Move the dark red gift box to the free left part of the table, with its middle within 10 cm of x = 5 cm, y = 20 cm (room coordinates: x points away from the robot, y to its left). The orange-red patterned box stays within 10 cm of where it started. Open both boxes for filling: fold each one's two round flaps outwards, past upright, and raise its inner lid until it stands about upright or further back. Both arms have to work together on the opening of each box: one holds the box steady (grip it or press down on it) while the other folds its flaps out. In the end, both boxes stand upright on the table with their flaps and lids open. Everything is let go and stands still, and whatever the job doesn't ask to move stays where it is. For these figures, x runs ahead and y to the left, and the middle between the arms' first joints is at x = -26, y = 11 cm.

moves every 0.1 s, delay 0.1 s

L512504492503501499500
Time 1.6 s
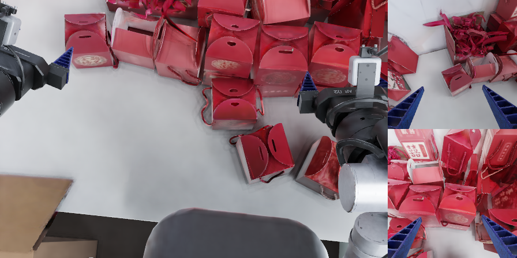C579 R560727324495559580600502505104e560722219 L431726340532558575592500461103e407714229

L524508485506501497500
L530511480506502496500
L520507486504502498500
L520508486504501498500
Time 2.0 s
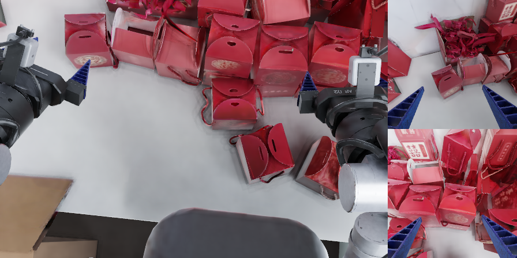C579 R560727324495559580600502505104e560722219 L439729334535551579591500459103e413717220

L526509484506501498500
L530511480505502497500e510496464
L520507486503502497500e495492476
L520509486503503498500
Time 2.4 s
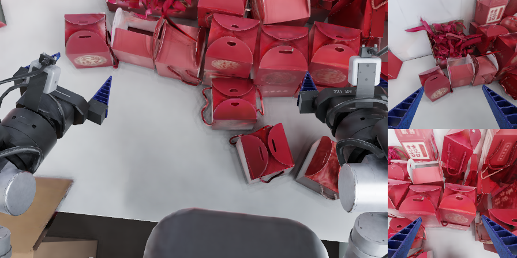C579 R560727324495559580600502505104e560722219 L449732328538544581591499458103e419717208

L526510484505503498500
L530512480505503497500
L520508486503501497500e495490481
L520509486503502497500e489489484
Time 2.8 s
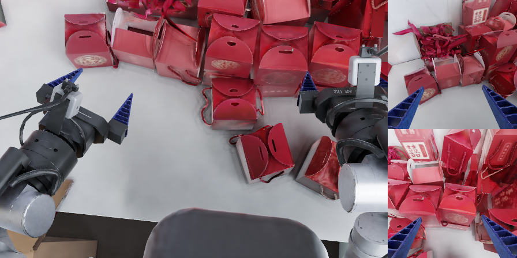C579 R560727324495559580600502505104e560722219 L458735322543537583589500454103e421715199

L526512483505504498500
L529516480504503497500
L519511486502502498500
L520511486502503498500e490493495
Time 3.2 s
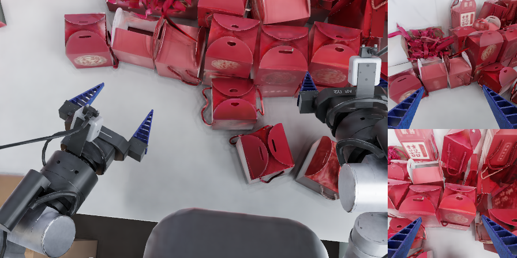C579 R560727324495559580600502505104e560722219 L468739315547529583587499451103e419711192

L526512484504504499500e486493497
L530517480503505499500
L520511486502504499500
L520511487501504498500
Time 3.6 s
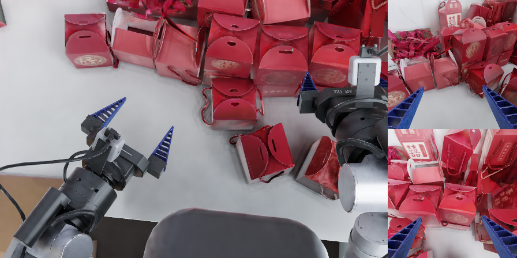C579 R560727324495559580600502505104e560722219 L477743308552524582585500447103e415709192

L526512485503505498500
L530516481503506499500
L520512487502504499500
L520511488501505500500
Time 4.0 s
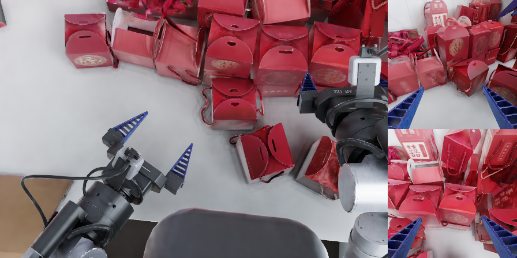C579 R560727324495559580600502505104e560722219 L486747303557519580581500442103e411708194

L525514486501507500500
L529516483502508500500
L519512488501506500500
L520513489500508501500
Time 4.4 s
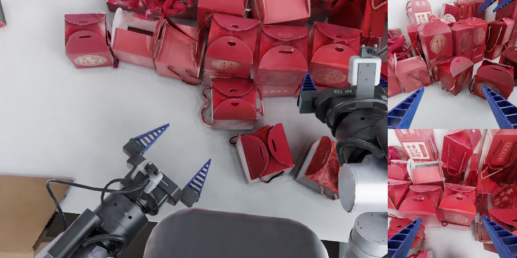C579 R560727324495559580600502505104e560722219 L496753296565517575575501434103e409710201

L525516488500510501500
L527518486499511501500
L517513490499507502500
L514512493499507503500
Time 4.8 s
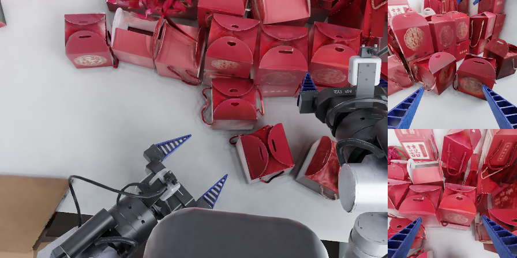C579 R560727324495559580600502505104e560722219 L505758291573518566566502425103e407712209

L516513493498509503500
L514512494498509503500
L511510495498508502500
L506507497498505501500
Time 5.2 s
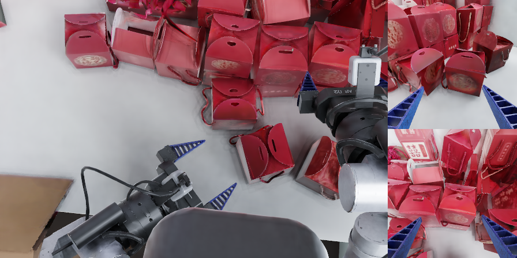C579 R560727324495559580600502505104e560722219 L511763288580522556557502418103e406713216

L504507499498505502500
L505508498497505503500
L504507499498505503500
L504505499498504502500
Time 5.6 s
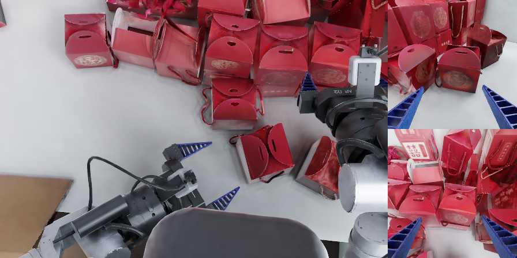C579 R560727324495559580600502505104e560722219 L513766287583526549551501414103e405713222

L503506499498504502500
L503506499498504502500
L503506499498505503500
L501504499499503502500
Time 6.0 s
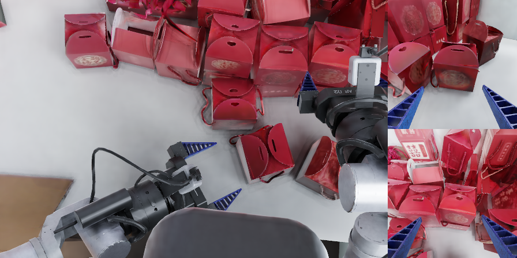C579 R560727324495559580600502505104e560722219 L515768287585530544546500411103e405713227

hold
hold
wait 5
L511507506500507500500
L521514512500514500500
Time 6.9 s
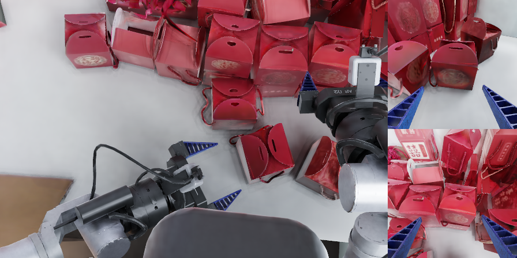C579 R560727324495559580600502505104e560722219 L516769287586531540543499410103e405712231

L524513516502510501500
L522511511501503501500
L519506504
L514505505
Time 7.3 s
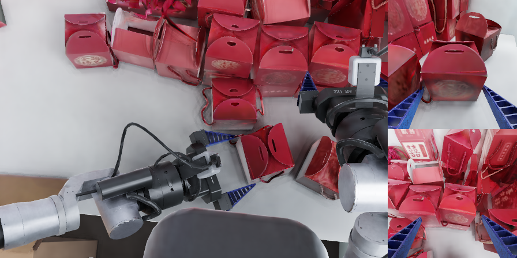C579 R560727324495559580600502505104e560722219 L524773291590531532533500406103e410711249

L513505505
L512504504
L506502502500500500494
L502499501500500500494
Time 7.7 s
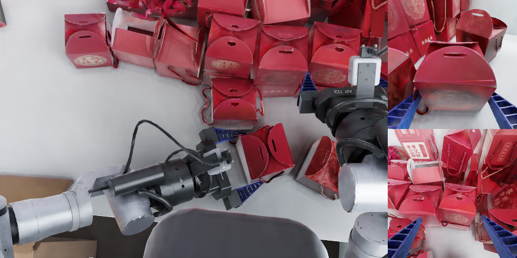C579 R560727324495559580600502505104e560722219 L530775293590531532534500406102e416713251

L501499500500500500488
L501499500500500500488
L501499500500500500488
L502499500500500500488
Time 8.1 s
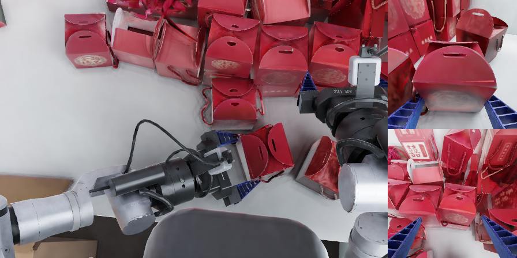C579 R560727324495559580600502505104e560722219 L530776293589532532534500406088e416713251

L502499500500500499488
L501499499500500499494
L500500500500500500494
L498492498500500500494
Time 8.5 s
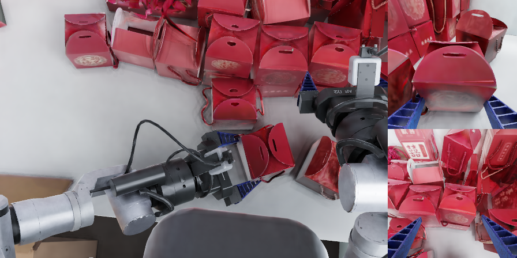C579 R560727324495559580600502505104e560722219 L530775293590531532534500406087e416713250

L496483497500500500504
L497487498
L499495500
hold
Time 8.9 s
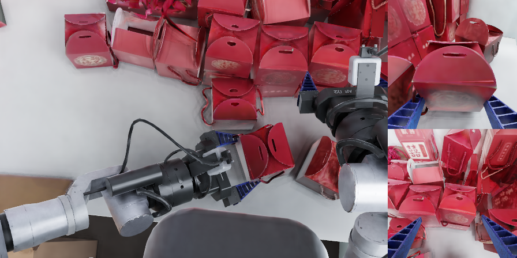C579 R560727324495559580600502505104e560722218 L529771292589531532534500406087e413713247

hold
hold
R492502493503496501486 L486498493501497500500
R485504485505491501486 L473497487501494500500
R486506483504492501492e522496465 L472498485499494500500
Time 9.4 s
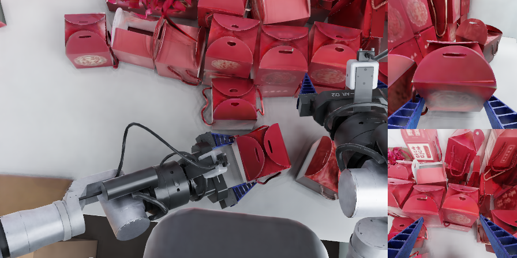C579 R557727322491557582600502510095e560721215 L525771290589531535536501407087e411713243

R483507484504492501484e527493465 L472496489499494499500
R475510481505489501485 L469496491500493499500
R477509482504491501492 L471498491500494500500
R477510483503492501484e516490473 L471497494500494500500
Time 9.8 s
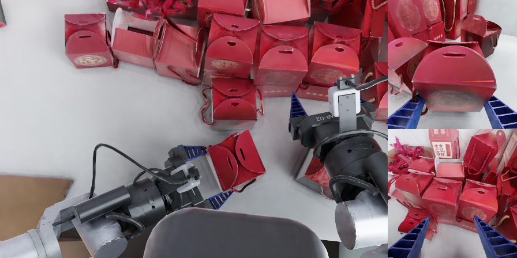C579 R549730316479550584597503523076e566719200 L513770286585531542544500410086e402711231

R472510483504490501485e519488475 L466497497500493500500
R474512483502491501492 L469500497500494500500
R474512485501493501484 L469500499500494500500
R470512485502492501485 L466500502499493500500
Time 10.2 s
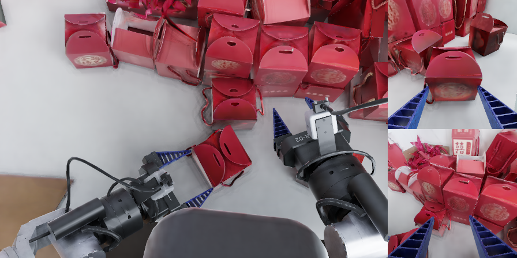C579 R538734310468546583594502535058e570716191 L500769286581531550552501415084e396706224

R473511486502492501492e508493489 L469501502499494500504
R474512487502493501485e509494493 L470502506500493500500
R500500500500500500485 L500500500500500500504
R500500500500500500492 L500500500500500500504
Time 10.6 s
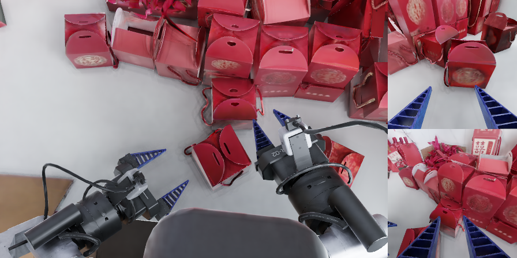C579 R528737306460542581590501544040e571714187 L489768288577530556559500419076e392702221

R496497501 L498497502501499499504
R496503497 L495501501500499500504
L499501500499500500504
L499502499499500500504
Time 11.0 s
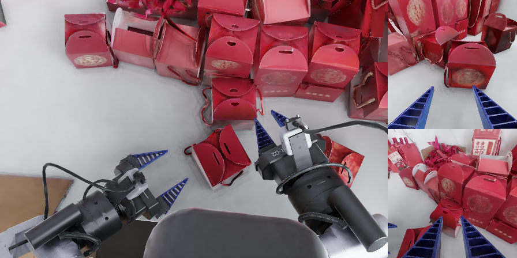C579 R528737306460542581590502544033e571714187 L489768288577530557559501419068e392702221

L499501499500500500504
L500501499500500500504
L500501500500500500504
L500501500500500500504
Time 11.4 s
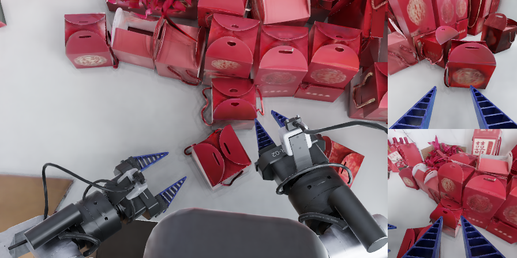C579 R528737306460542581590502544033e572713187 L489768288577530556559500419059e392702221

L500500500500500500504
L500500500500500500504
L500500500500500500504
L500500500500500500504
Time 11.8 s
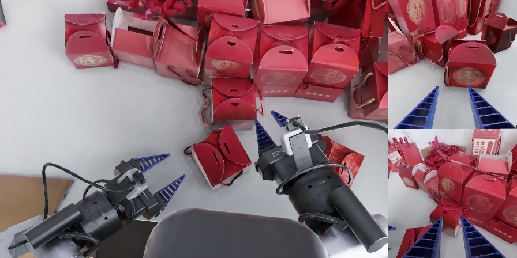C579 R528737306460542581590502544033e572713187 L489768288577530556559500419051e392702221

L500500500500500500504
L500500500500500500504
L500500500500500500504
L500500500500500500504
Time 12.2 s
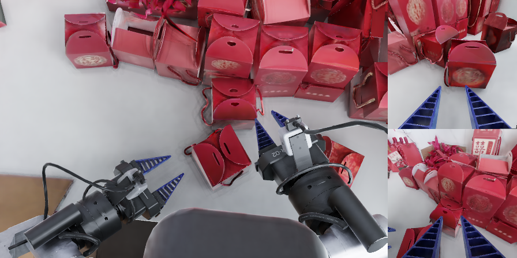C579 R528737306460542581590501544033e572713187 L489768288577530556559500419042e392702221

L500500500500500500504
L500500500500500500504
L500500500500500500504
L500500500500500500504
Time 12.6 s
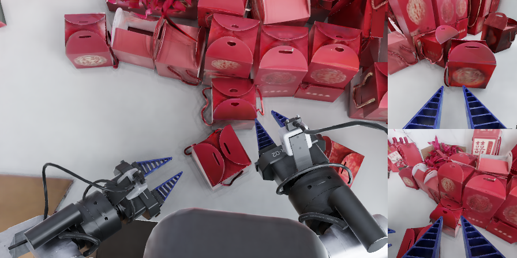C579 R528737306460542581590501544033e572713187 L489768288577530556559500419033e392702221

L500500500500500500504
L500500500500500500504
L500500500500500500504
L500500500500500500504
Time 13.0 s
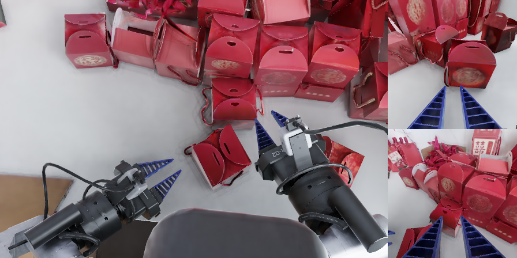C579 R528737306460542581590501544033e572713187 L489768288577530556559500419026e392702221

L500500500500500500504
L500500500500500500504
L500500500500500500504
L500500500500500500504
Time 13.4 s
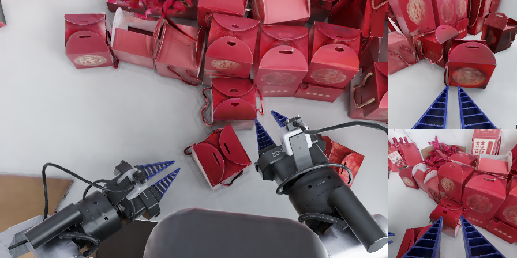C579 R528737306460542581590501544033e572713187 L489768288577530556559500419016e392702221

L500500500500500500504
L500500500500500500504
L500500500500500500504
L500500500500500500504
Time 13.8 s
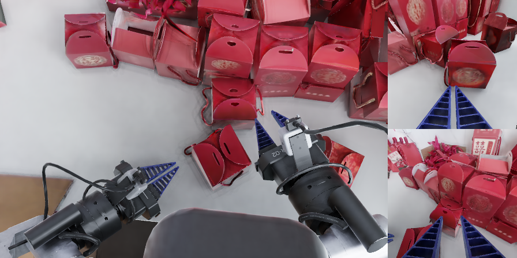C579 R528737306460542581590501544033e572713187 L489768288577530556559500419008e392702221

L500500500500500500504
L500500500500500500504
L500500500500500500504
L500500500500500500504
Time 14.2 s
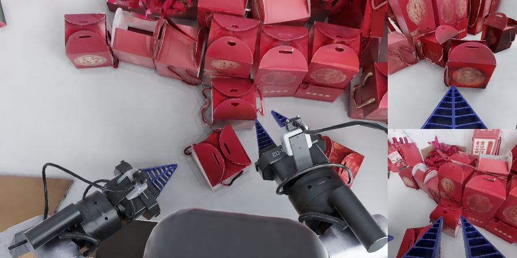C579 R528737306460542581590501544033e572713187 L489768288577530556559500419000e392702221

hold
L503501497500500500540
L507502493500501500540
L509503492499502500540
L509504493499502501540
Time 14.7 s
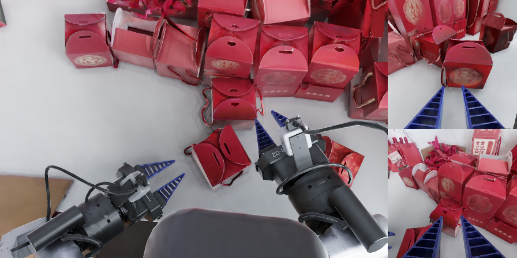C579 R528737306460542581590501544033e572713187 L491769286577530556558500419038e393703220

L510503495500502501540
L510503496500502500540
L511504497500502500527
L511505499500502500513
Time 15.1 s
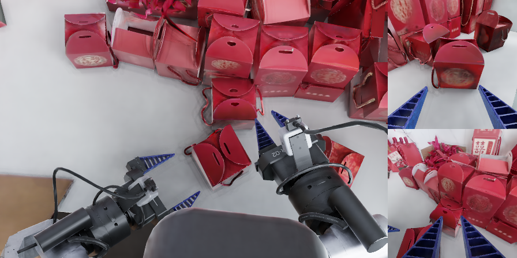C579 R528737306460542581590501544033e572713187 L494770284579531553556500417090e394704220

L511504501500502500500
L510504504499502500500
L516506509
L519508513
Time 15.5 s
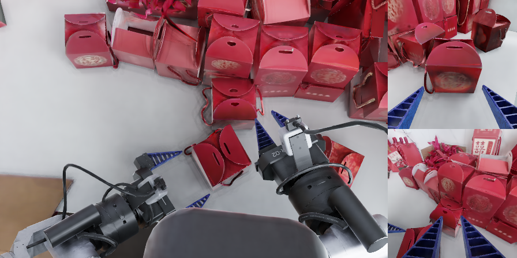C579 R528737306460542581590501544033e572713187 L499772285580531551554499416103e397707223

L516506512
L512506510
L511505509
L509504508
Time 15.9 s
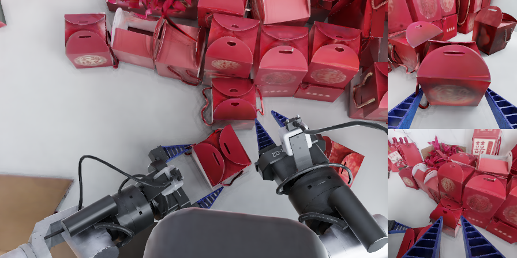C579 R528737306460542581590501544033e572713187 L505774288580531551554499416103e402711225

L504502504501500501492
L500501501500500501492
L499501500500500500484
L500499501500500499484
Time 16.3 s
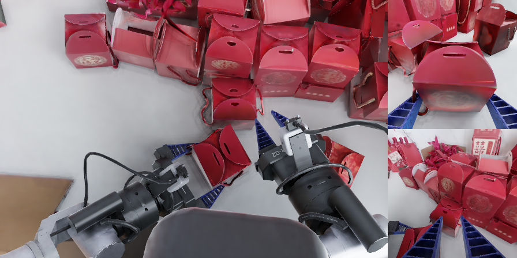C579 R528737306460542581590501544033e572713187 L508775290580531551554500416093e405713226

L499501500500500500484
L499501500500500500484
L499501500500500500492
L500501500500500500492
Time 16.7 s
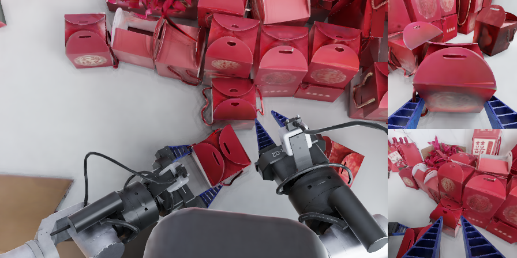C579 R528737306460542581590501544033e572713187 L508775290580531551554500416087e405713226

L498493496500500500492
L496485492
L498486495
L501492500
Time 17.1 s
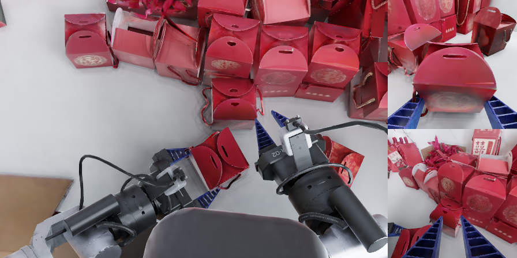C579 R528737306460542581590501544033e572713187 L506773288580532551554499416087e403712223

L501497501
L501497501
L501497501
L501498501
hold
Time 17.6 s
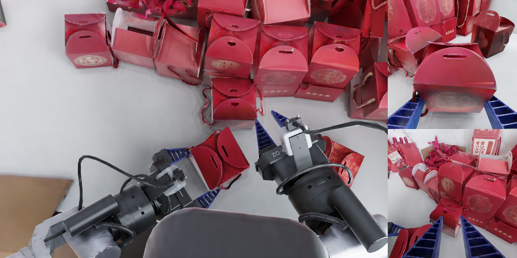C579 R528737306460542581590501544033e572713186 L507772288580531551554499416087e403711223

hold
R489502497502498500468 L486497497500497500490
R478504494503495501468 L471496493500494500490
R479505493502496502483 L473499492499495501490
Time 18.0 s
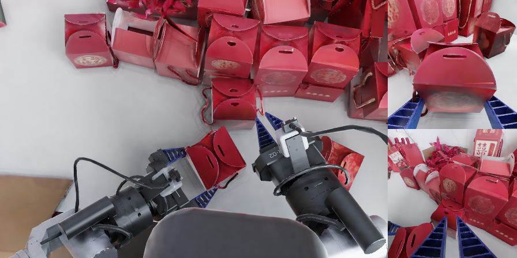C579 R525737306458541581589500546009e571713186 L503771288579531553556500417087e401710221

R481506493501496501500 L474499498500495500490
R478509491501495500500 L468498503500494500490
R481508493501496500500 L472501502499495500490
R481509492500496500500 L474500507499495500490
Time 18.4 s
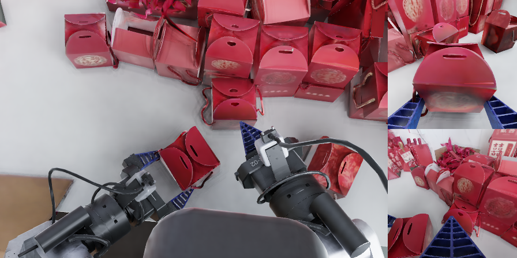C579 R517740303453538579586500551000e570713185 L491770288574531559562500422087e395705216

R478510492500494500500 L470501512500494500490
R481508493500495500500e504501505 L474502511500495500490
R482508494500495500500 L476505513499495500490
R477510493500494500500 L474506520500494500490
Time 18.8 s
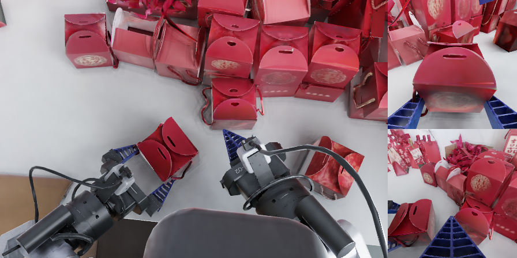C579 R509744300447538576582500557000e570714186 L480770292570531564568500426087e392702217

R481509495500495499500 L478505518500495501490
R481509496499495499500 L483508521499495501490
R477511495499494499500 L484511527499494500490
R481509496500495500500 L487509524500495500490
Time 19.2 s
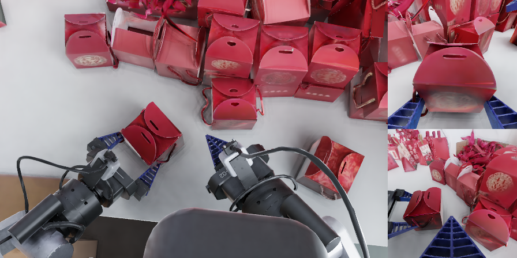C579 R501748298442540571577499563000e570715189 L472773301565532569573500432087e392702219

R481509497500495500500 L494505511
R480509498499494499500 L499504502
R480508498499494499500 L500504500
R489504499500496500500 L500503499
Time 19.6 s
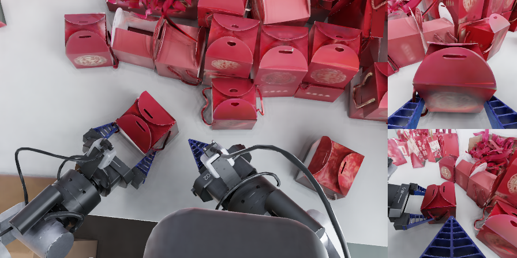C579 R494751297438541567573500568000e569716193 L470774306562531572575500434087e393703222

R491504499499497500500 L500502500
R490505500500497499500 L501502500
R489504500500497499500 L501502499
R492503500e504501511 L501502499
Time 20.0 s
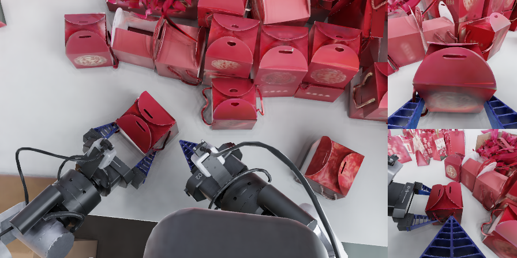C579 R489754297434542563569500572000e569718197 L470775306562531572575500434087e393704222

R493502500500498500500e505501511 L500503499
R493502499500497500500 L500503499
R494502500 L500503499
R494502500500498500500 L500503499
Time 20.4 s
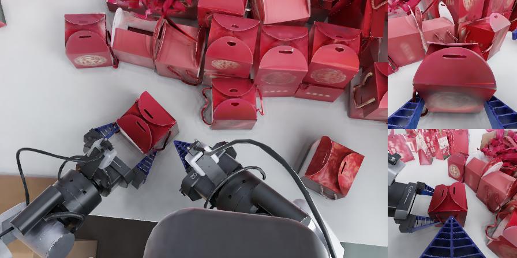C579 R487755297433542561567500574000e571718200 L470775306563531572575500434087e394704222

R494502500 L500503499
R497500501 L499503499
R498500500 L499503499
R498499501 L499503499
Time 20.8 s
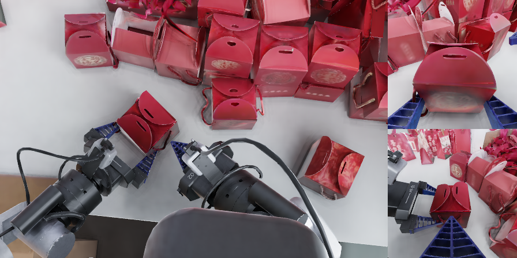C579 R485756297432542560566500575000e570718201 L471775306563531572575500434087e394704222

L499503498
L499503498
L499503498
L499503498
L499503499
L499503499
L499503498
L499503498
L499503498
L499503498
R490506508499501499500 L499503498
R480512516499502499500 L499503498
R480509516 L499503498
R485506512 L499503498
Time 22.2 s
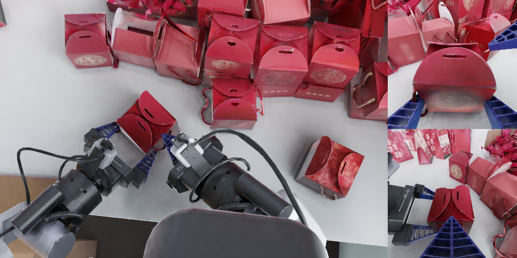C579 R481758301433543561567499574000e565720204 L471775306563531572575500434087e394704222

R487502512e495502518 L499503498
R487502512e497502520 L499503499
R491498508501500500520 L499502499
R495495503500500501520 L499503498
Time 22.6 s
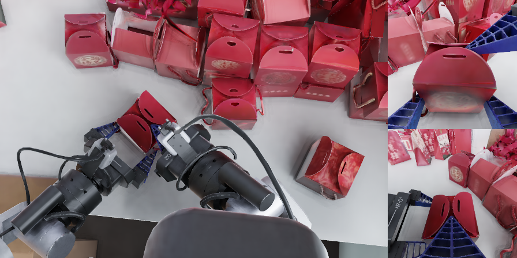C579 R475759306433543561567500574002e561721211 L471775306562531572575500434087e394704222

R498494502499500500535 L500502497
R500493503500501500523e506499509 L500502497
R499494503500501501530e509499510 L500502498
R499499500501499500520 L500502498
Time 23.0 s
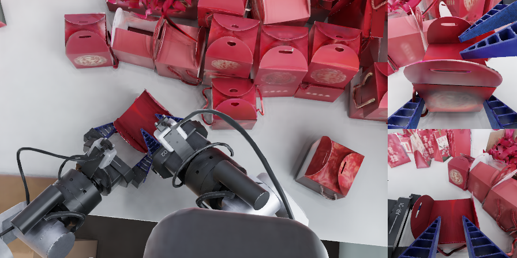C579 R474757307434543561568500573044e561722213 L470775306562531572576500434086e394704222

R500500500500500500529 L500502498
R501501500500500500520 L500502498
R501501500500500500529 L500502498
R501501500500500500520e507498507 L500502498
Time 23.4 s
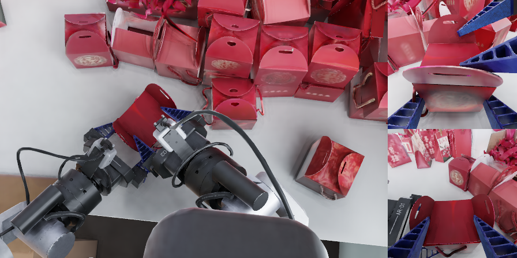C579 R474757307433543561567500574081e563721215 L470775306562531572575500434086e394704222

R500501500500500500511e507499507 L500502498
L500502498
R505499495500500500479 L500502498
R512498490499500500479 L500502498
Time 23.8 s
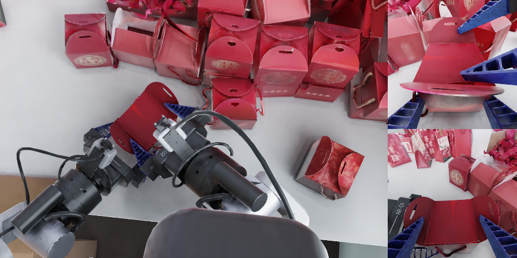C579 R474757307433543561567500574092e565721215 L470775306562531572575500434086e394704222

R515499488500500500467 L500502498
R514500489500501500477 L500502498
R514502488500500500467 L500502498
R514503489500500501477e518494493 L500502498
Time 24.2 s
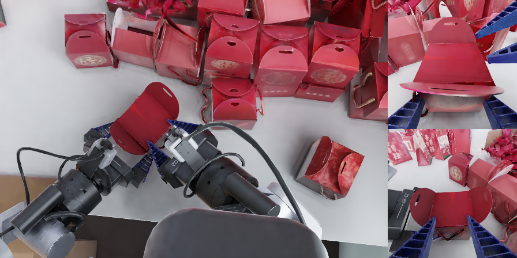C579 R479757302434543561568500574050e569720211 L470775306562531572575500434086e394704222

R512509490500500500467 L500502498
R508512490499500500477 L500502498
R504516494499500500477 L500502498
R501519498500500500488 L500502498
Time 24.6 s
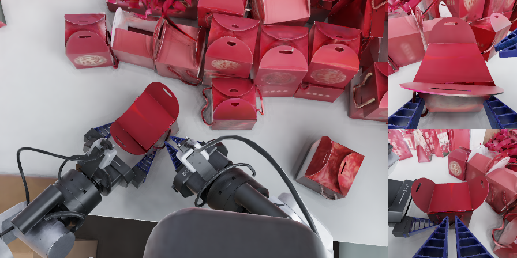C579 R483761299434543561568500574008e573718208 L470775306562531572575500434086e394704222

R496513503 L500502498
R491505506 L500502498
R493497505 L500502498
R498496501 L500502498
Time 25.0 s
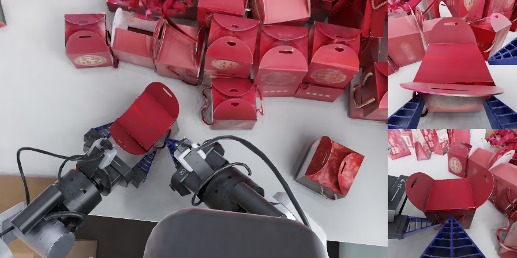C579 R482765300434543562568500573000e572719209 L470775306562531572575500434086e394704222

R499495501 L500502498
R499494501 L500502498
R499493501 L500502498
R498491502 L500502498
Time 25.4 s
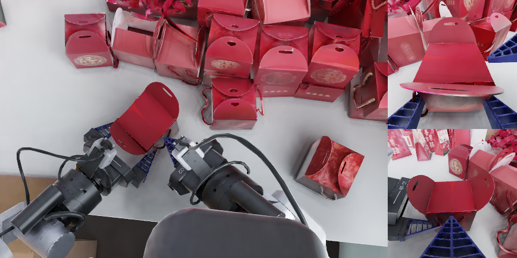C579 R481763300434543561568499574000e571719209 L470775306562531572575500434086e394704222

R498491502 L500502498
R498491502 L500502498
R499494502 L500502498
R499497501 L500502498
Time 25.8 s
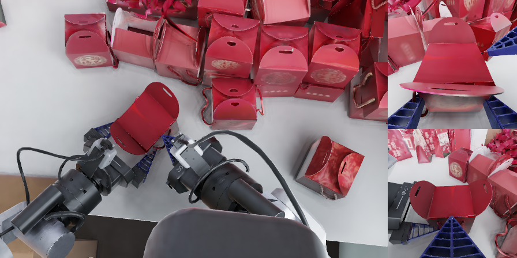C579 R481760301434543561568499574000e571719209 L470775306562531572575500434086e394704222

L500502498
L500502498
L500502498
L500502498
L500502498
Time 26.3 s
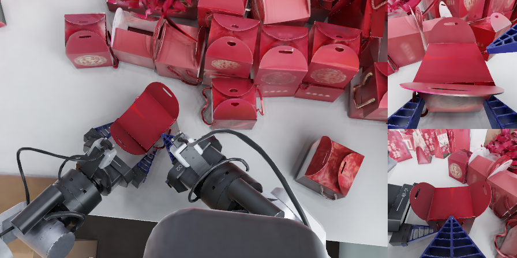C579 R481759301434543561568500574000e571719210 L470775306562531572575500434086e394704222

L500502498
L500502498
L500502498
L500502498
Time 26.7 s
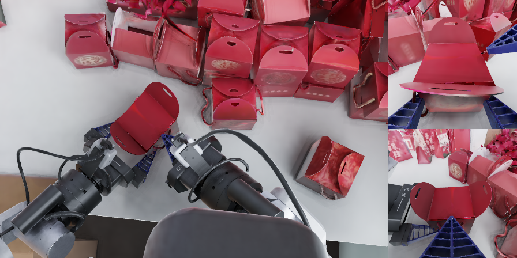C579 R480759301434543561568500574000e571719210 L470775306562531572575500434086e394704222

L500502498
L500502498
R505504496 L500502498
R509509493 L500502498
R507515494 L500502498
R502518497 L500502498
R496512502 L500502498
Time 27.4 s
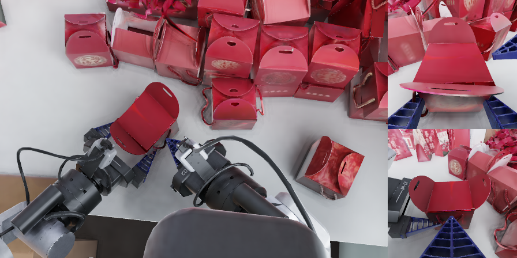C579 R483762300433542561568500574000e573718208 L470775306562531572575500434086e394704222

R491504507 L500502498
R493499506 L500502498
R498499502 L500502498
R499496501 L500502498
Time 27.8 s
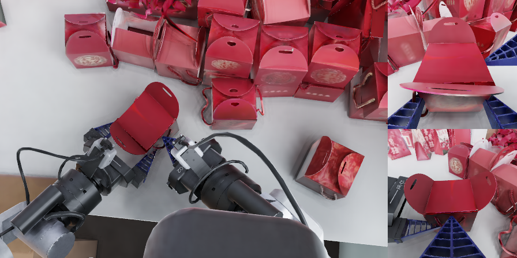C579 R481765301434543561568500574000e571719210 L470775306562531572576500434086e394704222

R499494501 L500502498
R499493502 L500502498
R498492502 L500502498
R497490503 L500502498
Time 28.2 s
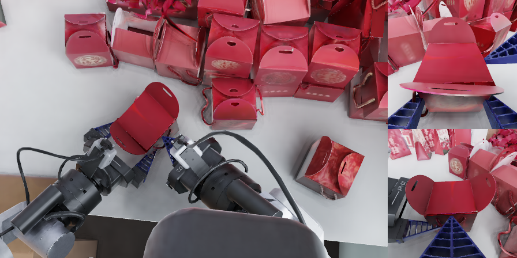C579 R481764301434544561567500574000e571719210 L470775306562531572576500434086e394704222

R496488503 L500502498
R497489503 L500502498
R499495502 L500502498
R500498501 L500502498
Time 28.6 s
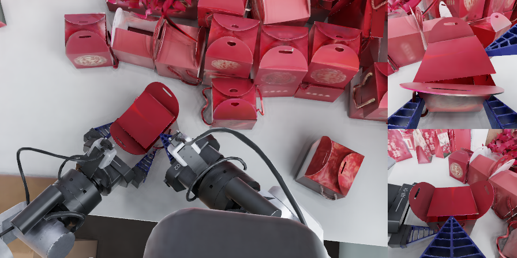C579 R480760302433543561567500574000e570719211 L470775306562531572576500434086e394704222

L500502498
L500502498
L500502498
L500502498
L500502498
L500502498
L500502498
L500502498
L500502498
L500502498
L500502498
R494491508 L500502498
R488481516 L500502498
R482477523 L500502498
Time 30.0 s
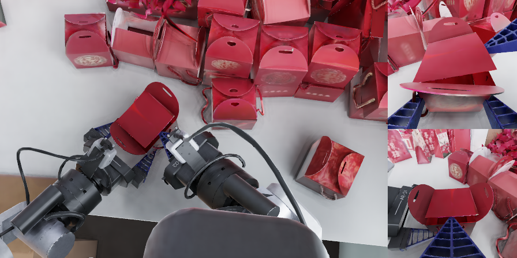C579 R478758304434544561568500574000e569720213 L470775306562531572576500434086e394704222

R481482524 L500502498
R482489522 L500502498
R484492518e492498527 L500502498
R486496514e496496525 L500502498
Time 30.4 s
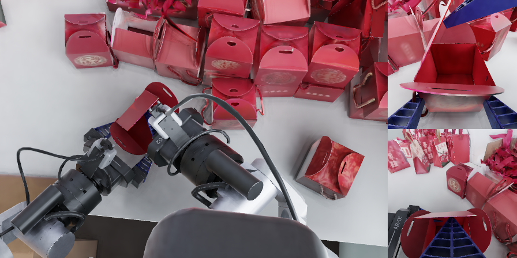C579 R471751313434543561568500573000e563721222 L470775306562531572576500434086e394704222

R492498508 L500502498
R493499506 L500502498
R493500507 L500502498
R493499508e500496516 L500502498
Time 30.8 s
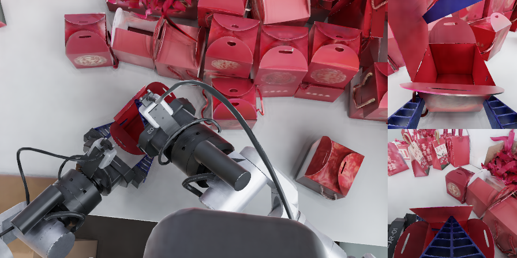C579 R468750317434543561568500574000e561720228 L470775306562531572576500434086e394704222

R495499507e503495516 L500502498
R495499505 L500502498
R495499504 L500502498
R495499504 L500502498
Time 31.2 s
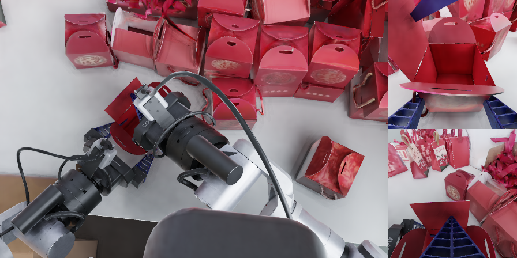C579 R466750319434543561568500573000e561719233 L470775306562531572576500434086e394704222

R495499505e502495513 L500502498
R496500504e504495514 L500502498
R498500502 L500502498
L500502498
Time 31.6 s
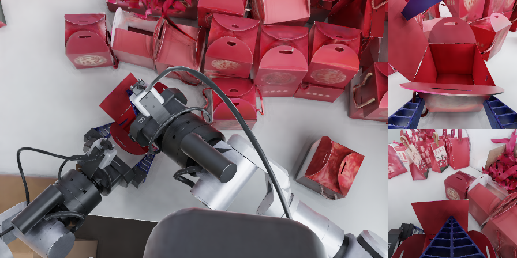C579 R464749321434543561568500573000e561718237 L470775306562531572576500434086e394704222

L500502498
L500502498
L500502498
L500502498
L500502498
L500502498
L500502498
L500502498
L500502498
L500502498
L500502498
R512495492500502501500 L500502498499500500518
R524490484501504502500 L500502498499500500518
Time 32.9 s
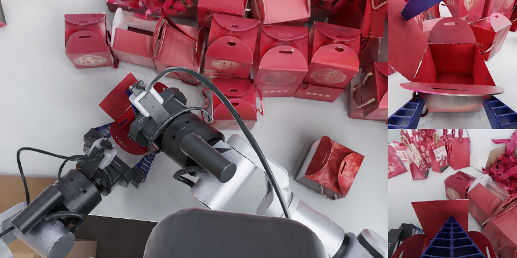C579 R465749320434543562568500573000e562718236 L470776306562531572575500434088e394704222

R529489480501506502500 L500498501501499499512
R516493488501504501500 L501494505
R517496489500503501500e514500484 L493492493
R527495486500505501500e520498477 L485489482
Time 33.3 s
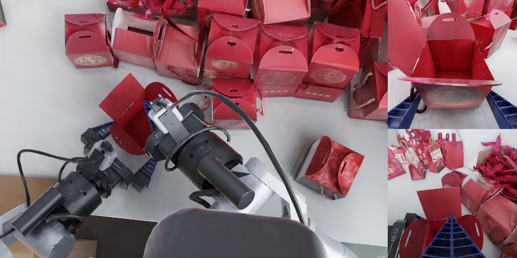C579 R473746315437541566572499570000e567719227 L470777305562532572576499435103e394704222

R532496482501505501500 L480490476
R518497489500503501500 L490492487
R519498491500504501500 L491488488502503498500
R527496488500505501500 L488480483504505497500
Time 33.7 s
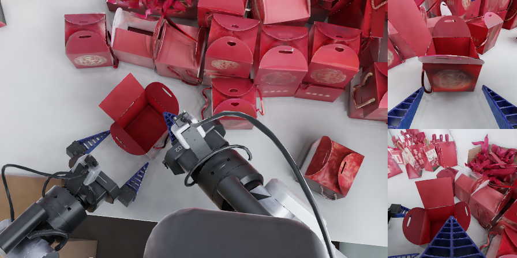C579 R483744309440539570576500565000e574718216 L463773298563531571575499434103e388698218

R534499483499506501500 L484480479504506497500
R520498491500504501500 L492488486502503497500
R519500491500504501500 L497484491503503498500
R528498488500505501500 L500472490504505496500
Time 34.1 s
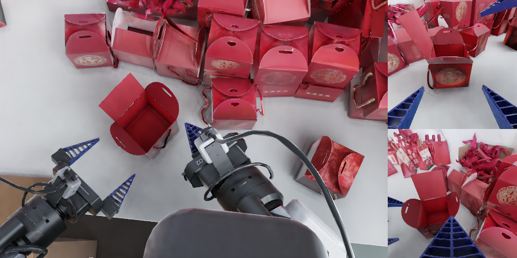C579 R493744303445539574580501560000e579716206 L459766292568525569571499430103e383690220

R534501484499506500500 L499467489504506495500
R520499491500504500500 L500480493503504497500
R520500491499505500514 L507481495503503498500
R528500488499506500506 L514473496504505496500
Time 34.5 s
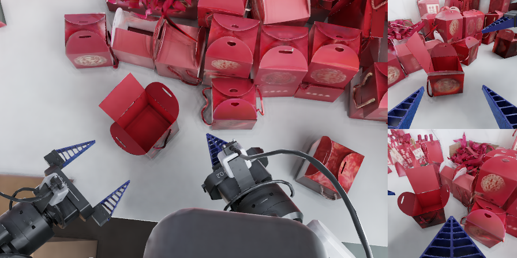C579 R502744299449539577583501555000e582712196 L458757288573519565567499425103e379684221

R534502485498507500500 L517467496505506495500
R520501491499505500500 L511480498503503497500
R520501491499505500514 L516485499503503497500
R528500487498507501515 L525484499503504497500
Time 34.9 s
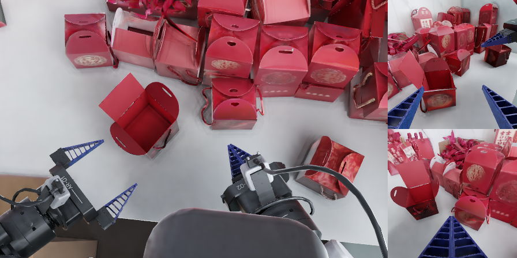C579 R514745293456540580588502547006e584706185 L464747286578512561561500421103e378681222

R534503484498508500508 L531480498504505496500
R520501491499505500500 L519486499503503497500
R520502491498505500515 L521493498500504500500
R527501488497507500515 L532497497499507503500
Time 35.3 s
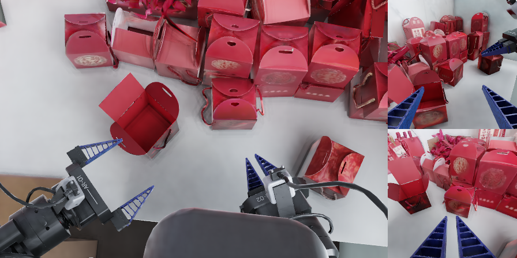C579 R524745288463542583592503540020e584700175 L473742285582509556557500418103e379683223

R533504484497509499508e491479470 L538493497499508503500
R521501490498506499500e490487479 L525494498499505502500
R521503489497507499515 L525497499499505502500
R527503487497510499515 L532501500499508504500
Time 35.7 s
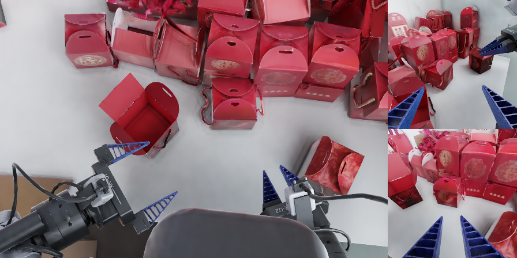C579 R534747283471545584595504530035e581693166 L485742283586515548549501413103e380685226

R530505484495511499508 L538500500499509503500
R520502490497507500500 L525499500499505502500
R517503492497507499515 L524502500499505502500
R520505490496510499515 L530507502499508503500
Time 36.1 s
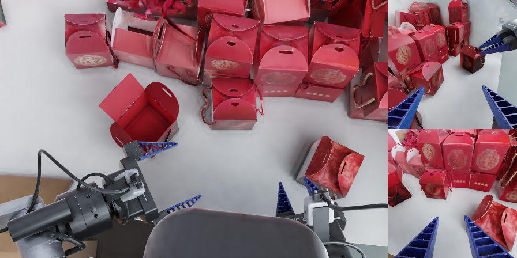C579 R543748277482550585598504518049e576688159 L497744282590521539540501408103e383691231

R523506488495511499508 L535508503499509504500
R516504492496507499500 L523505502499505503500
R513504495496507499515 L522507503499505502500
R514505494495509499515 L527514505498507503500
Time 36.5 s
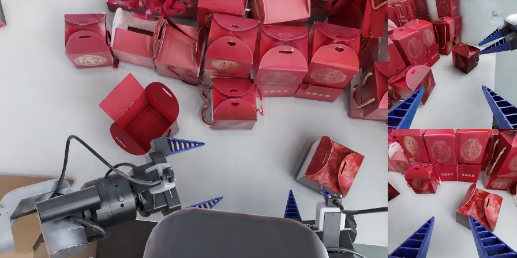C579 R550750274493555583600504506064e570686156 L508747282592527530531501405103e388696239

R515506493495509499508 L528514506499507503500
R511504495497507500500 L521511504499506503500
R512508497495509499515 L510505502499503501500
R513511497493511499515 L503500501
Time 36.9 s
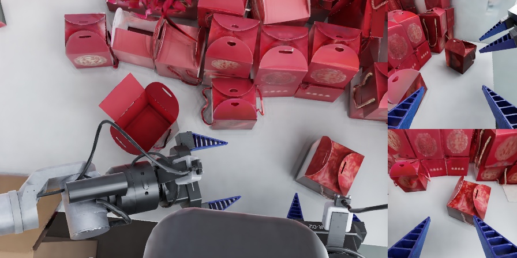C579 R555753271503560580600503494078e564687155 L517752283593531521522500402103e395699250

R510508499495510499508
R507507500496508499515 L502498500
R504507501496506499515 L502498500
R503506501497505499508 L501498500
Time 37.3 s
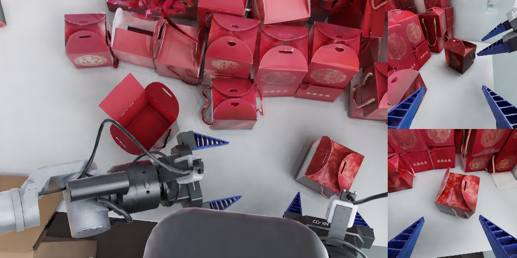C579 R559757270514566574598501480099e556692156 L517753283593531521522500402103e395699251

R503506501498504500500e504509507
R503506500498504500500e509508507
R503505501497503499500
R502506501497503499500
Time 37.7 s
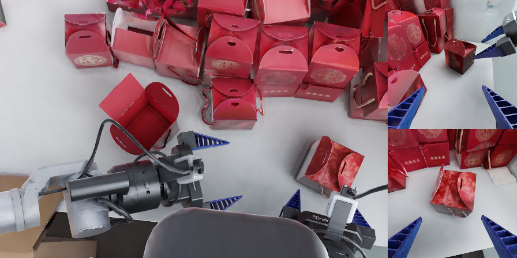C579 R560759271519568570597500474103e556695159 L517752283593531521522500402103e395699251

R502503501
R501502500e507503503
Re509502502
hold
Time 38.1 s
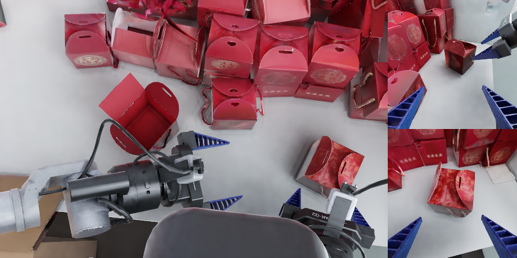C579 R561760271520570569596499472103e556698161 L517752283593531521522500402103e395699251

hold
hold
R501509507500506500500
R502518515500511500500
R501521519500507501500e502524525
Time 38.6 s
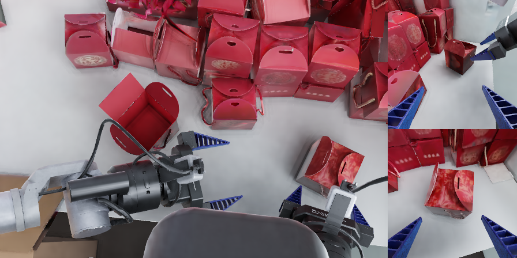C579 R561762272523569568595499469103e554699162 L517752283593531521522500402103e395699251

R503518517e524518523
R505512515
R504510511
R504509509
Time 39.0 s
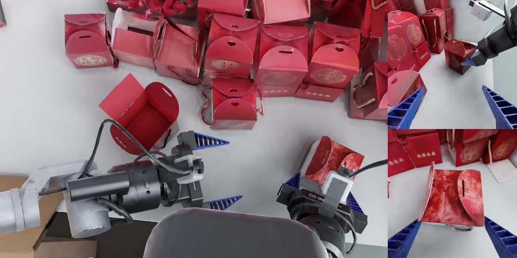C579 R563769279527570566593499463103e557707171 L517752283593531521522500402103e395699251

R503507508e519506513
R502505507e522504512
R501502504500499499492
R499500501500499500492
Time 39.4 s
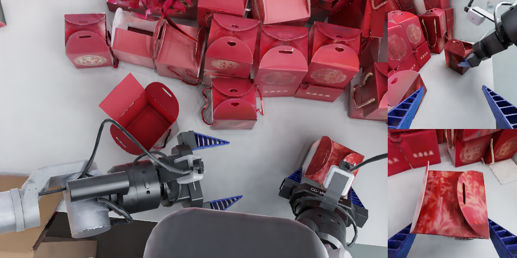C579 R564772282527570567593499463102e563709175 L517752283593531521522500402103e395699251

R500500500500500500484
R500499501500500500484
R500499501500500500484
R500499501500500500484
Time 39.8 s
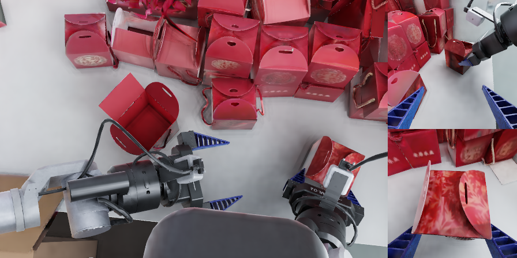C579 R564772282527570566593499464088e563709175 L517752283593531521522500402103e395699251

R500499500500500500492
R500499500500500500492
R498498500500493500492
R497497499500486500490
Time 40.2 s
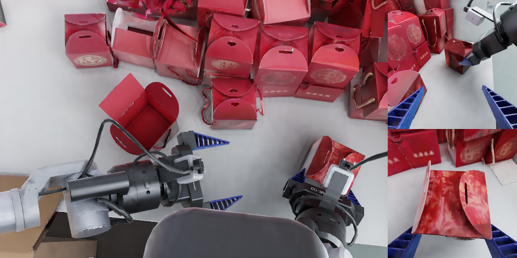C579 R563772282525570567594499465088e565709175 L517752283593531521522500402103e395699251

R499496499501484500490
R499497499501484500490
R499499499500484499490
R498500500500484499490
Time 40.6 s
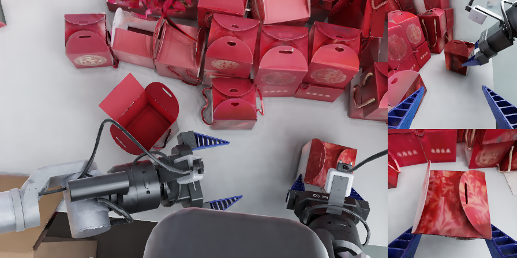C579 R562772281509570571599500488087e580702175 L517752283593531521522500402103e395699251

R498501501501484500490
R499503500500484500490
R501502500500491499490
hold
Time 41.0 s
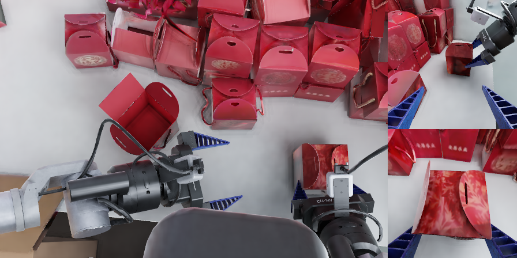C579 R561772281493570571600500510087e593695178 L517752283593531521522500402103e395699251

hold
hold
hold
R500500500500500500517 L512509501500501501500
R500500500500500500517 L525518502
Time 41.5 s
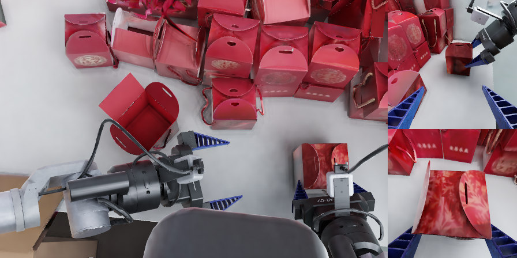C579 R561772281493570571599499511089e594695178 L518753283593531521522500402103e396700251

R500500500500500500512 L523517501500502501500
R502490488504503501500 L519516501
R503481477509506501500 L522516503500502501500
R504479470509507502500 L525517501
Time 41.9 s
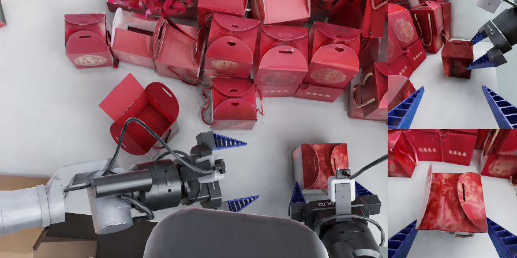C579 R561769279494566575600498509103e591693174 L527759284593532519520500402103e405705254

R503487481505504502500 L514511502
R503491488504502501492 L517512501500502501500
R502488492506501500492 L526516503500503501500
R502492491503501501484 L525513502
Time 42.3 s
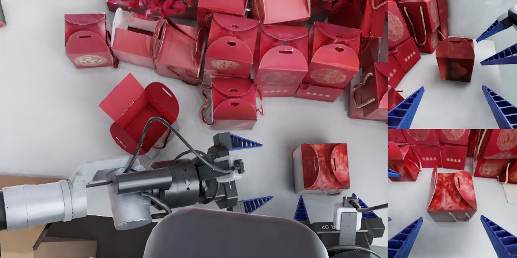C579 R562763271497558581600499504098e580686160 L536765284593533516517500401103e413708257

R502492494504501501484 L524514504500503502500
R502489496505501500484 L528515504500503502500
R503493494503502500484 L526511504500503501500
R502493498504501501484 L520511503
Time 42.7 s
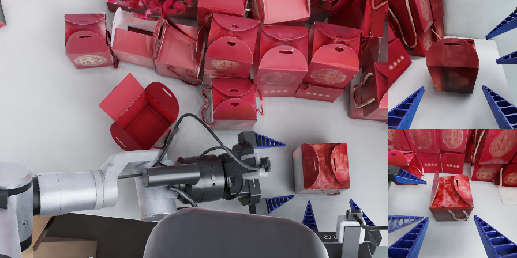C579 R562759269498553585600499503075e573683155 L547770285593534513513500401103e425710263

R501493500504501501484 L517509504
R502496499503501500484 L515507502
R501496499502500500484 L511506502
R502498499501500500484 L508504502
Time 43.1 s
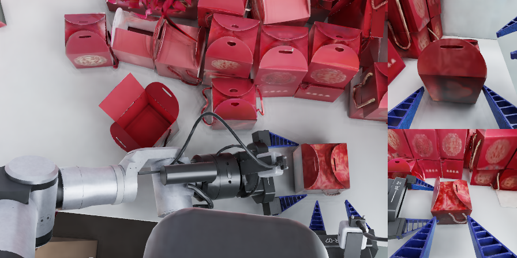C579 R562756269498548588600499503051e568682153 L554773286593534512513500401103e434710265

R501497501502500500484 L507503501
R501497502503501500484 L507503501
R501498502502501500484 L507502500
R501498501502500500484 L506502501
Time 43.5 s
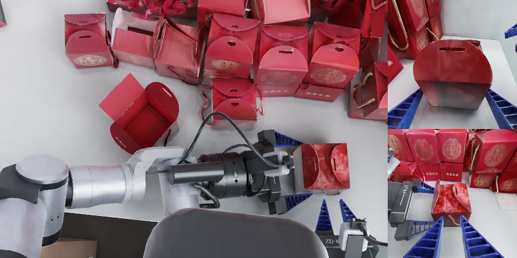C579 R562755269498545589600499502027e566682152 L556774286593534512513500401103e437710266

R501497502502500500485 L506503501
R502498501501501500488 L506503500
R501498501501500500491 L504502500
R500499501501500500495 L502501500500500500492
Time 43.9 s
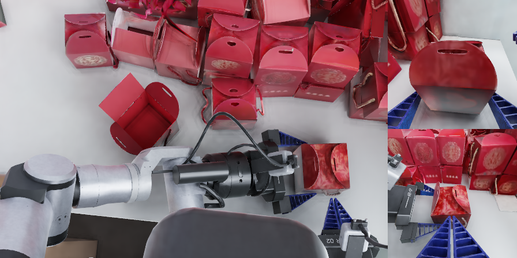C579 R562754270498543590600500502003e564682152 L558775287593534512513500401103e440710266

L501501500500500500492
L501500499500500500484
L501500499500500500484
L501500499500500500484
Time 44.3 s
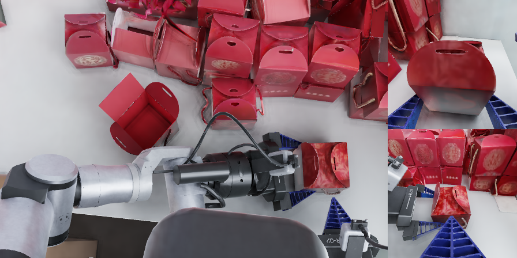C579 R562754270499543590600500502000e564682152 L559775287593534512513500401090e440710266

L501500499500500500484
L501500500500500500492
L500500500500500500492
L500500500500500500492
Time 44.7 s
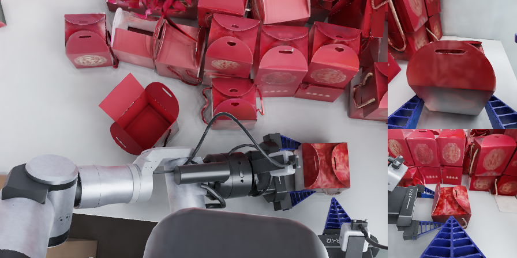C579 R562754270499543590600500502000e564683152 L559775287593534512513500401088e440710266

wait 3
R499507513
R498514526
R497510521
R498504515
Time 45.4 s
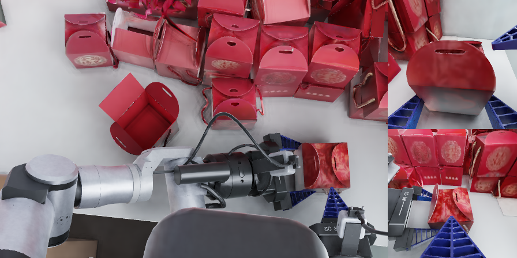C579 R562757276499543590600499502000e567688156 L559775287593534512513500401088e440710266

R499503516
R498502519
R497503519
R498499512500499501520
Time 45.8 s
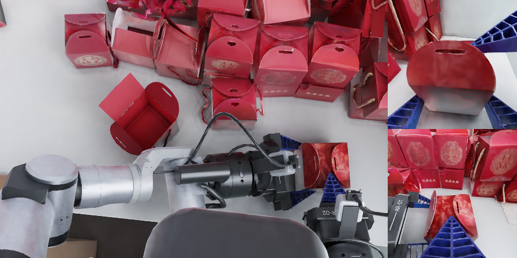C579 R562758283499543590600499502000e571694161 L559775287593534512513500401088e440710266

R499495506500499500520
R501494503500500500534
R499493503500500501522
R499496502500500500530
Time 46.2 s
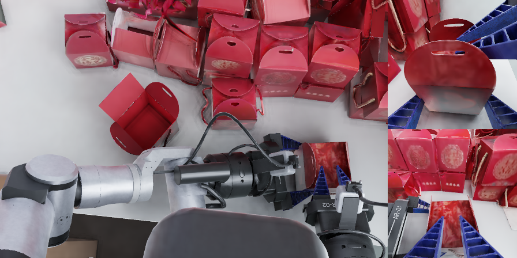C579 R562757286498543590600499503029e574695163 L559774286593534512513500401088e440710266

R499498501500500500520
R499500500500500500529
R499500500500500501520
R499501500500500501529
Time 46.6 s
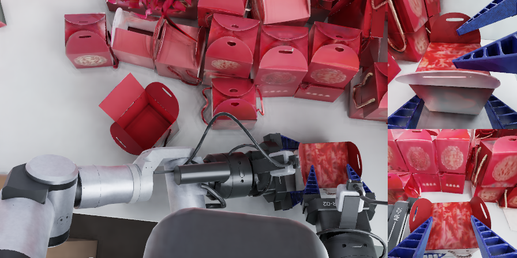C579 R562756286498543590600499503071e575695164 L559775286593534512513500401088e440710266

R500501500500500500521
R500500500500500500511
hold
R500499493500501500484
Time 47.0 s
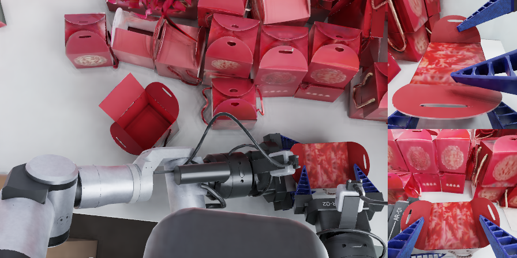C579 R562756286498543590600499503096e574694163 L559775286593534512513500401088e440710266

R501498485500501500492
R501499480500500500484
R502499480500500500484
R502502481499500500484
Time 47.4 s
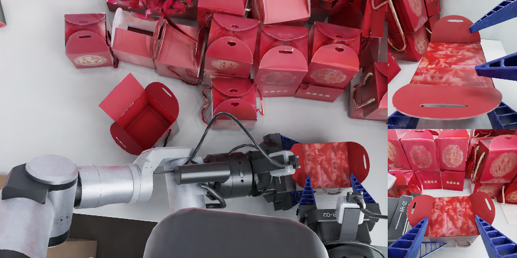C579 R562756280498542591600499503077e571691159 L559775286593534512513500401088e440710266

R502505482499500500484
R502504489500500500484
R502507491500501500484
R501508492500500500484
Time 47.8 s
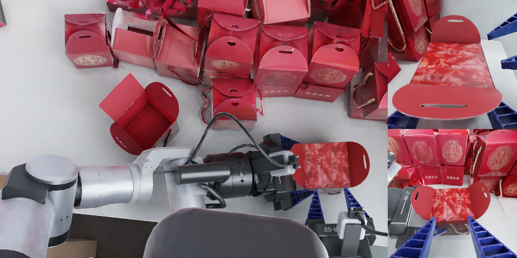C579 R562757275498543590600500503055e567687156 L559775286593534512513500401088e440710266

R502510490499500500484
R502506494499500499484
R501506498500500499484
R500506500500500500484
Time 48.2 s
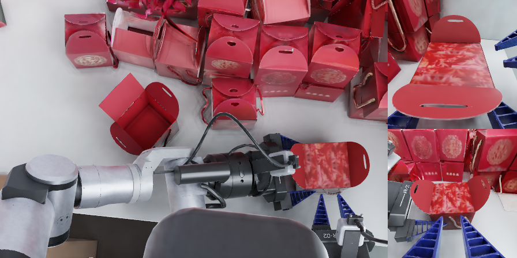C579 R562760272498543590600500503032e564687155 L559775286593534512513500401088e440710266

R500506500500500500485
R500506500500500500488
R501506500500500500490
R501506501500500499493
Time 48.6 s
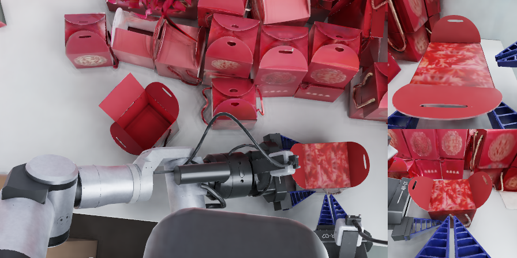C579 R562762272498543590600500503005e563689155 L559775286593534512513500401088e440710266

R500504501
hold
hold
hold
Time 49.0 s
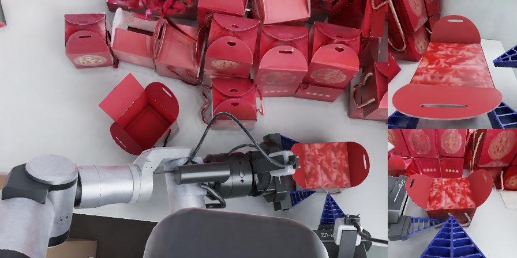C579 R562764272498543590600499502000e562690156 L559775286593534512513500401088e440710266

R500501507
R500501513
R501501510
R500498504
R500495502 L501500498
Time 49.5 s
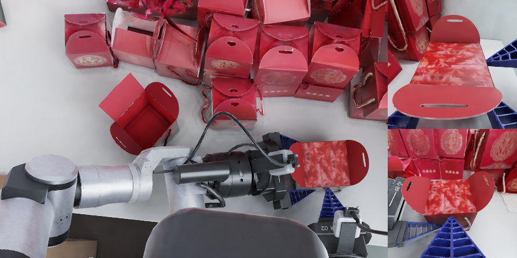C579 R563764276498543590600499503000e565692158 L559775287593534512513500401088e440710266

R500493502 L501500498
R499492502 L501500498
R499490503 L501500498
R499489504 L501500498
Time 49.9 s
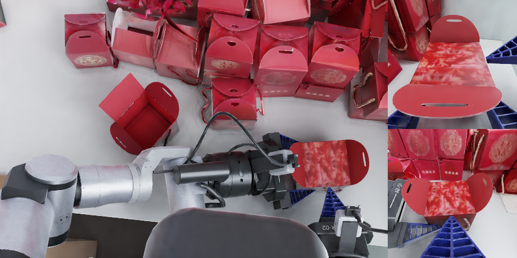C579 R563762276498543590600499503000e566691158 L559775287593534512513500401087e440710266

R499489504
R499492503
R499496501 L499500502
L499500502
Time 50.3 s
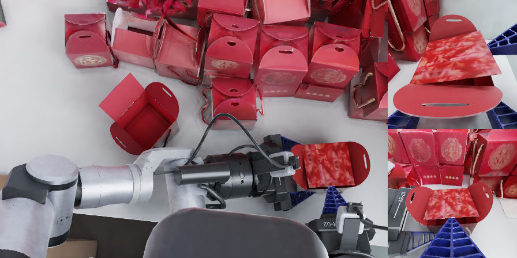C579 R563759277498543590600499503000e568690157 L559775286593534512513500401087e440710266

hold
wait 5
R502490509500501500500
R504480519500502500500
R501477528501502500500
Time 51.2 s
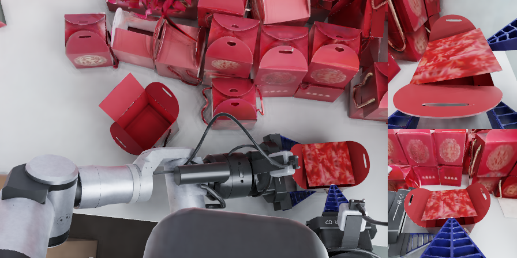C579 R564757279499544590600499501000e570691159 L559775286593534512513500401087e440710266

R500481530501502500500
R499486530501502500500
R499489526
R499492521
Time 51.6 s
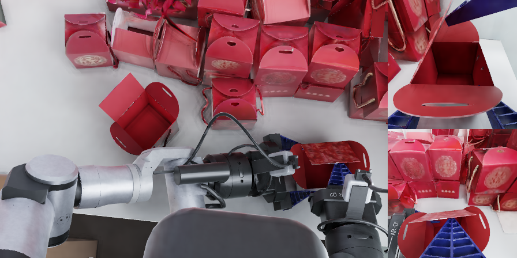C579 R565751289503544590600499497000e577695165 L559775286593534512513500401087e440710266

R500495513
R500497511501501500500e499508508
R500499511e498509508
R499498511
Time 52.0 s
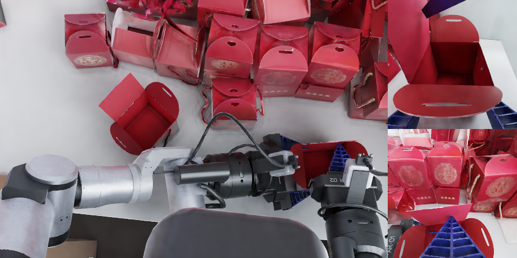C579 R565749296503543590600500496000e580699171 L559775286593534512513500401087e440710266

R500499509
R500499507
R500499506
R500499507
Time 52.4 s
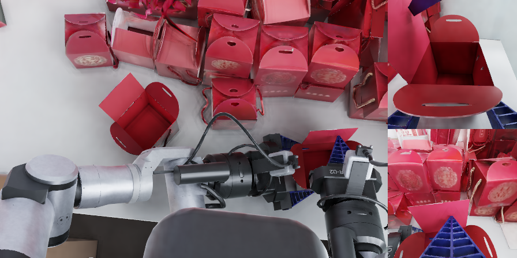C579 R565748299504543590600500496000e581701174 L559775286593534512513500401087e440710266

R500500507
R500500506
R500500503
hold
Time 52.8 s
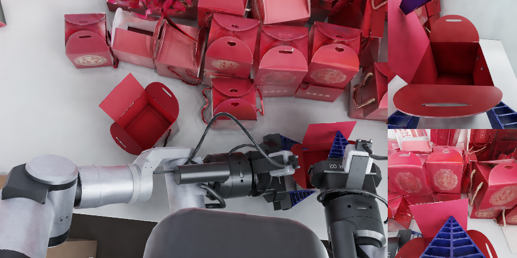C579 R565748301504543590600500496000e582703176 L559775286593534512513500401087e440710266

hold
hold
R501499485 L500500500500500500517
R501498471 L500500500500500500517
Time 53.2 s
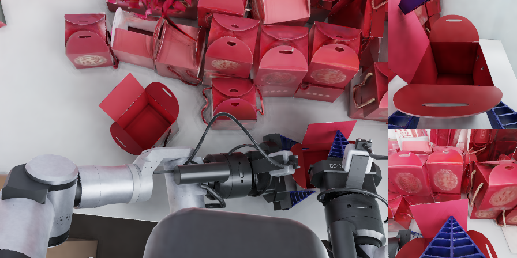C579 R565748300503543590600500496000e581702175 L559775286593534512513500401089e440710266

R500498475 L500500500500500500511
R500497478 L487494497
R500496476 L475488495
R501499475 L474487495
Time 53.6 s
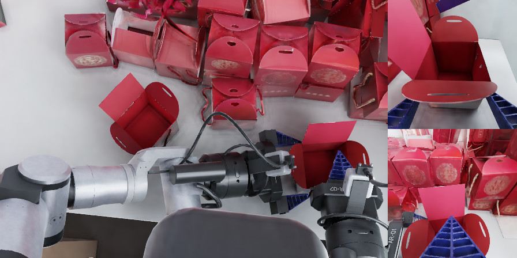C579 R564747290503543590600499497000e577695166 L555774286593535512513500401103e436710265

R501498485 L487490495
R501498488 L490492496
R500497488 L489491496
R500499488 L488492497
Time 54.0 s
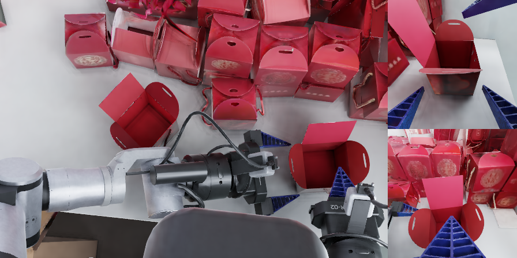C579 R564747284503543590600499497000e574690160 L549770285593534512513500401103e428710264

R501498491 L491492496
R501498493 L493494497
R500498494e490495493 L495495498
R500498495e491496494 L495496498
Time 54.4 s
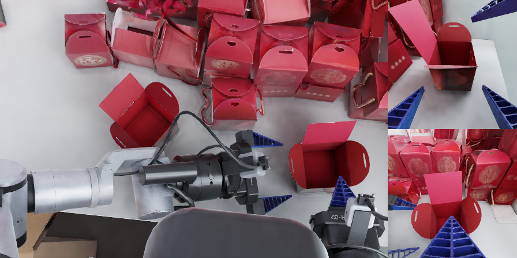C579 R564746279503543590600499497000e571686156 L544767285593534512513500401103e422709263

R501498495 L495496498
R501498495 L495497498
R501499496 L496497498
R500499497 L497497498
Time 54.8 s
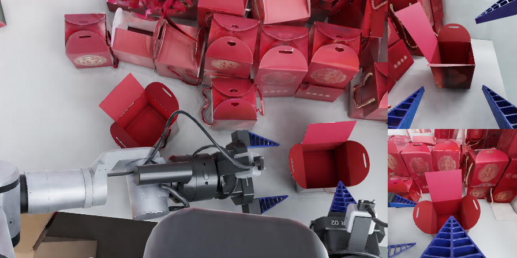C579 R564746277503543590600500496000e568684154 L542766285593534512513500401103e420708263

L499498499
hold
hold
hold
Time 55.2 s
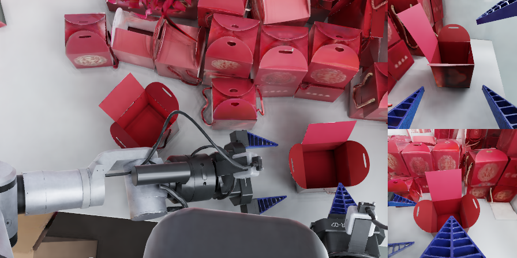C579 R564746276503543590600500496000e567684154 L541765284593534512513500401103e419708263

hold
hold
hold
hold
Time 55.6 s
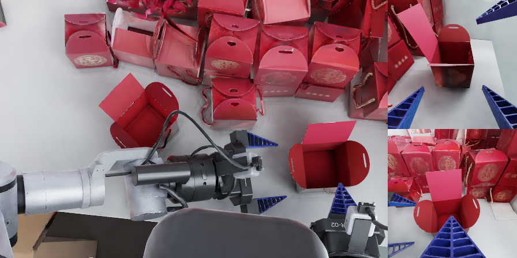C579 R564746276503543590600500496000e567684153 L541765284593534512513500401103e419708263

hold
hold
hold
hold
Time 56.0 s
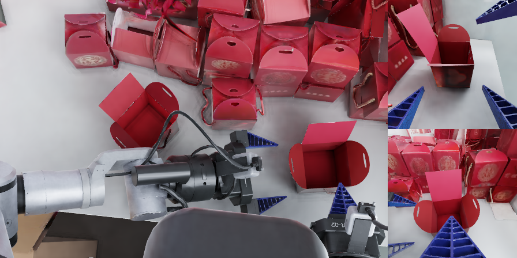C579 R564746276503543590600500496000e567684153 L541765284593534512513500401103e419708263

hold
hold
hold
hold
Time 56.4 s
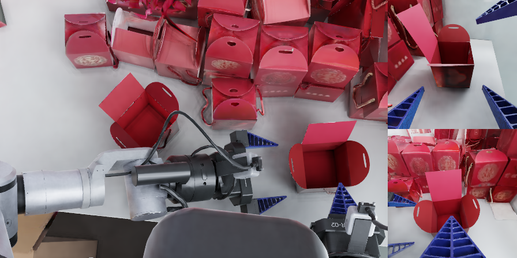C579 R564746276503543590600500496000e567684153 L541765284593534512513500401103e419708263

done
